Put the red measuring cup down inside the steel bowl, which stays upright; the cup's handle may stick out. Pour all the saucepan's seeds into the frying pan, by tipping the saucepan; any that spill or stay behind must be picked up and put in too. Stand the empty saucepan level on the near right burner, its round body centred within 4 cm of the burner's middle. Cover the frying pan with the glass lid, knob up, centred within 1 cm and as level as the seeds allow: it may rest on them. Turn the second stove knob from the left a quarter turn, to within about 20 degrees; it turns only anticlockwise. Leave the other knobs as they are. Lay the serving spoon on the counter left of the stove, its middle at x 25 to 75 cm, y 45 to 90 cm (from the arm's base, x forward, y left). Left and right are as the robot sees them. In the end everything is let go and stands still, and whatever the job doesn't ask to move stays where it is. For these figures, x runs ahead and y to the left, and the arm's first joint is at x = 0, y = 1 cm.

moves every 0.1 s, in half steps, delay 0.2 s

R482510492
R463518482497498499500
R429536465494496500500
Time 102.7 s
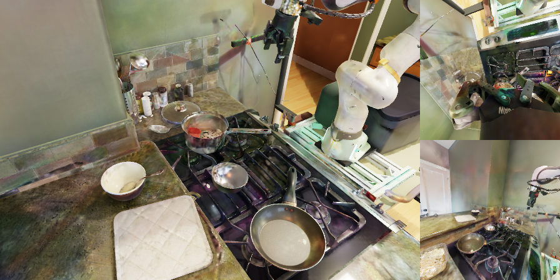C540 R554606495486598515530518406088e682554496

R401550452491494499500
R376564442488494496500
R361568437487494494500
R350568435487492494491
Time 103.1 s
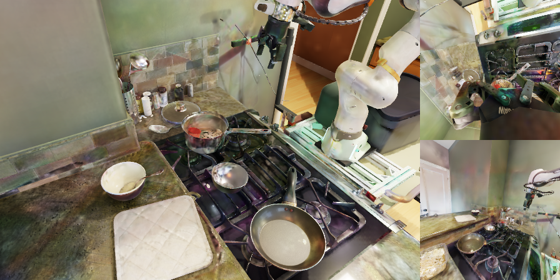C540 R545611490484598512533517407088e675551496

R342566433487492494490
R341566434490490495481
R339566436490490495488
R339566436490488495475
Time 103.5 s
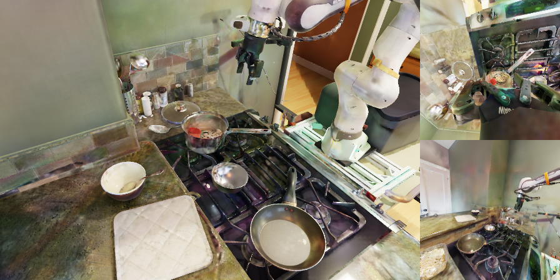C540 R526622480485599505536510407077e655544492

R338566439490488495484
R344566443490488497470
R352566447491490499480
R378570458494490500483
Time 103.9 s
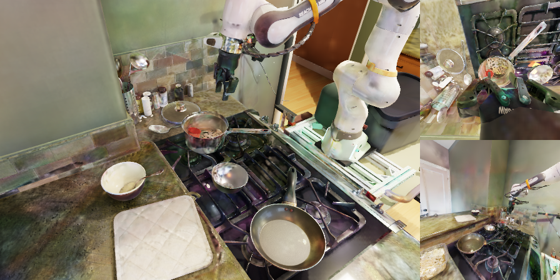C540 R506633469487599499540504409052e632543484

R403570468496492500493
R433560480497494499495
R453548488
R470526494
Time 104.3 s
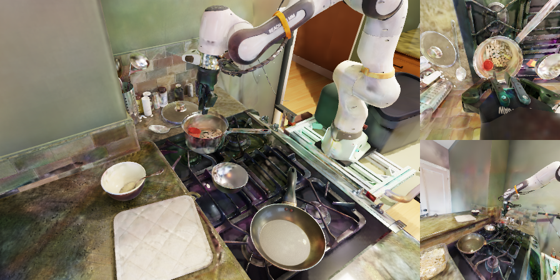C540 R490644463488599495543501410030e614547476

R480508497
R485496499
R487492499
R489492500
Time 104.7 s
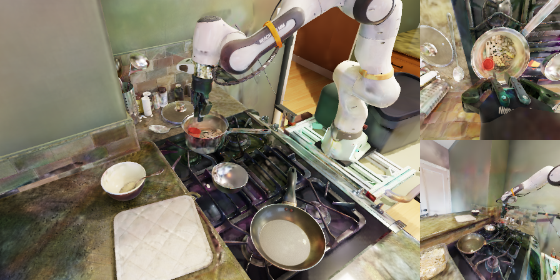C540 R487650462489599495544501410030e609549474

R491494499
R492498501
R494500502
hold
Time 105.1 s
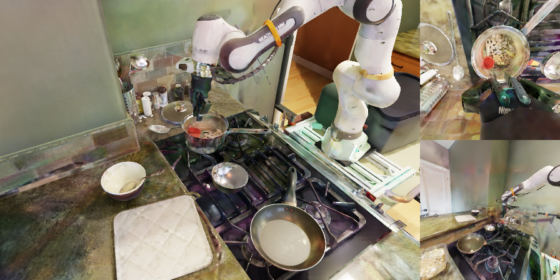C540 R486649461488599494544500410030e609549474

hold
hold
hold
hold
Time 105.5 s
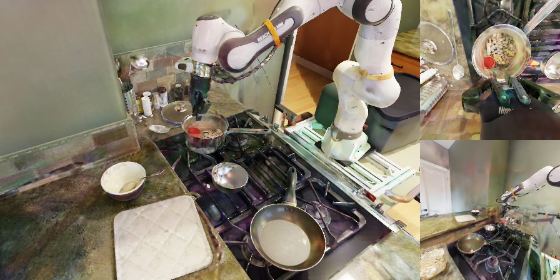C540 R485649462488599494545500411030e608549474

hold
R505520509500498500500
R510544515500496500500
R512578521500494500500
R514604525
R508610516
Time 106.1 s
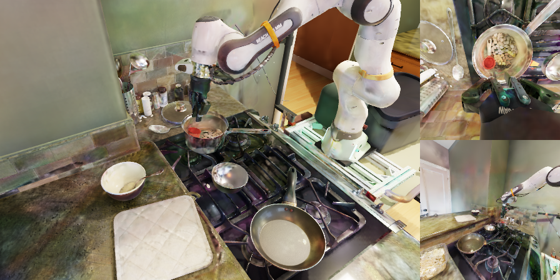C540 R485652463489599494546500411030e607550473

R502604506
R499580496
R499560492
R501534491
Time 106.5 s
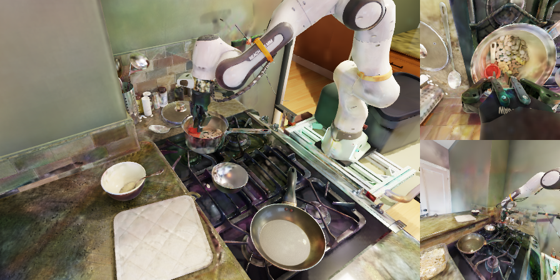C540 R486667466489599494547500412030e602553472

R504514492
R504502494497498503470
R505498496497498503470
R505498496499498503473
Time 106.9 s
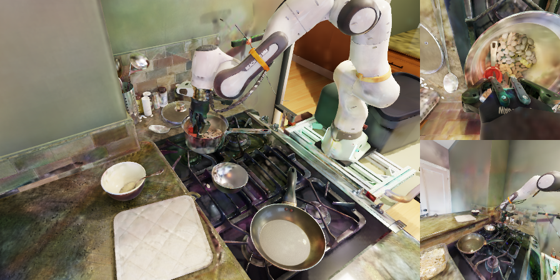C540 R485673465489599494547500412029e599555470

R507498495499498503483
R509500495498500501493
R511500496498500501494
R512500498500500500494
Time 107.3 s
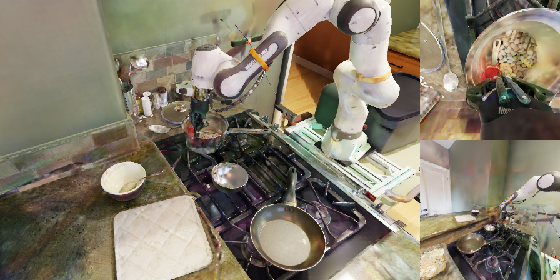C540 R484673465488599494548500412006e599555471

R512500498500500500494
R511500500
R507500502
hold
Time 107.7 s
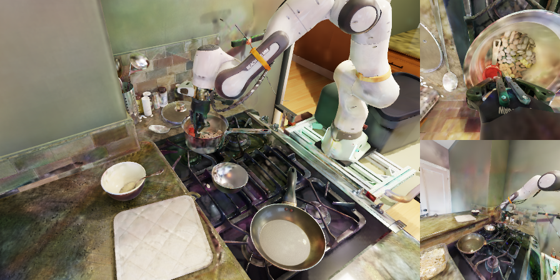C540 R485673464488599493548500412006e599554471

hold
hold
hold
hold
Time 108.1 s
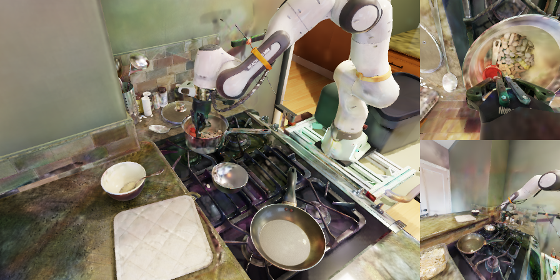C540 R486673464488599493548500412006e600554471

hold
R499476498
R499452496
R501408487
R504368477
R516350451504502492494
R526350433506504487494
R543388398512504476494
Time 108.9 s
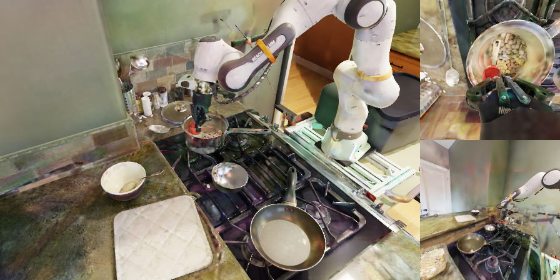C540 R486663462488599493549500413006e604551472

R553428373517504470494
R557468355522504466494
R556494347525504463494
R551508346526506462494
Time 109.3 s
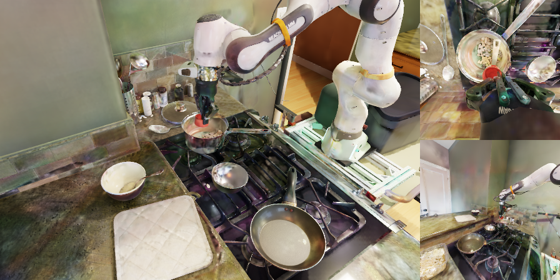C540 R493647450496600496550499413006e611548472

R545514346526506462494
R540518350526506462494
R538520351527504464494
R528544370524504467494
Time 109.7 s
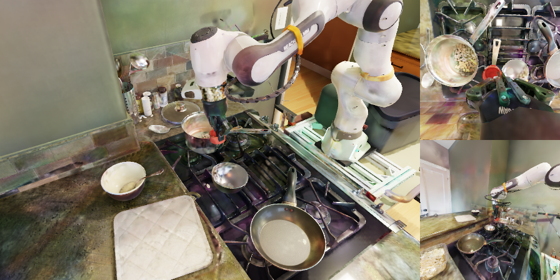C540 R508646423518598508550498413006e605553462

R520568383520504473494
R506592419514506480494
R497604446508506486494
R493590469504506492494
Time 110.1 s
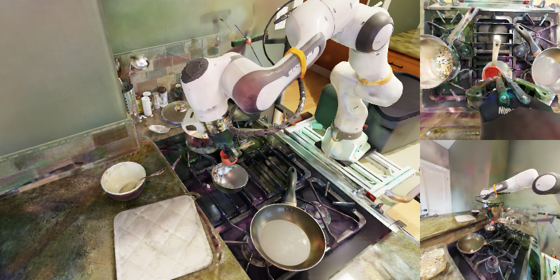C540 R516653406532593519550500414006e596563451

R490574478500508496494
R488554479499508498494
R490544480498506501494
R490528480498506501494
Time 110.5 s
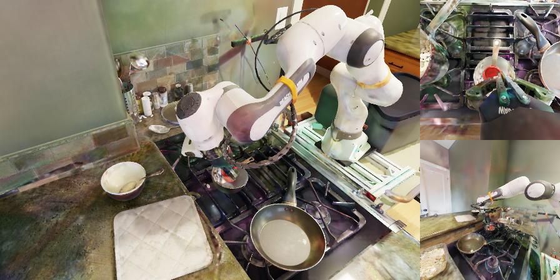C540 R517667403536590522550501414006e591570446

R491518482498506501494
R494510483498506501494
R493506481498506501494
R494506483498506501494
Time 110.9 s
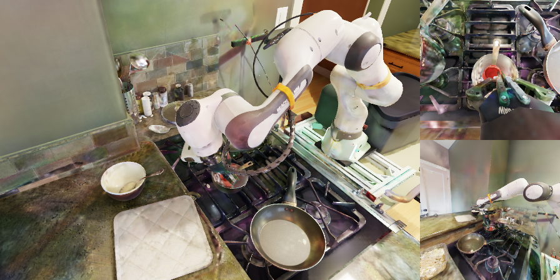C540 R516671402537590522550501413006e590572445

R494506483498506501494
R494506483
R495504487
R495504491
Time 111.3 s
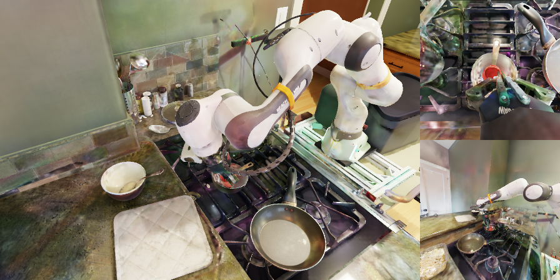C540 R516671402537591522549501413006e590572445

R498502494
hold
hold
R503496501
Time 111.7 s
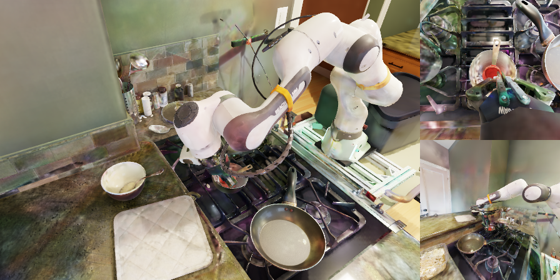C540 R515672400537591520548501412006e589573445

R503496503
R503498503
R503498503
R503498503
R503498503
R503498503
R503498503499500498522
R503498503499500498522
R503498503499500498520
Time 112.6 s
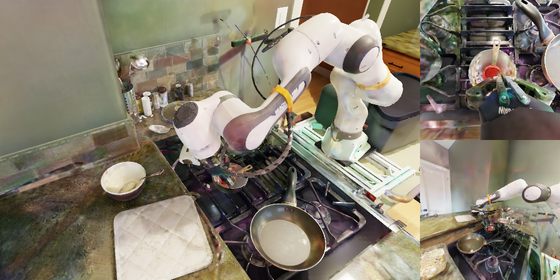C540 R515672400537591520548501412007e589574444

R501498502500500500511
hold
hold
hold
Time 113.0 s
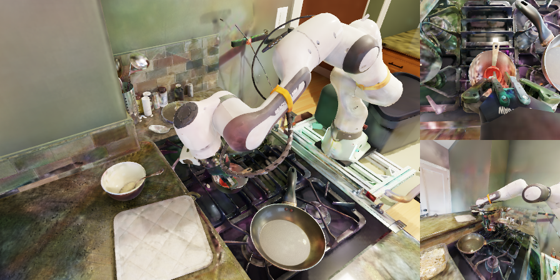C540 R515672400537591521548501412028e589574444

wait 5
R495476498
R490452495
R483420500
R477398507503498501500
R474412546509492507500
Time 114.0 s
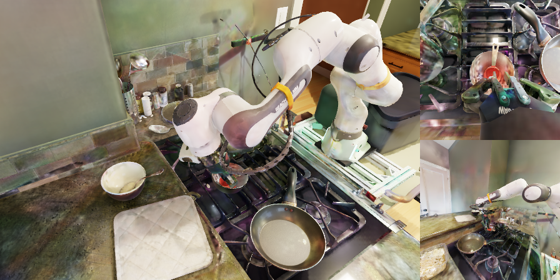C540 R515668400537591520548500412028e589573445

R476434584515486511500
R478458630525478516500
R483470660530474517500
R490478666530472519507
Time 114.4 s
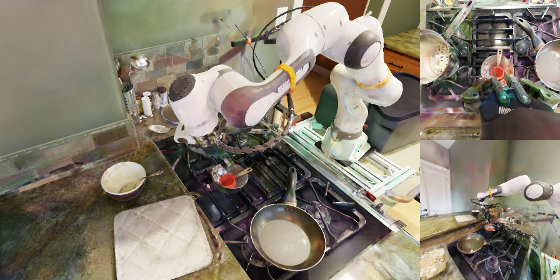C540 R511654406533591525549506413028e591570447

R493480658526472518507
R500486637523472517508
R503490616520474514500
R506506583515478511500
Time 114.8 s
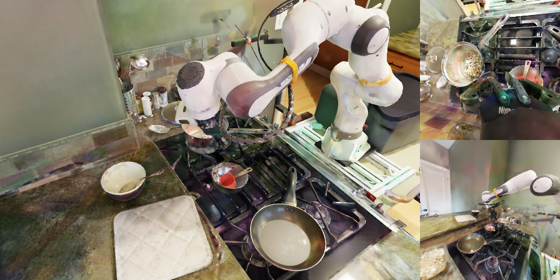C540 R507650429522588541556523421036e596562452

R507518557510482509500
R504520533507486506500
R502514516504488505500
R498508507501488504500
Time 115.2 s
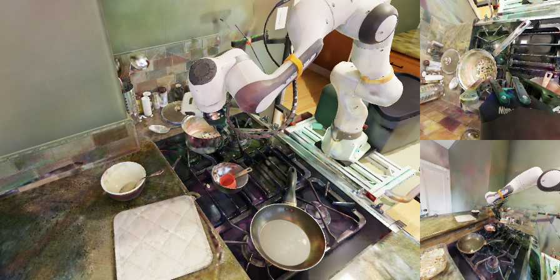C540 R507649442516586549560531426039e601557456

R495502504501490504500
R494500502501490504500
R493500503501490504500
R497502503501492504500
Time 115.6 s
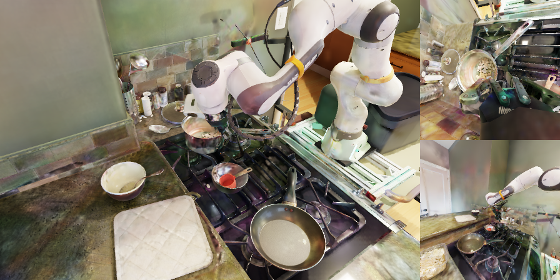C540 R508651443515586549561531427039e602556457

hold
hold
hold
hold
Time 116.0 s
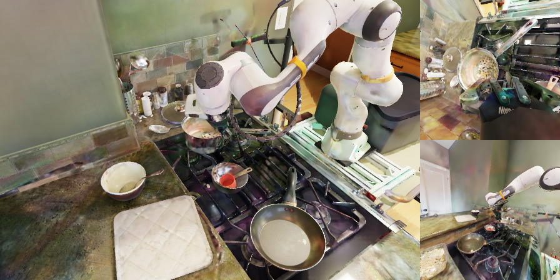C540 R507651443512586550563533429039e603556457

hold
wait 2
R502520510
R503540520
R507560531
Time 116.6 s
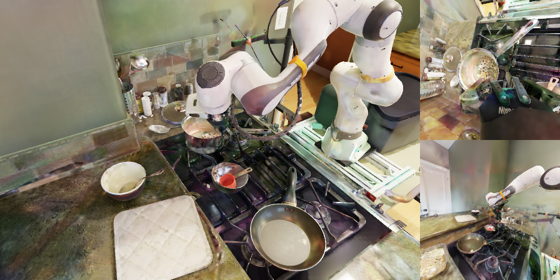C540 R507651444511586550563533430039e604555458

R510570539
R510562537
R507550531
R503530518
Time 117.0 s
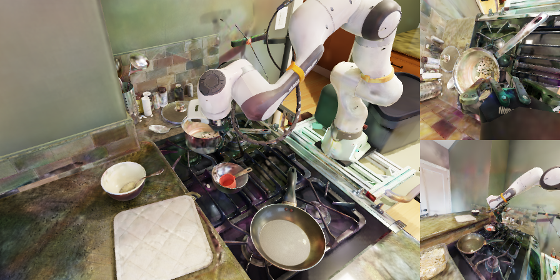C540 R508659448511586550564533430039e603555458

R499516509
R497506503
R496502501
R496502501501504502462
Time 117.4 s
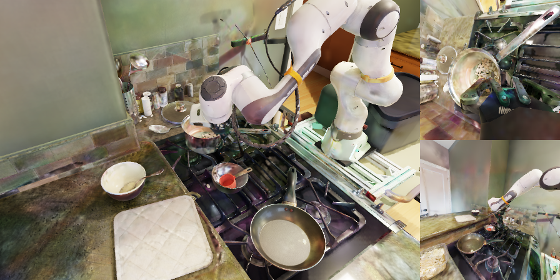C540 R509664451512586550564532431039e603555459

R496502501501504502461
R498502501501504502465
R498502501501504502475
R497502499500502500485
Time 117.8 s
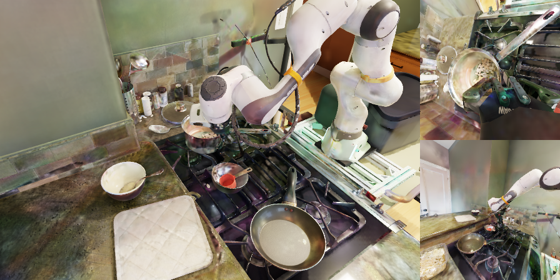C540 R509664451512586550564532430020e603555459

R499502496500502500493
R499502496500500500494
R499502496500500500494
R499502496500500500494
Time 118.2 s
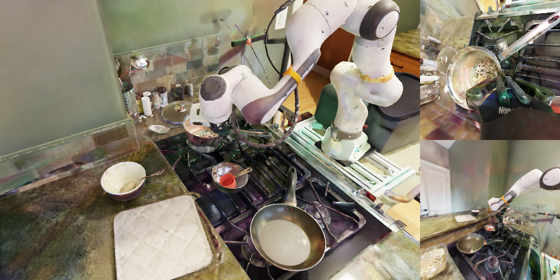C540 R509664451511586550563533430007e603555459

hold
hold
hold
hold
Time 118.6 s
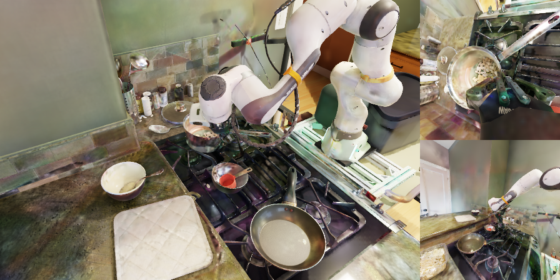C540 R509664451511586550563533430007e603555459

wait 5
R498476501
R499452503
R498406505
R498358511
R507330502
R517318489495498498494
R541344450488496496494
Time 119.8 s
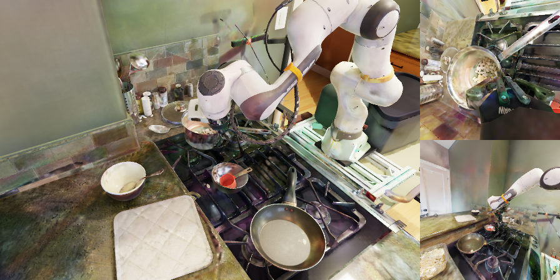C540 R507657450511585551562534429007e604555459

R559376414483496496494
R578408379480496493494
R587428361478494493494
R588436352477496496494
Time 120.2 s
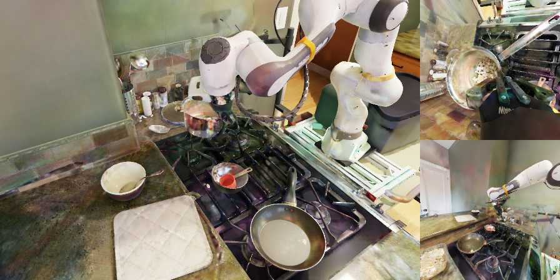C540 R511638441511588546562530428007e609552461

R588438354477498496494
R587436356475500496494
R586436359475500496494
R584438360473500495494
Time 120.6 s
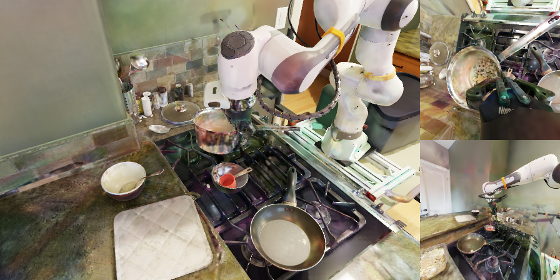C540 R522634416512593535565519426007e612551459

R583440358471498496494
R583444356468498495494
R578448353464498496494
R574454349461498498494
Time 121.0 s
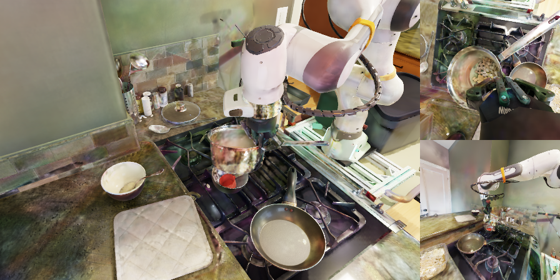C540 R535630392515597522566507425007e614551457

R573460347459498498494
R573464347459498498494
R574466344458498496494
R574470344456498497494
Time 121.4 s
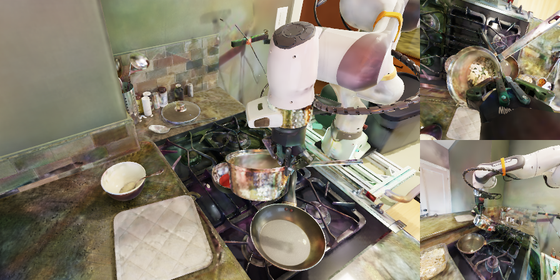C540 R547627368517599503567491426007e616551454

R573470342456498497494
R569472353458498496494
R564472363461498498494
R555470383465500498494
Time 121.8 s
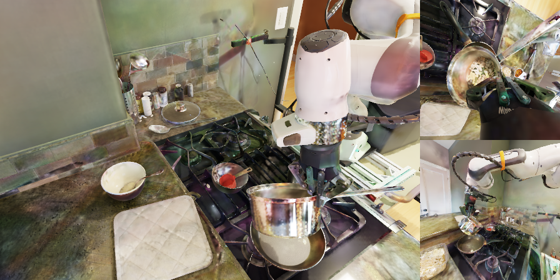C540 R559626343519597483568475431007e617552451

R544470400470500499494
R531468424474500499494
R523468442478500500494
R510466464485500501494
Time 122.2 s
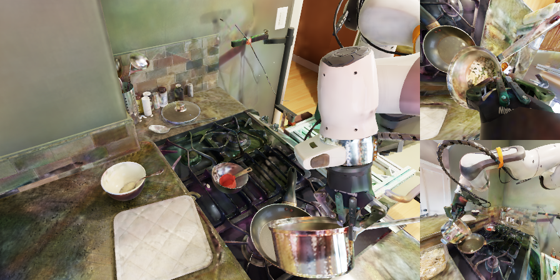C540 R568626324521593468567463436007e617553448

R504466482488498502494
R498464490490498502494
R497464493490498502494
R498466494492498501494
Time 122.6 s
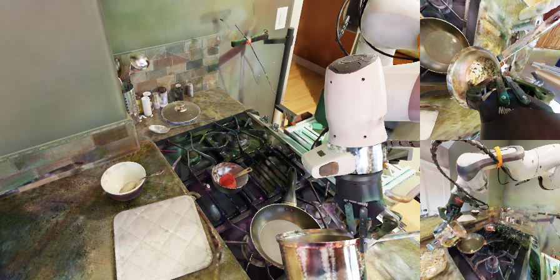C540 R570626319522591464567460437007e617554446

R498466494493498503494
R497468497493498503494
R498476501494498502494
R500484504
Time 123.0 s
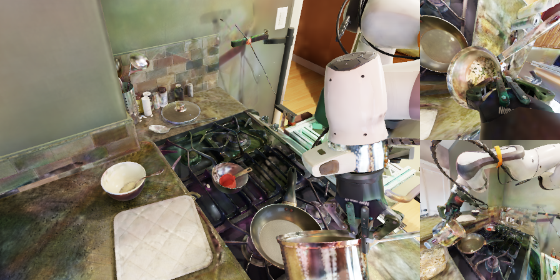C540 R570625318522590462567458438007e617554446

R500494506
R502502506
R506506504
R506506504
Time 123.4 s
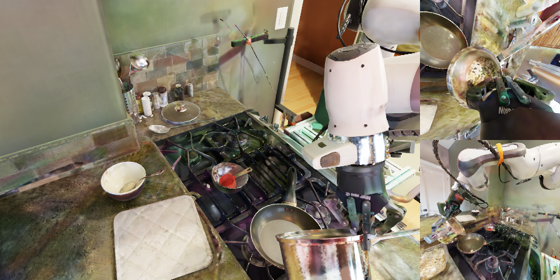C540 R569621318521589460567457440007e618553447

R504506505
R502504506
R501502504
hold
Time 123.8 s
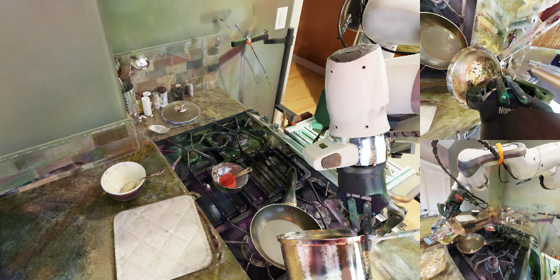C540 R570622318521589461567458440007e618553447

hold
hold
hold
hold
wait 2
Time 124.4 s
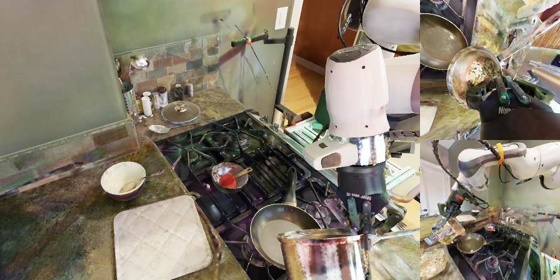C540 R570622318521590461567458440007e618553447

R498504511490498502494
R498508522479496501494
R495516543462494501494
R492522563450492504494
R492526580445494506494
R494526588443496507494
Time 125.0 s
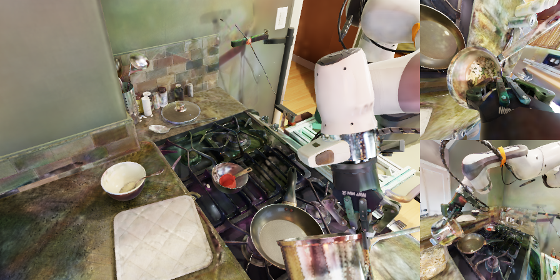C540 R570623319524583450568449448007e620551451

R498524586446498505494
R502520580452500503494
R501514570456500502494
R500510562458500501494
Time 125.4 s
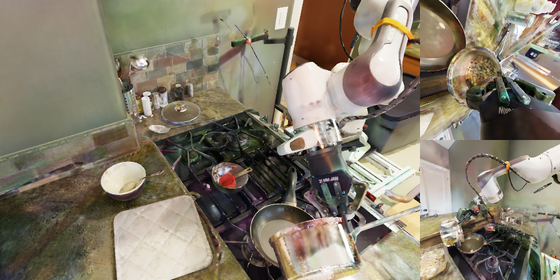C540 R567628330526564428569435467007e625546461

R503502552461498500494
R502498546463496499494
R504494539465496498494
R504490535467496497494
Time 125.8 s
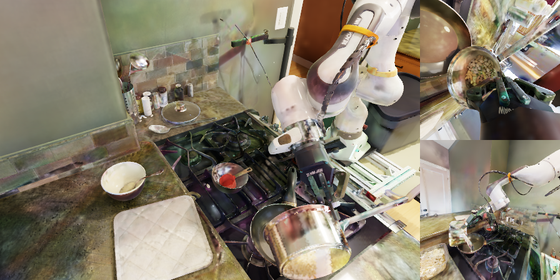C540 R566632340524548416568430479007e627545466

R503490531464496496494
R503490531464496496494
R501490532462496495494
R499494530460496496494
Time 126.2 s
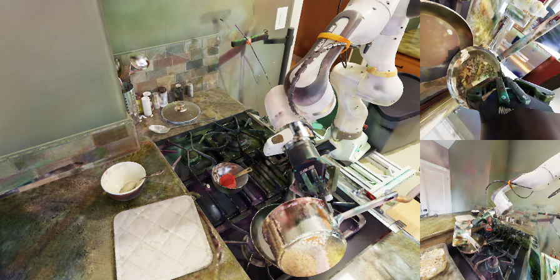C540 R566635346525535410567426490007e626544467

R496496525462496495494
R494498519466496496494
R496496506477496496494
R497492497484496497494
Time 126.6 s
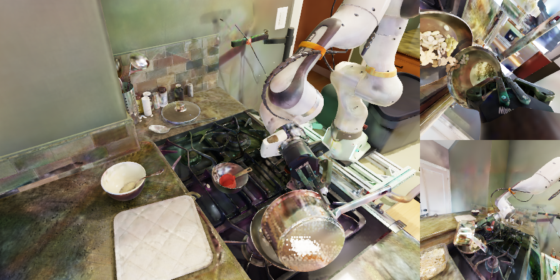C540 R566635352525519405566425502007e624545468

R501486491489496498494
R503482490490494497494
R503482490490494497494
R501482491492494496494
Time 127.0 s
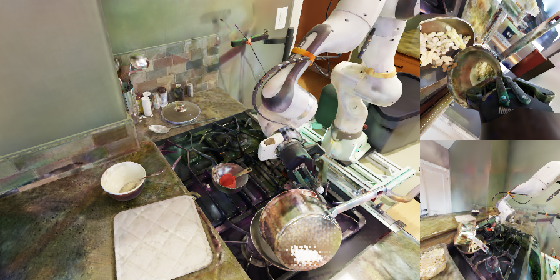C540 R565637353525514404566425506007e621546467

R499488492493496498494
R495494493
R495498493
R496502495
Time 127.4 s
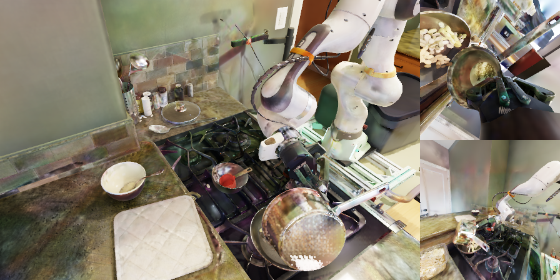C540 R566635353527511404565425510007e621546467

R500502496
hold
hold
hold
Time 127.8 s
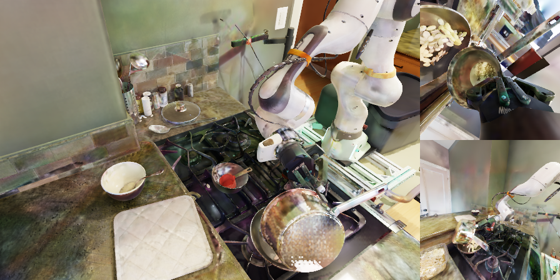C540 R565635352527510404565424510007e620546466

hold
hold
hold
R499484498511502500494
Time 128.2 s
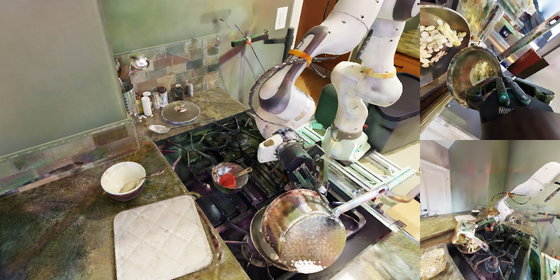C540 R566635352527510404565424511007e620546466

R502470495520502503494
R503444490538502505494
R508418488553502506494
R510402498565504508494
R507394508570506510494
R497414544573508511494
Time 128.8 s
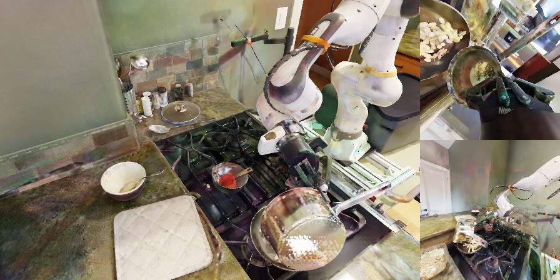C540 R565630350528527408566425498007e626544469

R485436574573510513494
R470472614574510515494
R458496644574512515494
R456508662573510513494
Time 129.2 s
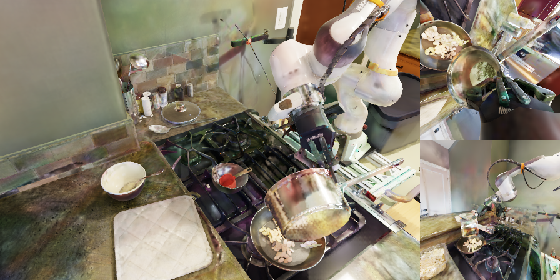C540 R567618356527560425571435473007e639542476

R457510670573508513494
R459506669571508514494
R459502665572508516494
R461502664570506516494
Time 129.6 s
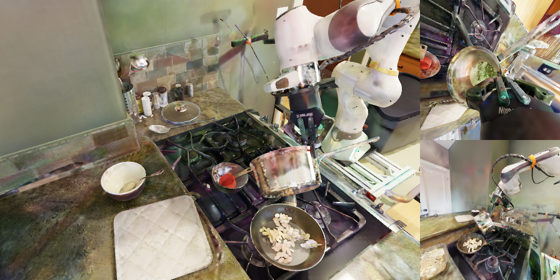C540 R563621381522586454575455452007e645542480

R459504665569506519494
R457510664566504518494
R457514664563504519494
R457518664558504517494
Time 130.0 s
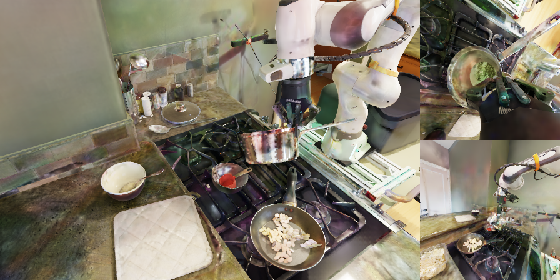C540 R558624407516598489577480440007e647542480

R457524664554504518494
R459532665551502517494
R462538666549500518494
R465548658544500515494
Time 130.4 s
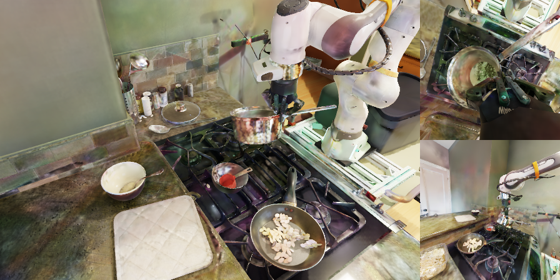C540 R553629432512598518578502437007e648542480

R467556647540500515494
R469572623530498517494
R468586602521496516494
R472590574512496515494
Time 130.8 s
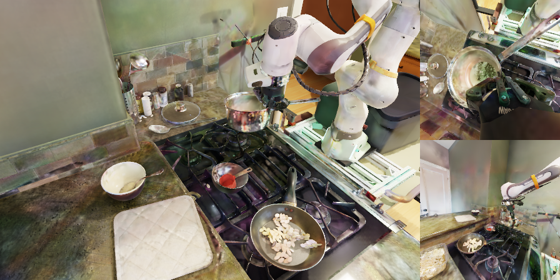C540 R550637457510591540577518439007e647542479

R475588554507496512494
R478570532505496513494
R478552517504496511494
R479536506502496512494
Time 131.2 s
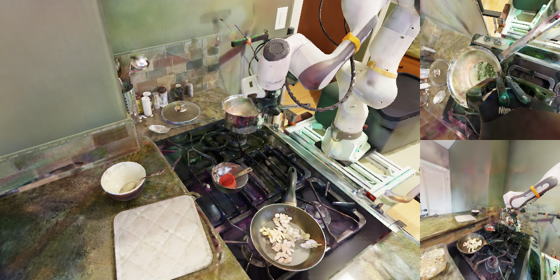C540 R549652469509589545577523440007e645542479

R479528501502496512494
R479524501502496512494
R479524501502496512494
R479516501502496512494
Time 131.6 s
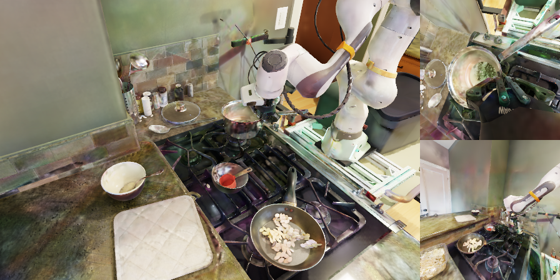C540 R549659470508589546577523440007e642542478

R479508501502496510494
R479500501502496510494
R478498500502496510494
R478498500502496510494
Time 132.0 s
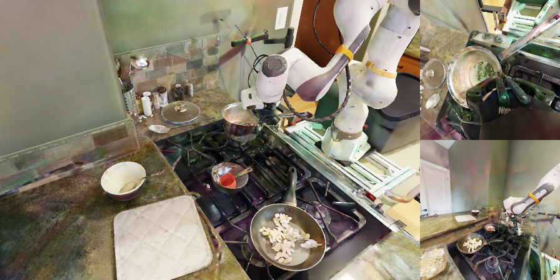C540 R549661470508588546577524441007e641542478

R478498500502496510494
R483498500501498508494
R491498499500498506494
R497498497
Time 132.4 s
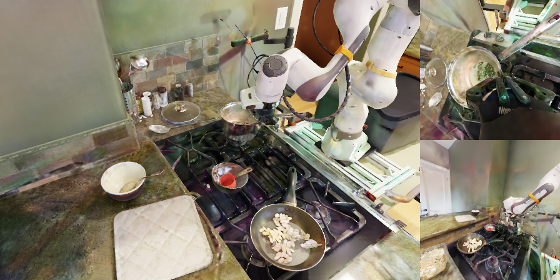C540 R547661471505588546577526441007e641542478

hold
R501498497
hold
hold
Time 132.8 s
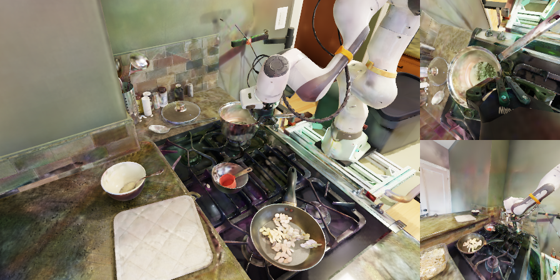C540 R546661470503588547577528442007e641542478

R501496502
hold
hold
hold
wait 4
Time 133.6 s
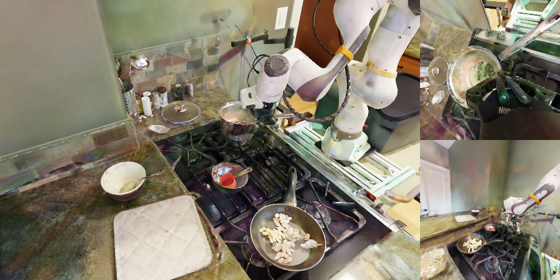C540 R546661470503588547576528442007e641542478

hold
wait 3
R500500500500500500532
R500500500500500500532
R502502499500500500530
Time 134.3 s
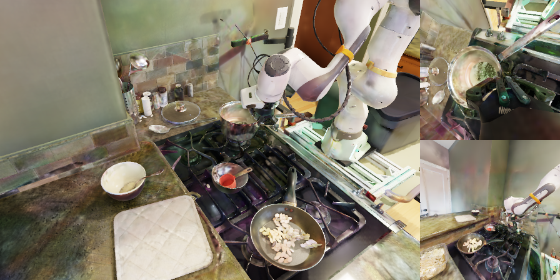C540 R546661470503588547576528442008e641542479

R504506500499500498520
R506512500500500496511
R506514500
R506514500
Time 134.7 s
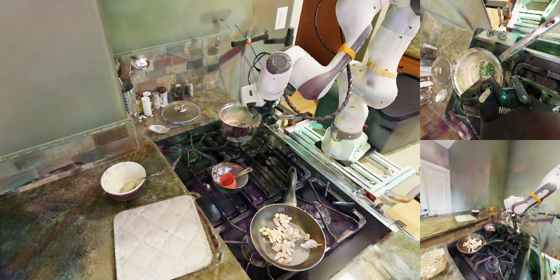C540 R546659470501589547576529442038e643542479

R504512499
R501508497
R499506498
R497502497
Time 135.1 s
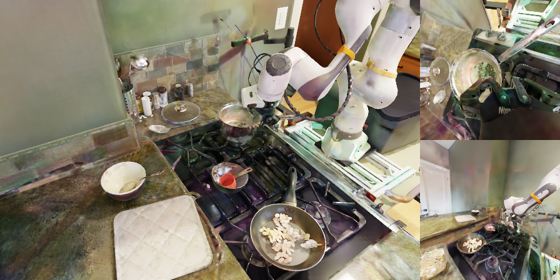C540 R547661471502588547576529442039e642542479

R497498497
R497496497
R494476489
R496454482
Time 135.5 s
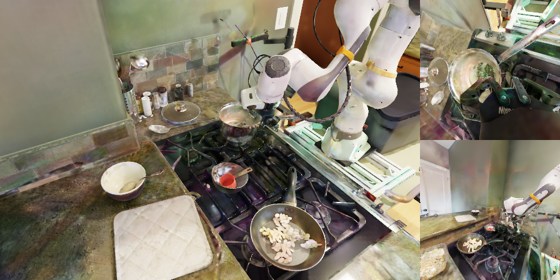C540 R547661471503588547577528442039e641542479

R497424465
R503402450497500499500
R511412421491494499500
R520430399486488497500
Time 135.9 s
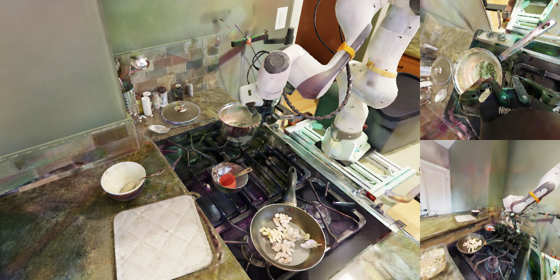C540 R545656468503588547577528442039e642542479

R531466373483484494500
R536492356480480493500
R539510347479478491500
R537520341477476489500
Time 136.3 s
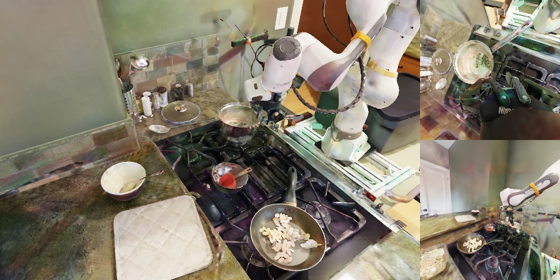C540 R547646452501591542580524445039e645542479

R529524338478476491500
R524528335476476492500
R522528331476474492494
R522528330474474493494
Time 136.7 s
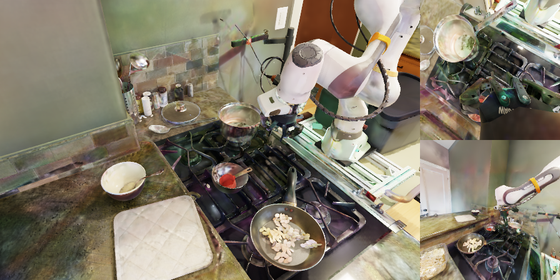C540 R554648429501595532588515454039e643542477

R522528330474474495490
R522528330474476495495
R522528330475476496490
R522528330475474496494
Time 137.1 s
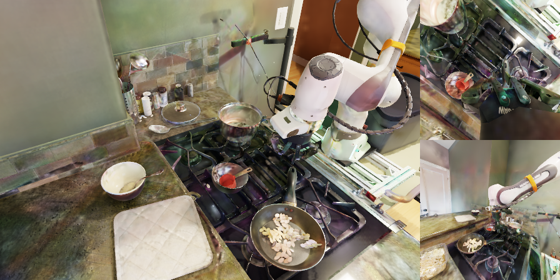C540 R558651407500598522593508464031e638542472

R521526338477476496491
R520526347477478496495
R514530371482482496493
R510536390483486496500
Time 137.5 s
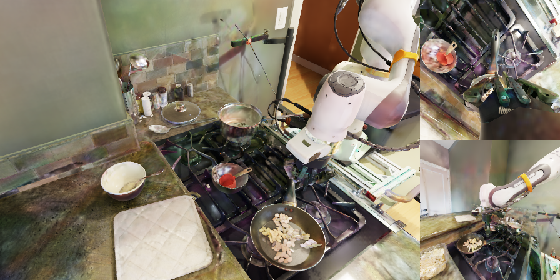C540 R563655380498600510597504478018e630544465

R504540424488490496500
R499542447490494497500
R495530470493496498500
R496518482
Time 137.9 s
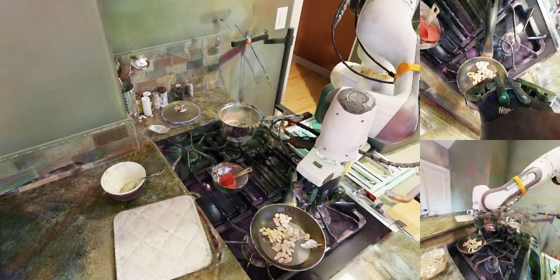C540 R566659365499600503599501485012e624547459

R496506489
R496500491
R496500491
R497500493
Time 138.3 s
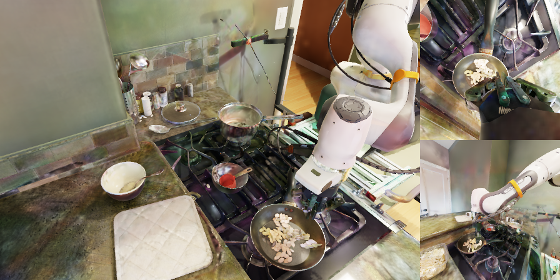C540 R566663363500600502599500486012e621548457

R498502494
R499502496
hold
hold
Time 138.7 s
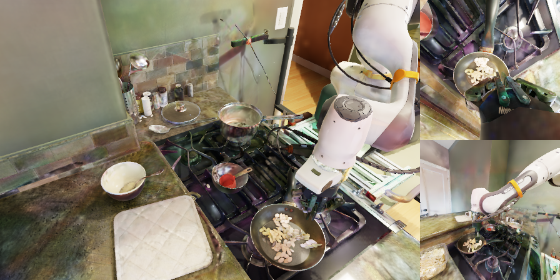C540 R565662362500600500599500487012e621548457

hold
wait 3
R501526502
R501552502
R501566502
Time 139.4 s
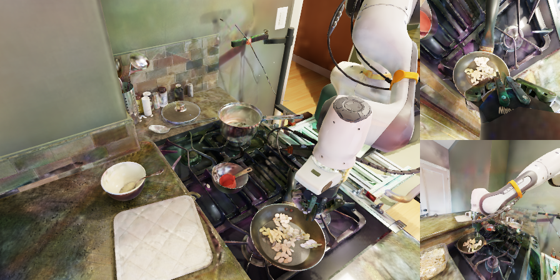C540 R565663362500600500599500487012e621548457

R501570504
R498550505
R496526508
R491512493
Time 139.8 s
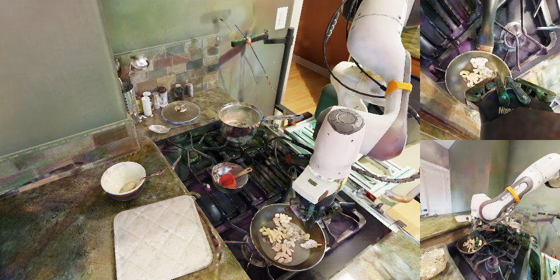C540 R566671361502600499599498487012e618550455

R490508478502502506500
R488506462504502505500
R485506448504504505500
R485506442503504503500
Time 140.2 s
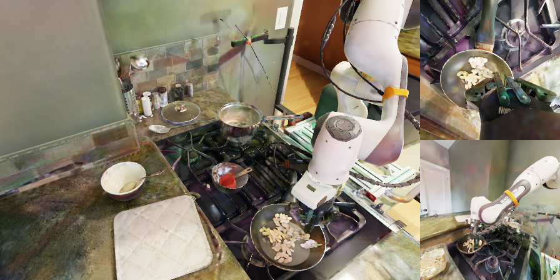C540 R566674360502600499599498488012e616551453

R483504442505504502500
R482502445507504502500
R482500447507506502500
R483484455507506502500
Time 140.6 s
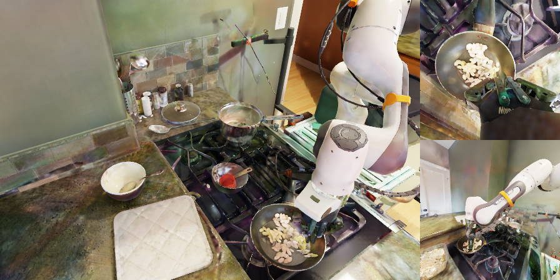C540 R565674351501600497599499489012e613554449

R484470463508506504500
R486448480508504504500
R488430490508504504500
R489432500508504504500
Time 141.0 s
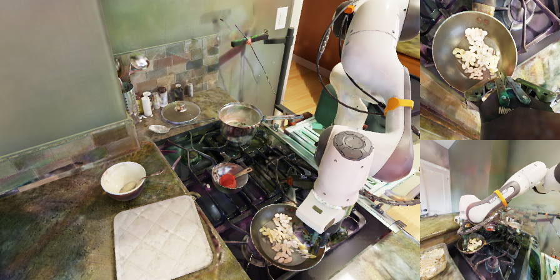C540 R564672343502600497599498488012e610557445

R495436508508504504500
R500454513507504502500
R504472516507504502500
R506484515507504502500
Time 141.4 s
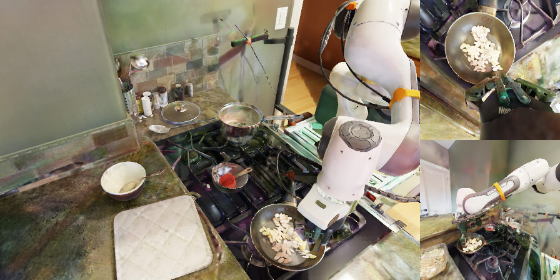C540 R562663341500600497599499488012e611557445

R506490515506504500500
R506492515506504500500
R505492513506504500500
R504490511504504500500
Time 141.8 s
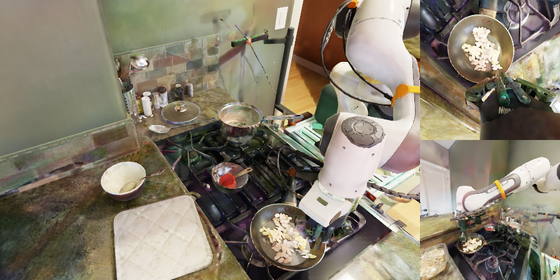C540 R562662341500600498599499488012e611557446

R501492508
R500494506
R498498505
R497500503
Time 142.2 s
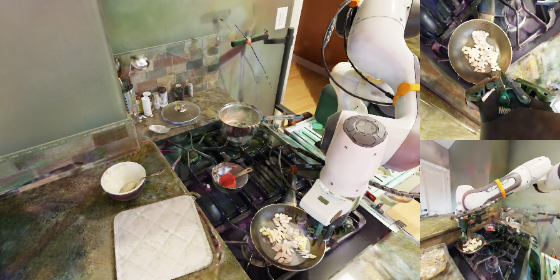C540 R563661342501600500599499487012e612556446

R497502503
R496504501
R498504501
hold
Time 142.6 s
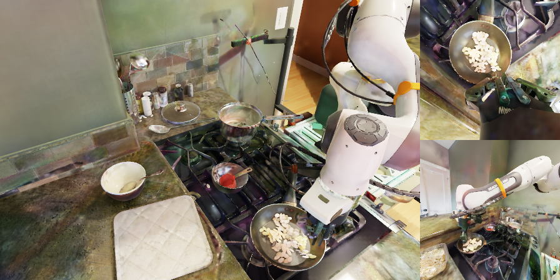C540 R563660343501600500599499486012e612556446

hold
hold
R489500521501502502500
R479496540501506502500
R460490577501510502500
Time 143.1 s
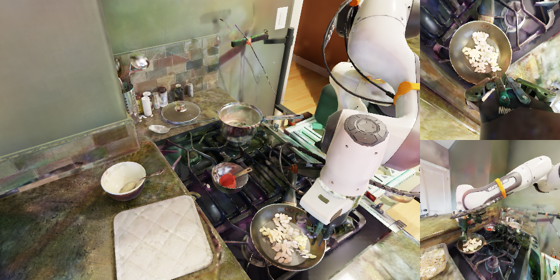C540 R563660343501600500599500486012e612556446

R448484607498514501500
R437478635498518501500
R434474649496518500500
R433474653493516498500
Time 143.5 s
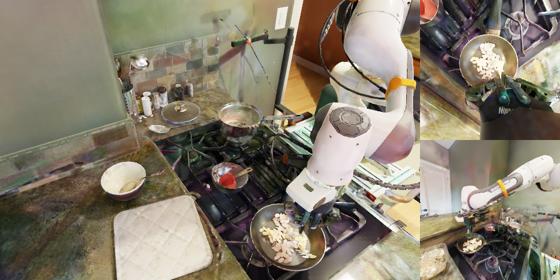C540 R556660353499600503598501480012e613554450

R436474654491516499500
R437478652492516501500
R438478649492516501500
R439482645492518501500
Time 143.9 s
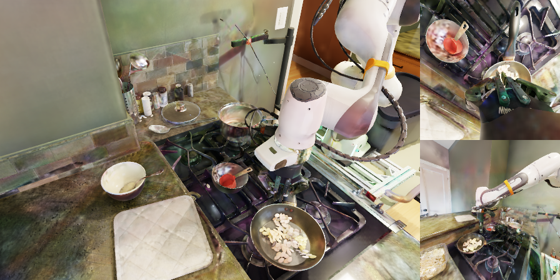C540 R544656377500600504595501469012e618548460

R438482643492518501500
R436486642492518501509
R433488640492518501509
R430490639492520501514
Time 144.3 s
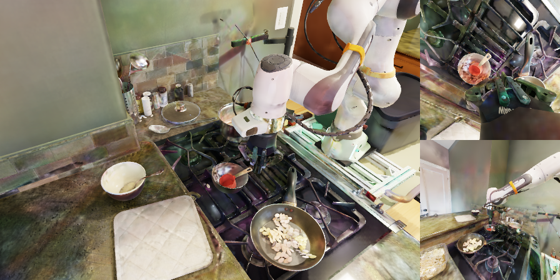C540 R532653401500600504591501458013e622545467

R430492637494522500507
R430494637494522502515
R429496636494522502510
R427498636494524502519
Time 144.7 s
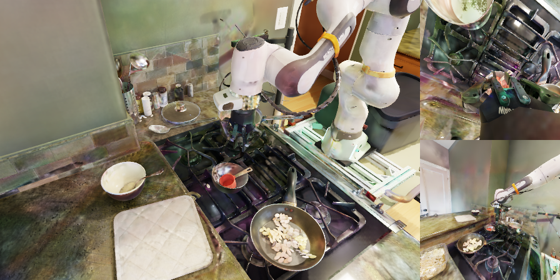C540 R521652425500600503584501446030e623544472

R423498636494524502511
R416500634494524502519
R409502632494522502510
R404510632494520500516
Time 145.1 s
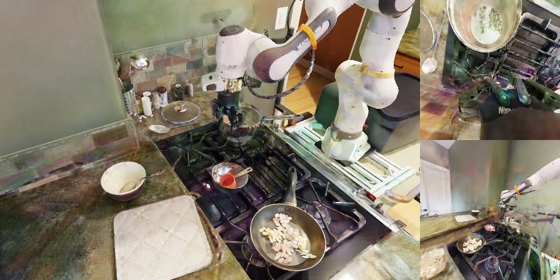C540 R512651448500600503575502434050e621545476

R402514631494520500507
R400520632494518500512
R399522634496516500505
R399526634495512498506
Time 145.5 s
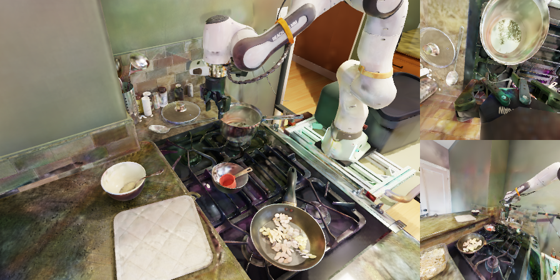C540 R501651471499600503565502424068e615546479

R397530635495510498500
R397534635495508498500
R396538637495508498500
R396540637495506498500
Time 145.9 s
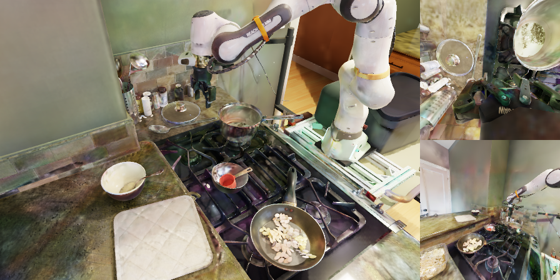C540 R489654494499600503557503418075e604551482

R394542638495506498500
R396542633495504498500
R398544626496502500500
R410556602494500500500
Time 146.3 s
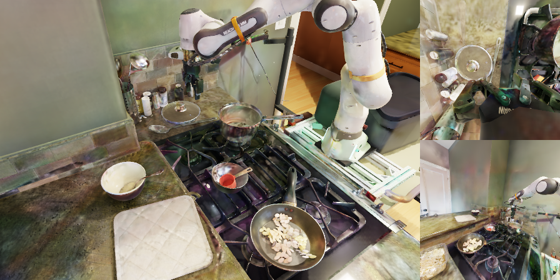C540 R478657516500600503552502414075e592559487

R421566581494500500500
R441570548494498500500
R453566524494496500500
R465548504494496500500
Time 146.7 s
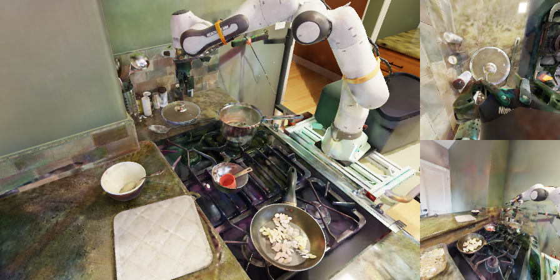C540 R469664533501600503548502413075e581570493

R473528497494494502500
R477514496493496503500
R482508496493496503500
R483508496493496503500
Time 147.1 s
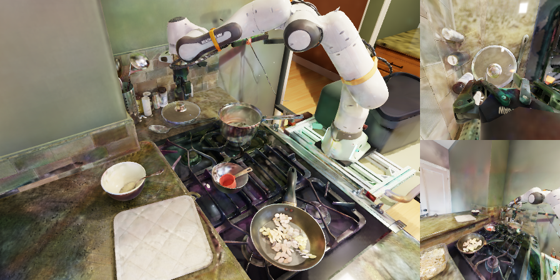C540 R466670535502600503548502413075e576576494

R486512497493496503500
R489514498494496502500
R491512499
R495506498
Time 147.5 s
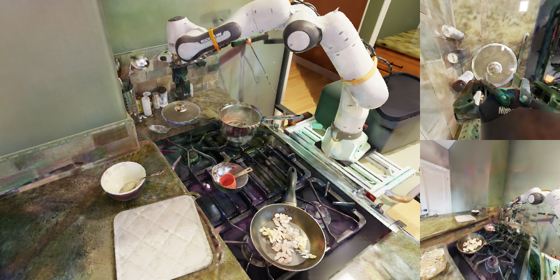C540 R465670535500600502549501413075e576577495

R497502497
hold
R501496497
hold
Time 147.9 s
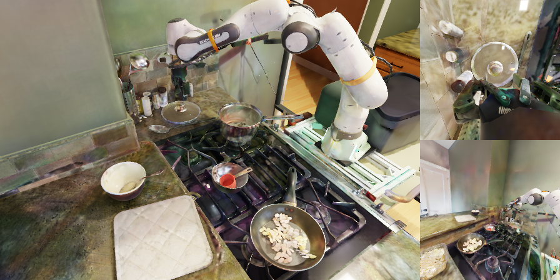C540 R464671535500600500550500413075e575578496

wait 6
R500520506
R496540512
R494562513
R490580514
R486576509
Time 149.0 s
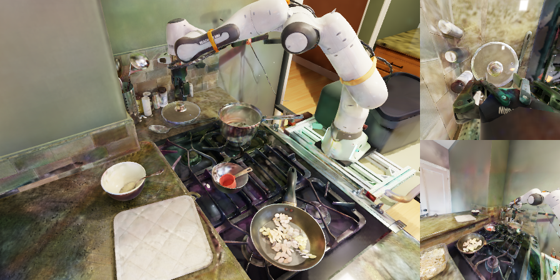C540 R464672535500600500550500413075e575578496

R486566507
R486542503
R486522503
R486510503
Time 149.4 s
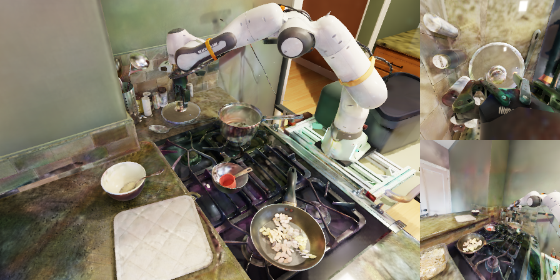C540 R465682536502600500550499413075e573583497

R486504503
R488504502500500504460
R488504502500500504460
R491506504501498502460
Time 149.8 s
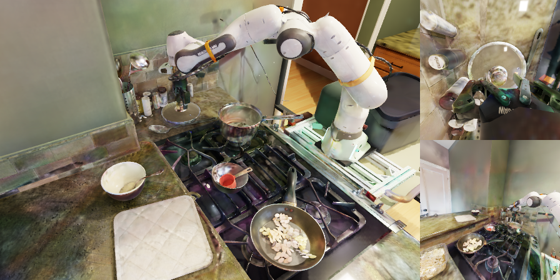C540 R464684536502600500550499413073e572583497

R493506503501498502460
R494506502500500500460
R496506501500500500460
R496506501500500500460
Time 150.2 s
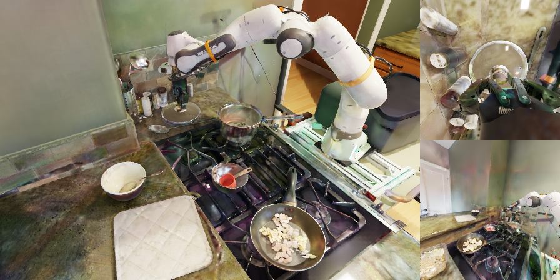C540 R463684537500600500550500413044e572584497

R498506501500500500460
R498506501
R498506501
R500506500
R500504500
R500504500
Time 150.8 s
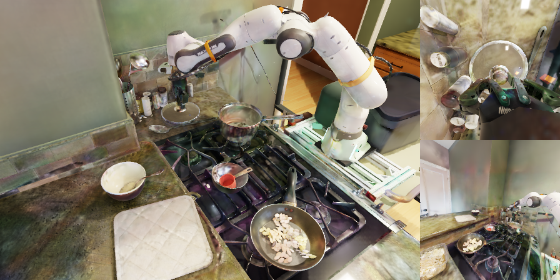C540 R463684537500600500550500413044e572584497

R500504500
R502504499
R502504499
R502504499
R502504499
R502504499
R502504499
R502504499
R502504499
R502504499
R502504499
R502504499
R504482499
R504458499
R513422478
R524384457
R543354420
R562332391
R583328375
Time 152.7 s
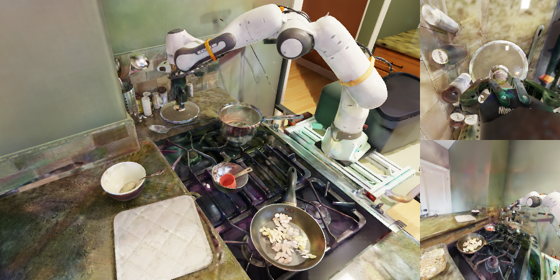C540 R462680534499600500551500414044e573582496

R601332370502504495490
R611340373502504495490
R615348378503506497490
R617360379503506497490
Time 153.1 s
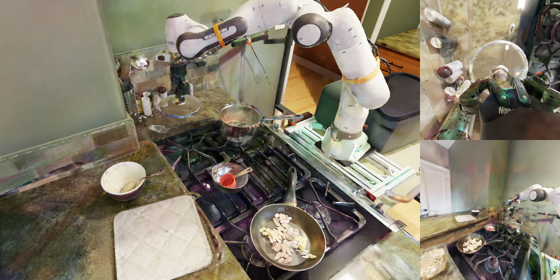C540 R466661516499600499552499415044e581569489

R618370377503506497490
R620388370504504499490
R620404365506504498490
R623430360506506498490
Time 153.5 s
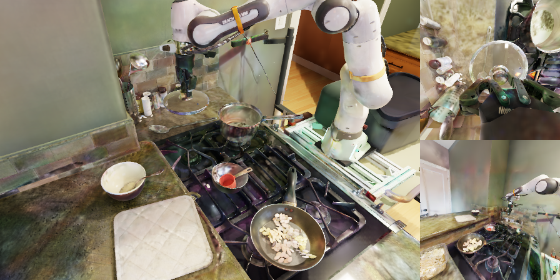C540 R475644497500600498552498415044e594557483

R625448359506506498490
R625464361506506500490
R622470365504506500490
R619474368505506502490
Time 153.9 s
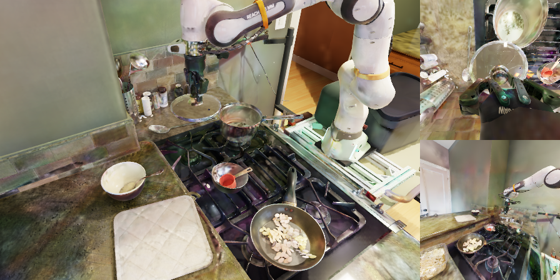C540 R487637472501600498552498415044e605550478

R614474370506506504490
R608474372507506506490
R606476373505506509490
R602476374505506509490
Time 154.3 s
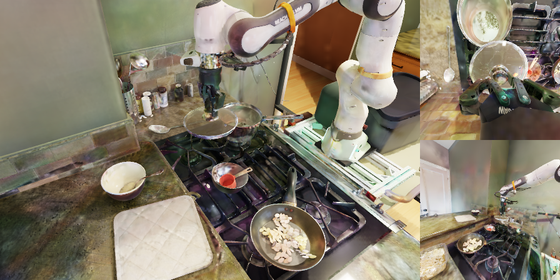C540 R501637448504600498552496415044e614547475

R600476375505506509490
R599476376505506509490
R595476377505504509490
R591476378505504509490
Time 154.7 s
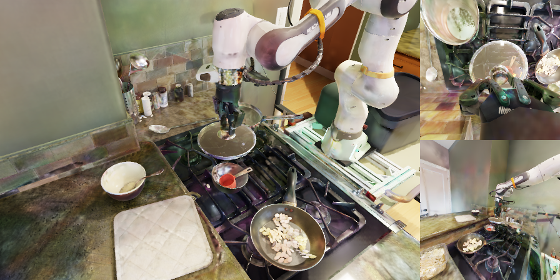C540 R514637423504600498552496415044e620545472

R589476377505506507490
R584476377505506507490
R579478374505506509490
R573478370505506509490
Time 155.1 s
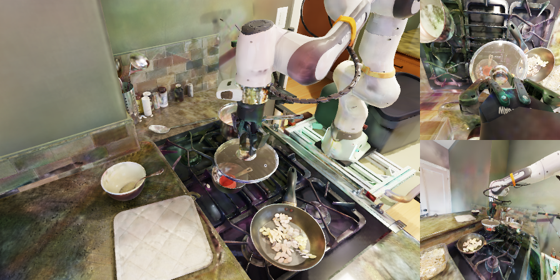C540 R527637400504600498552497415044e622545468

R567478366505506507490
R562488364503506507490
R560496364505506507490
R550526383505506507490
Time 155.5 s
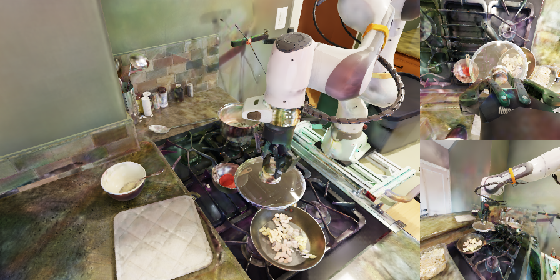C540 R539637381503600499552497415044e622546464

R541552399505506507490
R522570432505506507490
R508576459503506507490
R496558484503506507490
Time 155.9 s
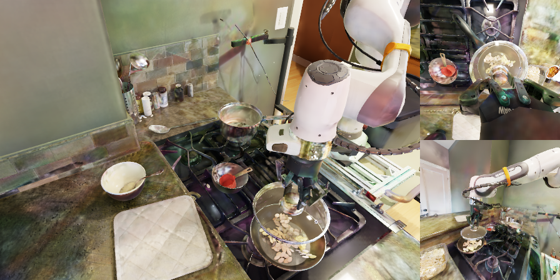C540 R551645358503600499552498415044e616550456

R493538498503506507490
R495508508503504507490
R496486512504504509490
R497472514502504510490
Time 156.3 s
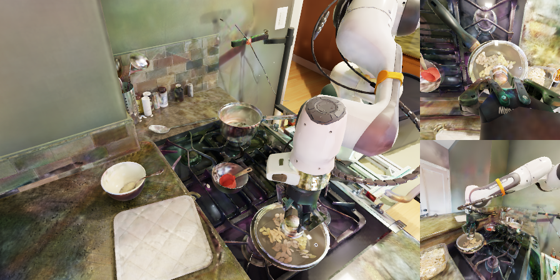C540 R552658353505600499551497414044e611554450

R497470514502504510490
R497470516504504509490
R499472515504504509490
R501472515504502509490
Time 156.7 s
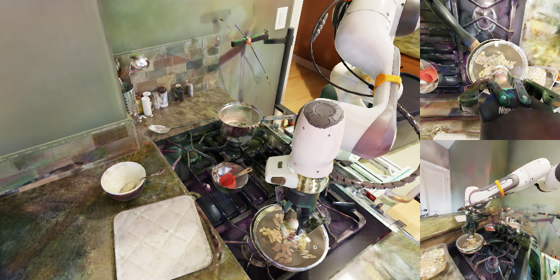C540 R551659353504600499551497414044e611555450

R504478516502502506490
R506486517
R506496515
R502502512
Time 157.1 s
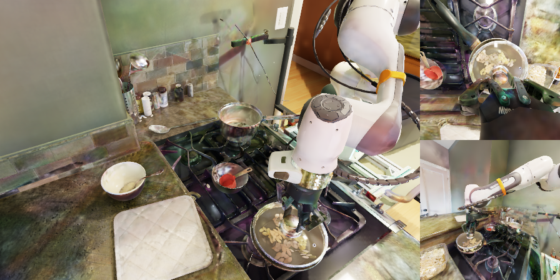C540 R551656353501600499550499414044e612554450

R502506506
R501504502
hold
hold
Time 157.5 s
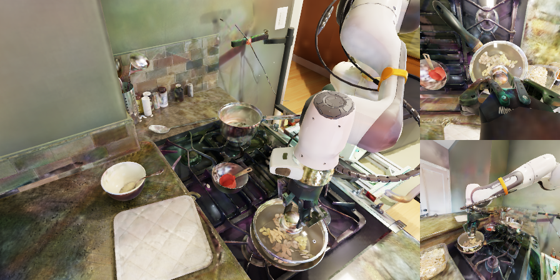C540 R551656355500600500550500413044e614553452

R500500496
R499500496
R499500496
R499500496
R499500496
R499500496
R499500496
R496508495
R493516494
R493522494
R493528494
R493530492
R492530490
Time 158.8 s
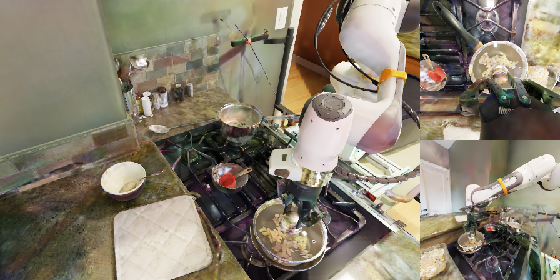C540 R551657356501600501550501413044e613553451

R492530490
R491530488
R492524490
R492518490
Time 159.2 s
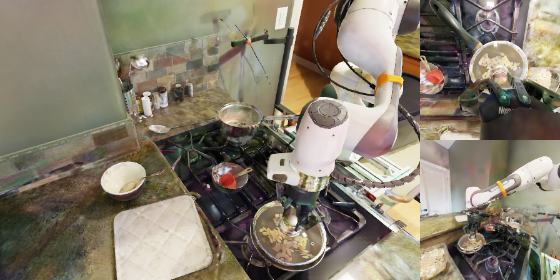C540 R551660356502600502550501413044e612554451

R493512492
R493510494
R493508494
R493508494
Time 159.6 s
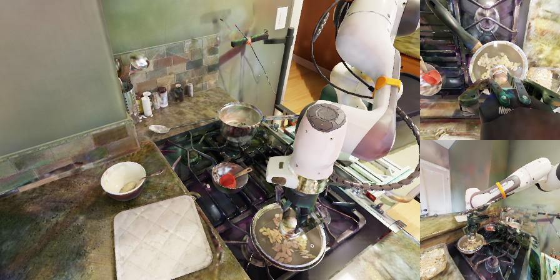C540 R551662355502600502549500413044e611555450

R496508495
R497508499
R500506500
hold
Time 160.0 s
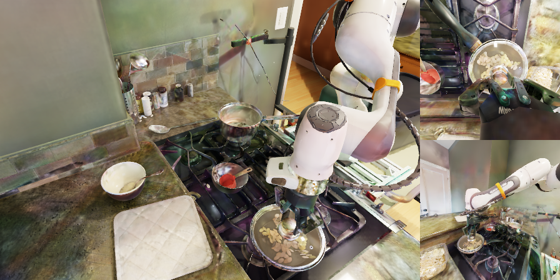C540 R551662355501600501550500413044e611555450

hold
hold
hold
R500500500500500500532
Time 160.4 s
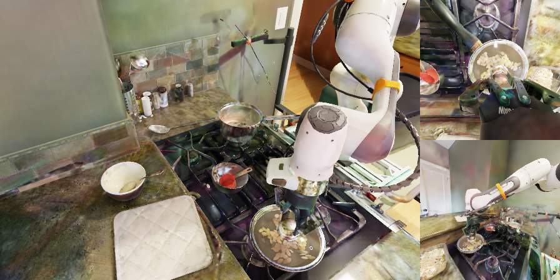C540 R551663355501600500550500414044e611555450

R500500500500500500532
R500500500500500500532
R501502504502500499523
R502502506502500499514
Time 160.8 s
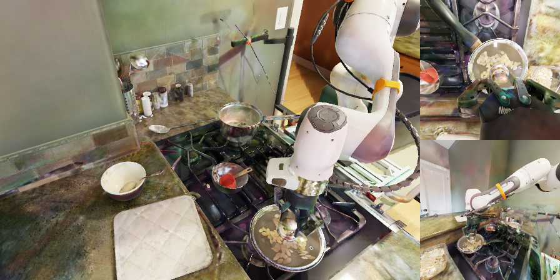C540 R550662354500600500550500414056e611555450

R504502505502500499505
R503502503
R503502503
R503502503
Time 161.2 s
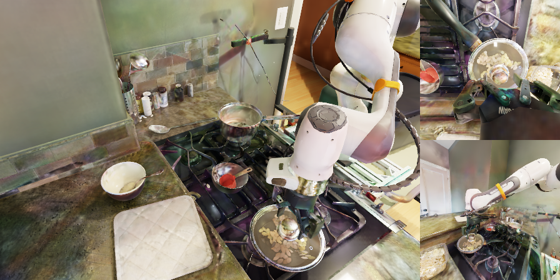C540 R550663354500600500550500414075e611555450

R503502503
R503502503
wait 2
R501474502
R501450502
R518428513
R534416522501500497500
R575444547502500493500
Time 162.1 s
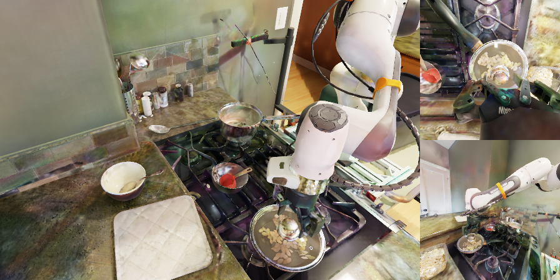C540 R551661355500600501550501414075e612554450

R611476567502500489500
R638508589501500487500
R653524605504500488500
R657528612502498489493
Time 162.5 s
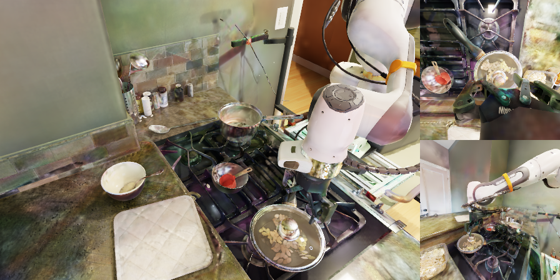C540 R559653361502600504550502413075e619549455

R655528613500498489493
R653526611498498490488
R650526610497498493494
R648526609495498493486
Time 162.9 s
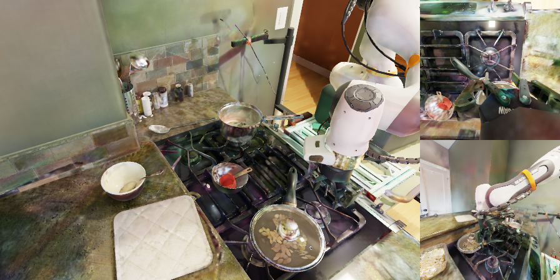C540 R582658376510599510549503413067e632544465

R645526608495498493491
R636536601494498496487
R626544592494498496494
R602554573493496498495
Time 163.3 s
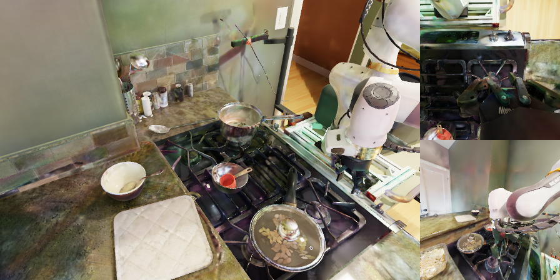C540 R605664392517598513549503413051e646542476

R581560555492498501500
R554554535491498504500
R537546520491498504500
R519526506490500502500
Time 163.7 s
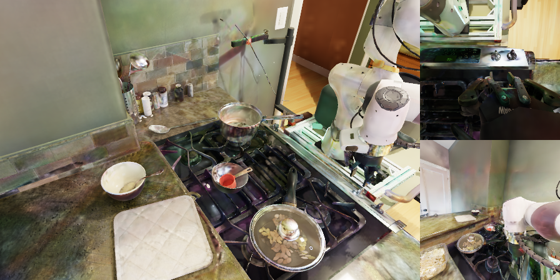C540 R621672405519597515550504413045e655543485

R509510495490500502500
R501498487490500502500
R501494485490500502500
R501494485492500501500
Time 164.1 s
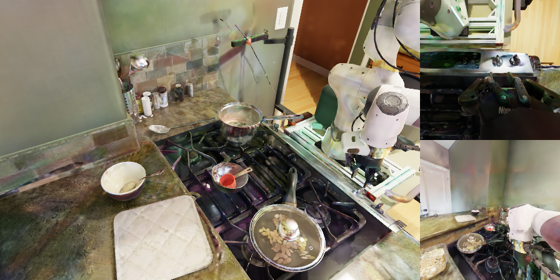C540 R625677408518597514550503413045e656543486

R501494485492498501500
R498496490494498500500
R498498494
R496498500
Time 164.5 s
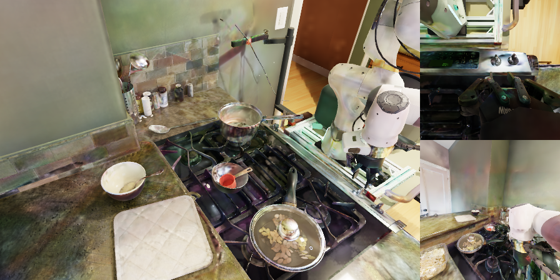C540 R625677407518598512550501413045e656543487

R496500501
R496500501
hold
hold
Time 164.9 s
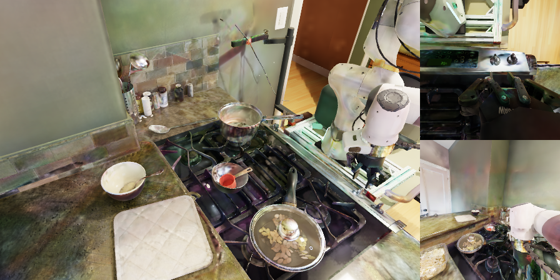C540 R625676406518598511550500413045e657543487

hold
hold
R514514510
R529528521
R549552535
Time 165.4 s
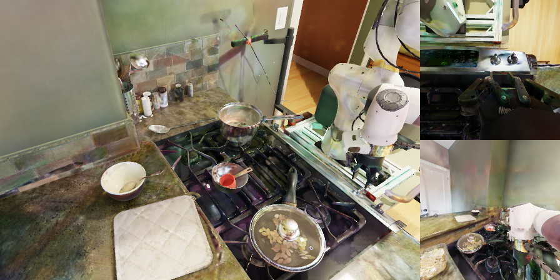C540 R625677406518598511550500413045e658543487

R564570544
R555578539
R541582530
R525570514
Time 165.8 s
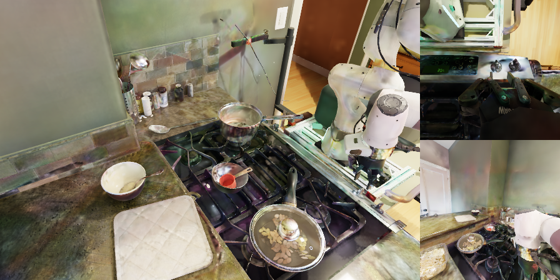C540 R631684411519598510550500413045e658543487

R517560504
R514542497
R512526493
R512514493501500497460
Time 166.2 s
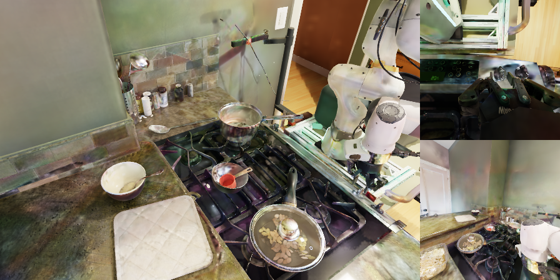C540 R634693415516598510550501413045e655543483

R512506491499498498460
R511504489499498498460
R510502492499498498468
R506504500502500499478
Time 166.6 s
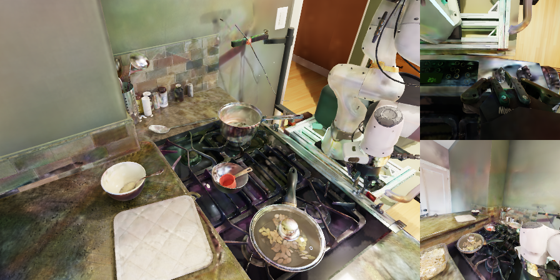C540 R634695414517598510550500413027e653542480

R501502508504502499486
R501502508504502499486
R501502508504502499486
R501502508
R501502508
R501502508
R501502508
R501502508
R501502508
R501502508
R501502508
R501502508
R501502508
R501502508
R501502508
R501502508
R501502508
R501502508
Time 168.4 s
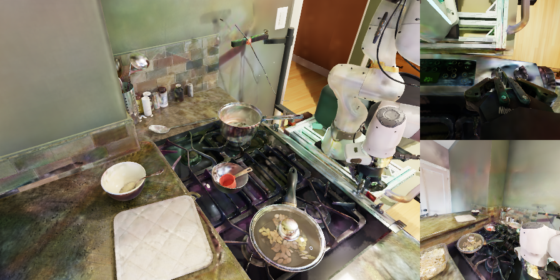C540 R635695413517598509551500414015e652542479

R501502508
R501502508
R501502508
R501502508503490507490
R499502509505478513490
R498502507507460525490
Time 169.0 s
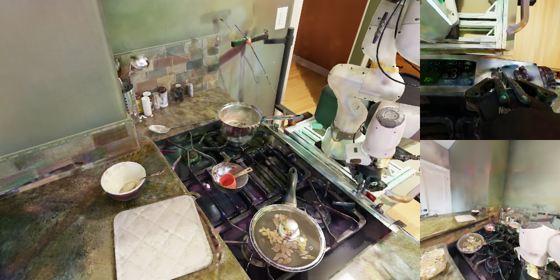C540 R635695413517598510551500414015e652542479

R498502507507446531490
R498504507507436536490
R498504507507430536490
R498504507506426534490
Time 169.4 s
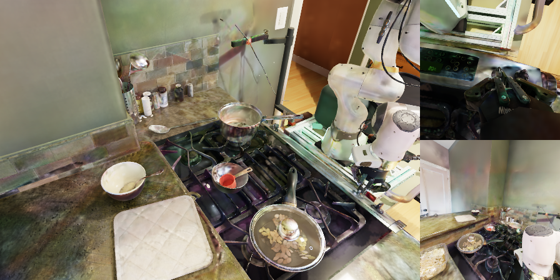C540 R635695413505599516565509424013e654543478

R498504507506424532490
R497504510507422529490
R497504510508420527490
R495502510511418524490
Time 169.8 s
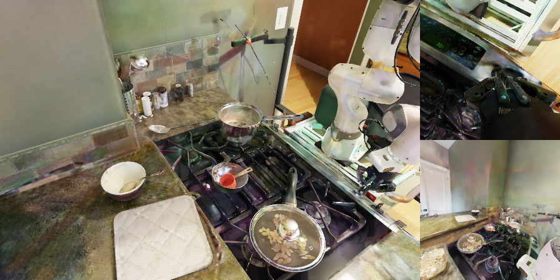C540 R635695413483597519584524451013e657543478

R495502510513416523490
R495502510518414519490
R493502511520414518490
R493502509524416519490
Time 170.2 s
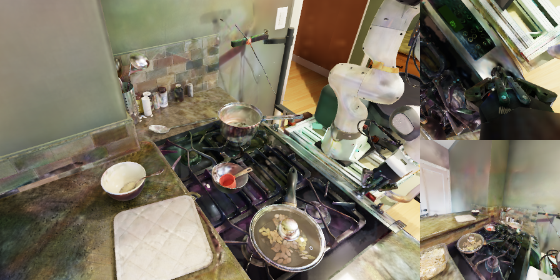C540 R635695413466593515592536485013e660544478

R491500510526416518490
R491500510528424517490
R491500510529432515490
R490500508525444514490
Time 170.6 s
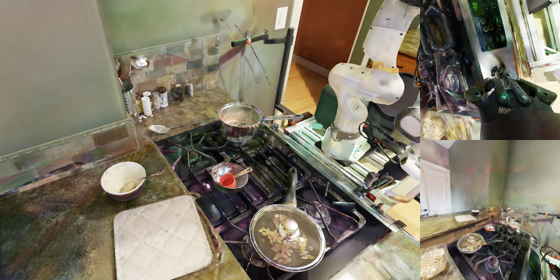C540 R635696413453588509587543524014e662544478

R488498509521456511490
R488498509516470509490
R488498509513480506490
R488498509510486505490
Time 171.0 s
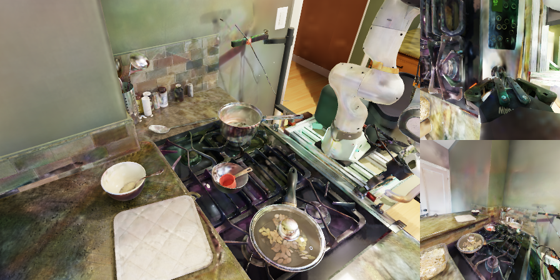C540 R635696413447585505576545547014e663544478

R488498509508488504490
R488498509508490504490
R488498509508490504490
R488498509508490504490
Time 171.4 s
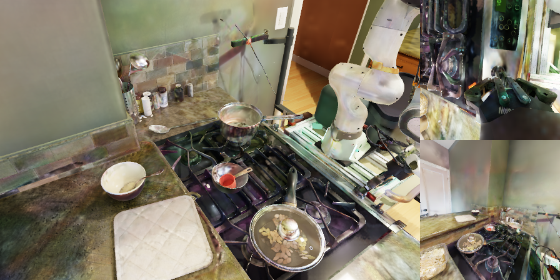C540 R635696413446584505574545551014e663544477

R488498509508490504490
R488498509508490504490
R488498509508490504490
R488498509508490504490
R488498509508490504490
R488498509508490504490
R488498509508490504522
R488498509508490504522
R488498509508490504521
R508500488501488497512
R518496478497488497500
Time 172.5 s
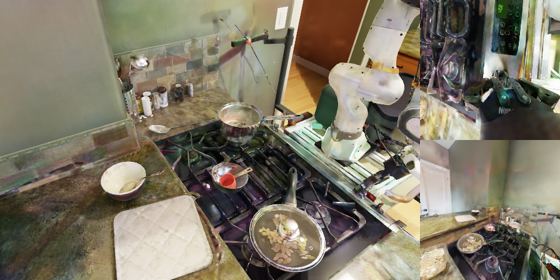C540 R632696416444582508573545552027e663544477

R519496476494492496500
R518496478494494496500
R513496484495496498500
R509498490
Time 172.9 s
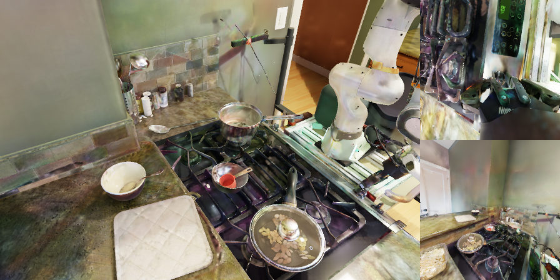C540 R633696415444583507571543555035e663544477

R505500496
hold
hold
R507478502
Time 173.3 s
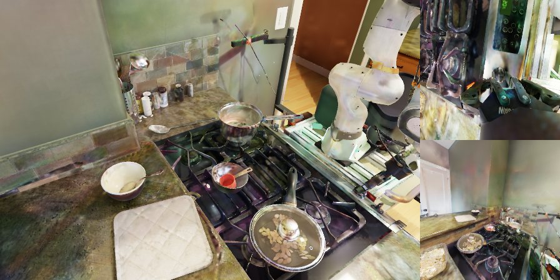C540 R634695413444583505570544556035e663545478

R511456502
R497430499498514488500
R475412496497522480500
R447406494496534467500
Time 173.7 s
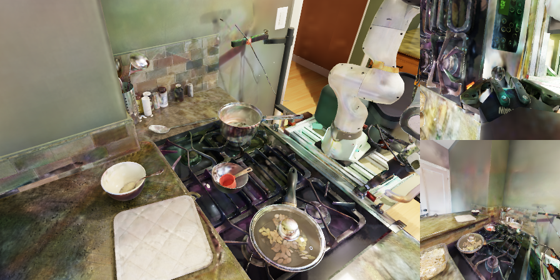C540 R636693413446584505572542554035e663545482

R426410498497544458500
R412416505497550452500
R409420508497552448500
R397422517498554449500
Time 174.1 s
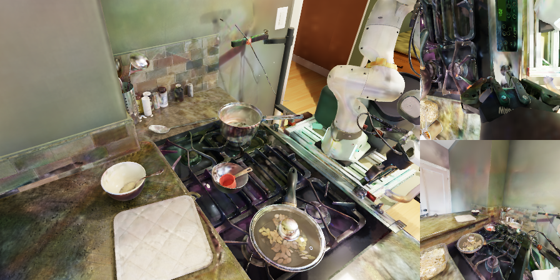C540 R631681410459591509584534542035e663546496

R382422523499554451500
R367428539500550461500
R359436551501546470500
R357448562502540478500
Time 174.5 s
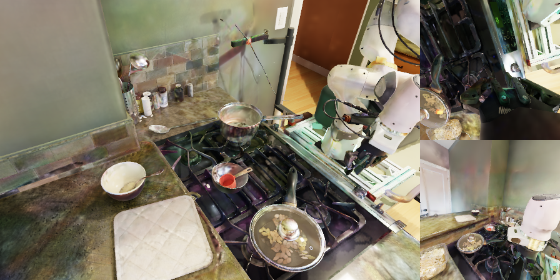C540 R612666410487598511598512513035e660546502

R354456567505536485500
R350462573507532489500
R345464575510532492500
R341470579510532492500
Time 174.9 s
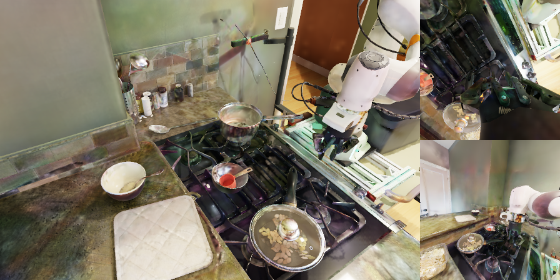C540 R590656416497600508600504492035e659546500

R340472579509532490500
R339480584509534490500
R341484587510536488500
R340492592510540488500
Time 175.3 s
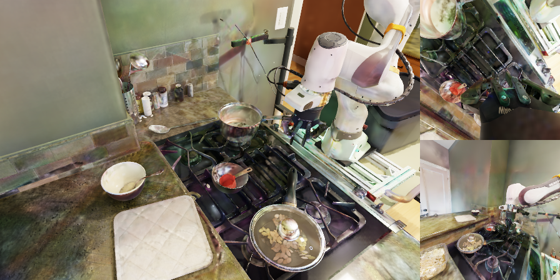C540 R567648426498600507597504476035e655544495

R340498596510542488500
R342506602510544488500
R343512606512546487500
R346518609511550485500
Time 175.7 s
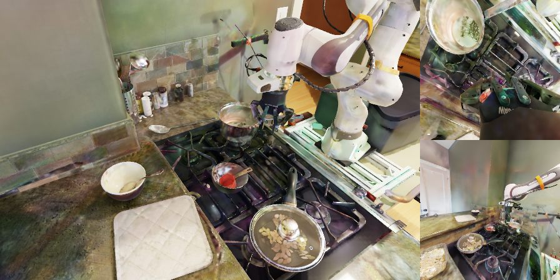C540 R544643437500600506591503458035e645542488

R347522611510552486500
R351532609508554486500
R353538610507556485500
R359550615507554485500
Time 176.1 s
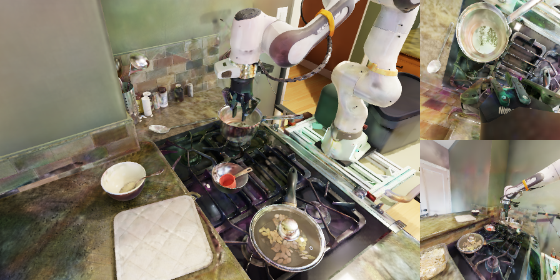C540 R521641452502600507579503439035e631543482

R363560618505550485500
R368574622505546485495
R374584624505542485495
R381594628505538485500
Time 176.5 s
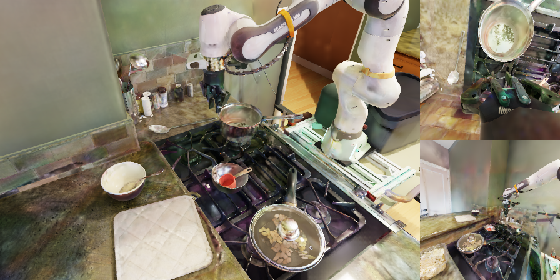C540 R500644468504600505563502422034e614547476

R386604630505532485500
R393612632505528485500
R398618632505524485500
R407622627503520486500
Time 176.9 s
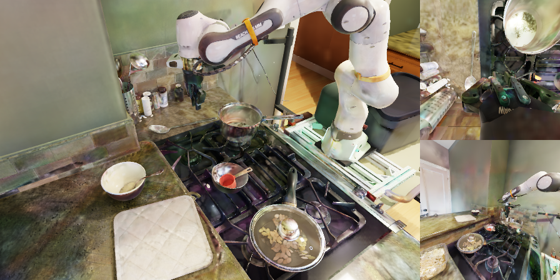C540 R483652485506600505548501412030e596556475

R413622620503516486500
R431624596501512487500
R449624575502510489500
R470614545500506489500
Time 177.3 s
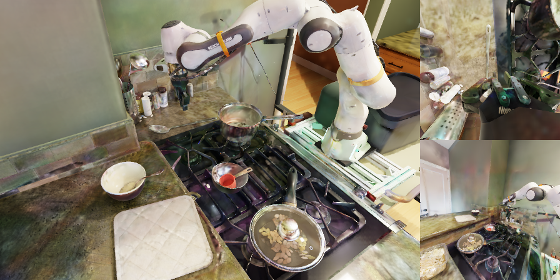C540 R470663501508600505540502408030e581569477

R486600526500504489500
R497574516498502490500
R502554512499502492500
R505542513499502492500
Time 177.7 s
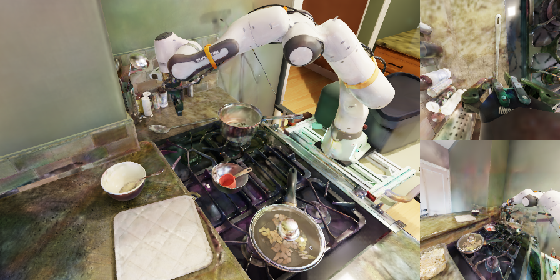C540 R463676509510599506537502407030e572581480

R509536514499504492500
R512538515499504492500
R515540516498504490500
R514538514499504492500
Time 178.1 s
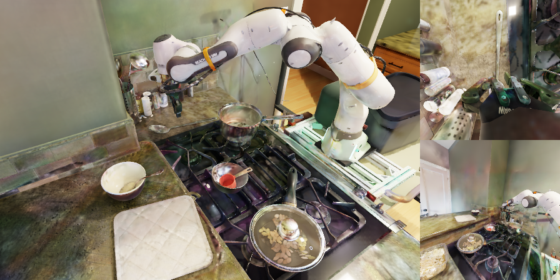C540 R462677509510599506537502407030e571583481

R507528508498502494500
R503512503
hold
R500492496
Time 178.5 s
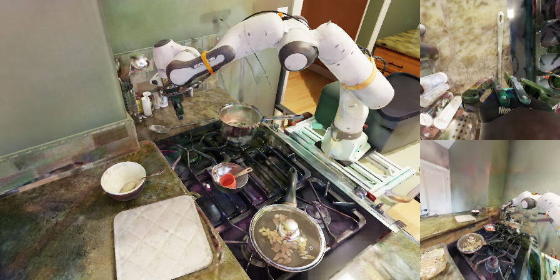C540 R464683511513599505536500407030e569586482

R500492496
R503494497
R504498499
R504498500
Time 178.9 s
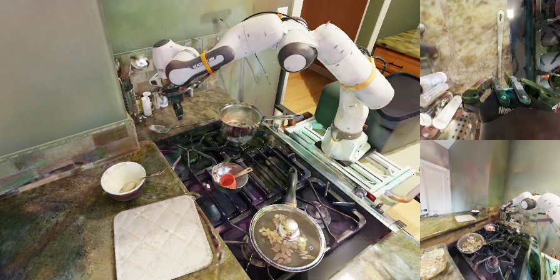C540 R463683511513599505536500407030e569587482

R504498500
R504498500
R504498500
R504498500
R506516498
R507534495500496500500
R507550495
R502562495
R496560500
R492556501
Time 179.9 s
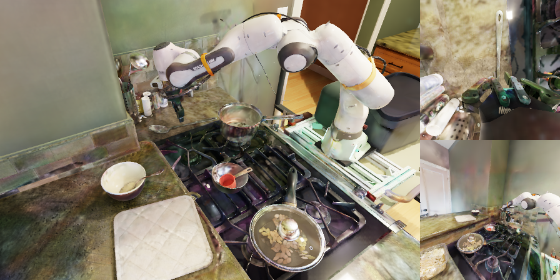C540 R465686510515599504536499407030e569587482

R489540504
R487526505
R487516505502498506470
R486512503502498506470
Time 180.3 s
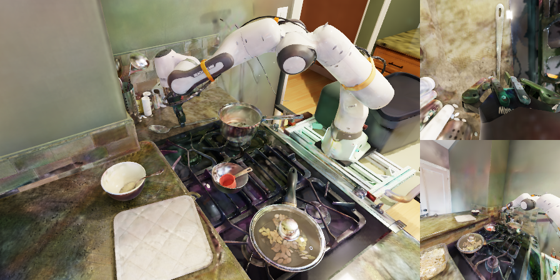C540 R466692509515599505537499407030e568588481

R486512503501498504474
R488512502501498504484
R491512504501498504492
R491512504501498504493
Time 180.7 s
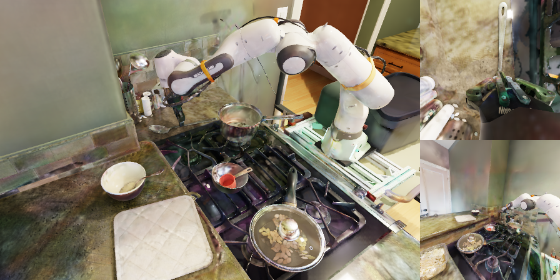C540 R465692509515599505537499407008e568589481

R494512502501500502493
R498512501
R498512501
R500512500
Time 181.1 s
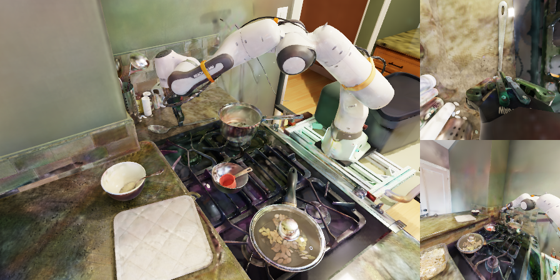C540 R464692510513599505538500407008e568588481

R500512500
R500512500
R500512500
R500512500
R500512500
R500512500
R500512500
R500512500
R500512500
R500512500
R500512500
R500512500
R500512500
R500512500
R500488500
R500464500
R500418500
R500370500
R504322500
R512290504
R517278506
R522280509504500494493
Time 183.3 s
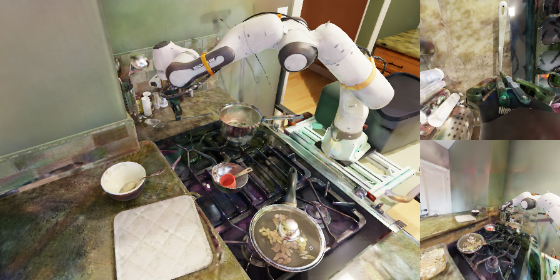C540 R462680509511599504538500408008e569585482

R533296492506502493493
R544310475506502493493
R567346439507504491493
R588374409509506490493
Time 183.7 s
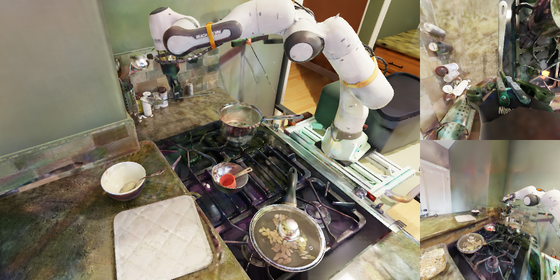C540 R463651507511599503539498408008e574578483

R609410380508506488493
R627436365508506488493
R641452362508506488493
R646458364507508489493
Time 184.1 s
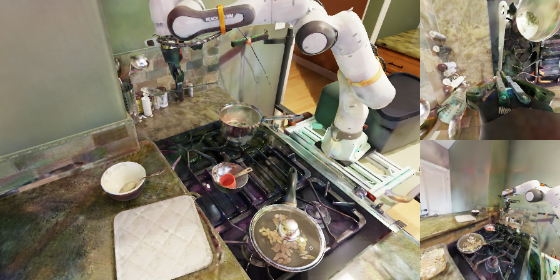C540 R469636493512599504540499408008e580570478

R645460369507508491493
R641460375506508493493
R638462378507508495493
R635462381507506497493
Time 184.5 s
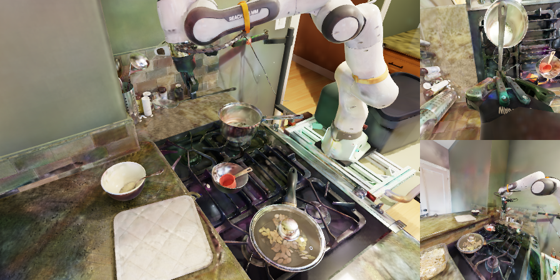C540 R485633469518598506539498408008e592559471

R633462382509506496493
R629462383509506496493
R628464386509508496493
R628464390509508496493
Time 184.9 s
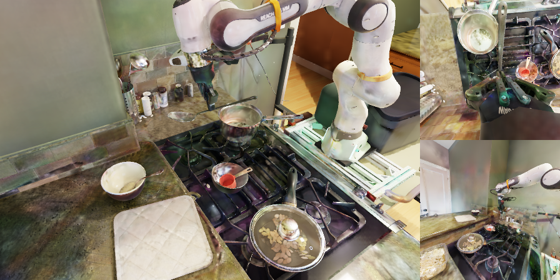C540 R502630446522597506539497408008e603553468

R629464394509508496493
R632464397509508496493
R635464398509508495493
R637466399509508495493
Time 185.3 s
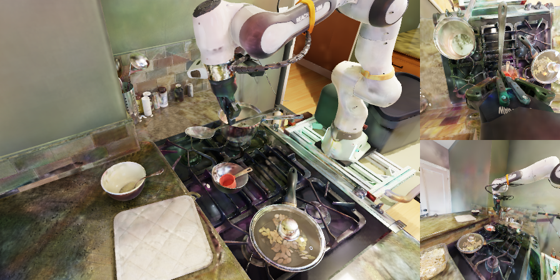C540 R515629426523597507539497408008e610549466

R639468399508508493493
R638468401508508493493
R639470403508510493493
R638470406508510493493
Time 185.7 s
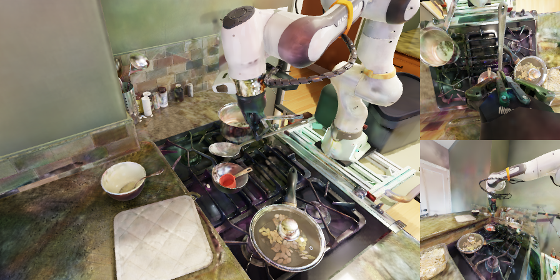C540 R535627403525596509539498408008e617548464

R639472409507510495493
R640472411507508495493
R640474411507508495493
R637474410509508495493
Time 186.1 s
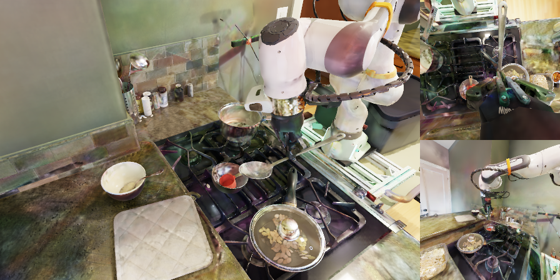C540 R555627383528596509538498408008e620547461

R633476410509508495493
R626476404507508495493
R622478397507508497493
R618478392507508497493
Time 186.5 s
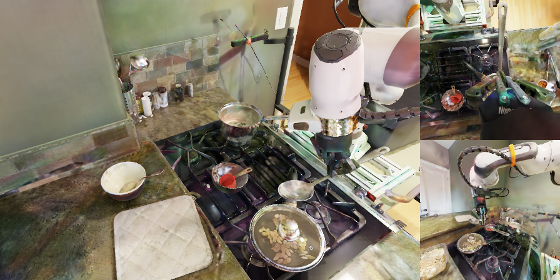C540 R576626367531595511538498408008e623548457

R615480386507508497493
R614480383507508495493
R608484385507508495493
R605488388507508495493
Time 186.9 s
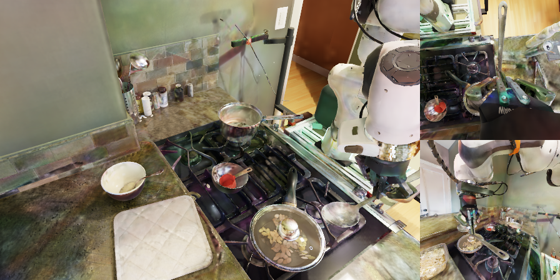C540 R596626350532594511538498408008e624550450

R586514406507508497493
R569538423507508497493
R537574452508508499493
R514600474506508500493
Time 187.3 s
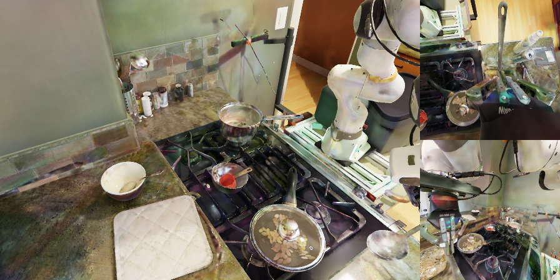C540 R614629333535593512537498407008e623556440

R499616492505506502493
R494624507505506502493
R495624515506504504493
R494624517504502505493
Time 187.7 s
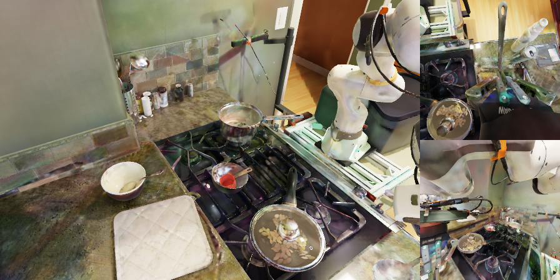C540 R618646326537592512535498406008e621561433

R492622518504500505493
R492622518504498505493
R490612519504498505493
R489600517504498505493
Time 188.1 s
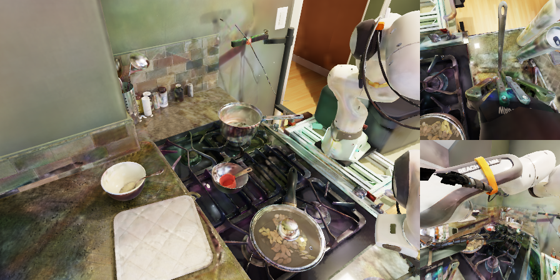C540 R618668326538592512533498406008e619565429

R487578516505498507493
R486558514503496507493
R485540512503496507493
R485532512503496507492
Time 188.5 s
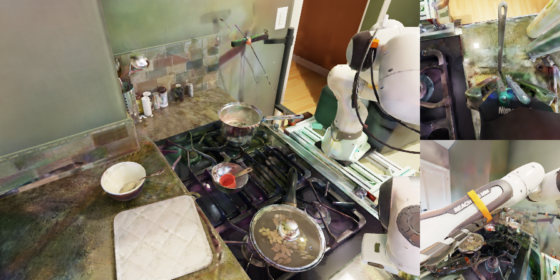C540 R619685327539591511533498406008e617570425

R484520515505496507493
R484512515505496509493
R484504515505498509493
R484500515505498509493
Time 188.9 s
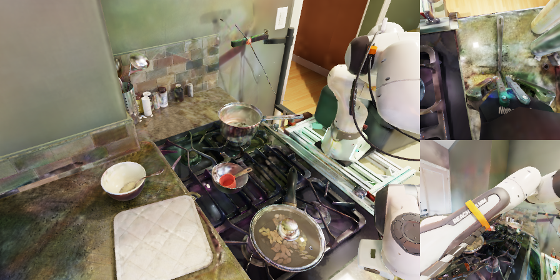C540 R619690327539592511533497406008e616572423

R484498515505498507493
R484498515505498507493
R488496513505498507493
R490494512504498505493
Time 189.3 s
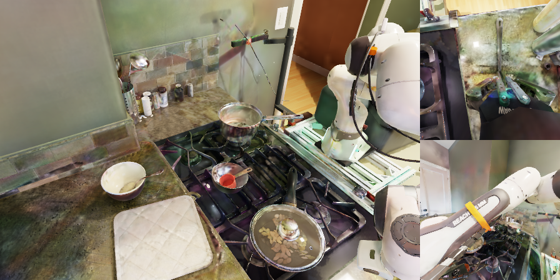C540 R619691327538592511534498406008e616573423

R492494512506500504493
R493494511
R495494510
R497494510
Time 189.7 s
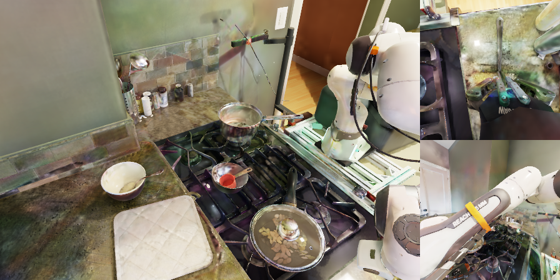C540 R618691327536593512535499406008e616572423

R500494506
R501494504
R503494501
R504494499
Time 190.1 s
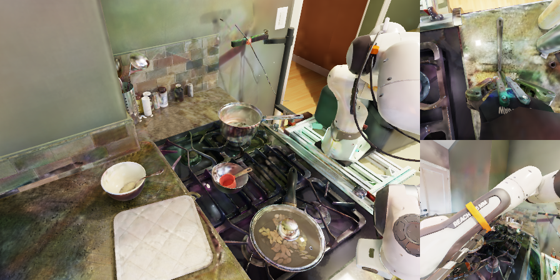C540 R617691329535593514534501406008e617572423

R503494497
R503496497
R503496497
R500496496
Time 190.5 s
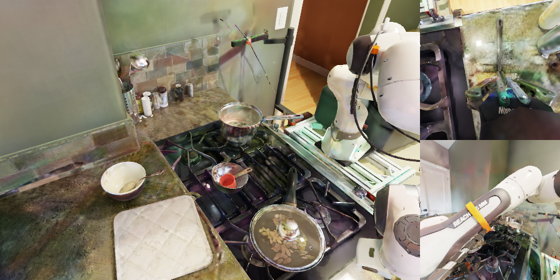C540 R617691329535593514534502406008e617572423

R500496496
R501496497
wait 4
R502500499499500498519
R502500499499500498519
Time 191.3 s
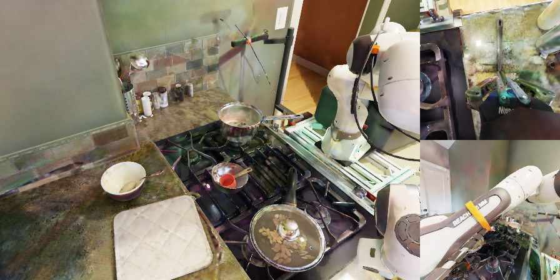C540 R617691328535593514534501406008e617572423

R502500499499500498518
R502500499499500498508
hold
hold
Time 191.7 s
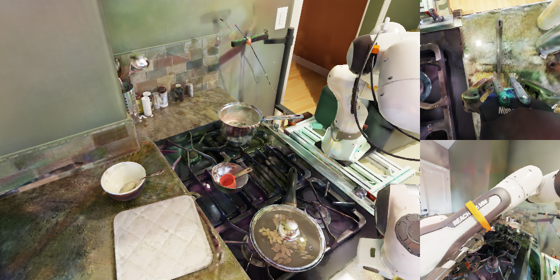C540 R617690328535593514534501406027e617572423

hold
hold
hold
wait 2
R501480502
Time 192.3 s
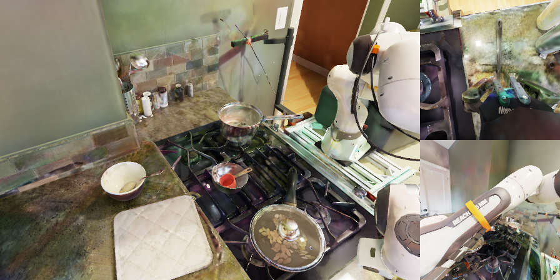C540 R617690328535593514534501406026e617572423

R501458502
R500416500
R498380501
R498358501
R498350501
R499366503
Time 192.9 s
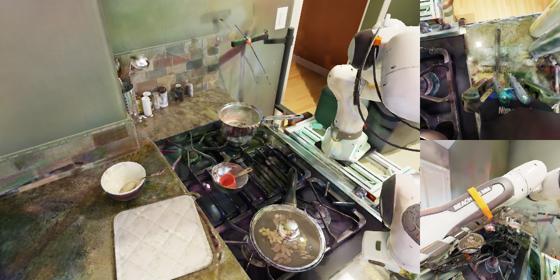C540 R617679328536592514535501406026e618568426

R501386502
R500420500
R499444498
R499472496
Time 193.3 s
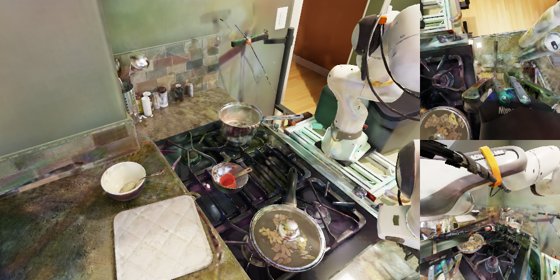C540 R617658329536592514536500407026e620562432

R499490496
R499498496
R499500496
R499500496
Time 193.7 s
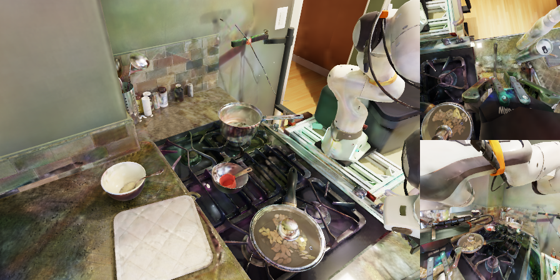C540 R617653329535592514536500407026e621561433

R500500494
R500500494
R499502496
R499502496
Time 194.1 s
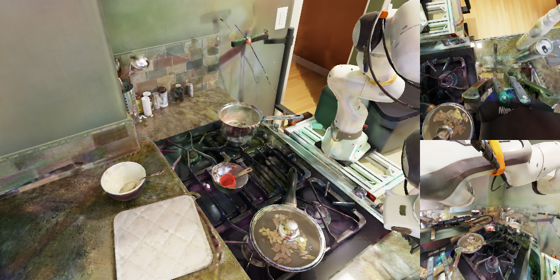C540 R617653329536592514535501406026e621561433

R499504496
R499504496
R499504496
R499504496
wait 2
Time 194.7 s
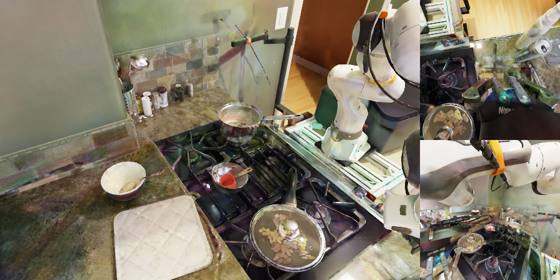C540 R617653329536592514534501406026e621561433

hold
hold
hold
hold
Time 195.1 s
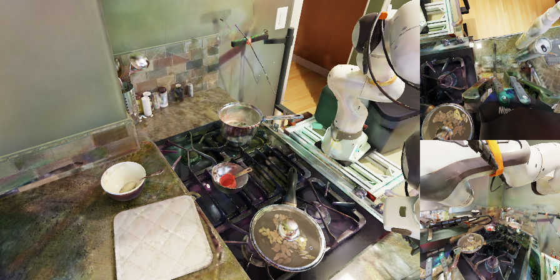C540 R617653328536592514534501406026e621562433

hold
hold
hold
hold
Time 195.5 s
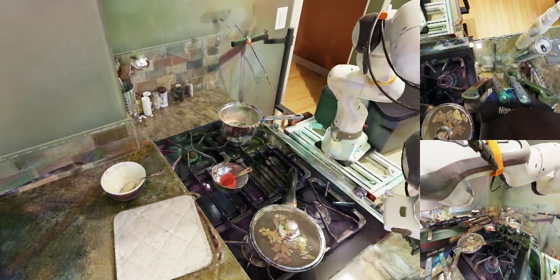C540 R617653328536592513534501406026e621562433

hold
hold
hold
hold
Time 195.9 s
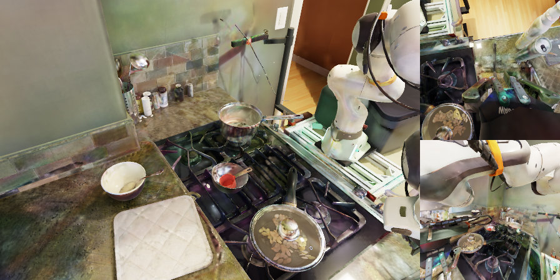C540 R617653328536592514534501406026e621562433

hold
hold
hold
hold
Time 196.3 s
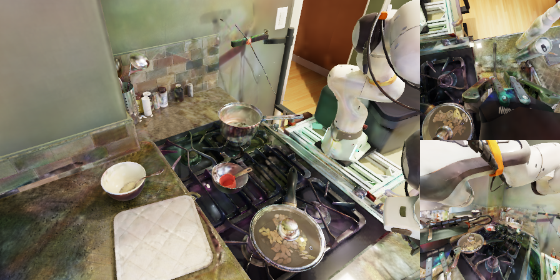C540 R617653328536592514534501406026e621562433

done
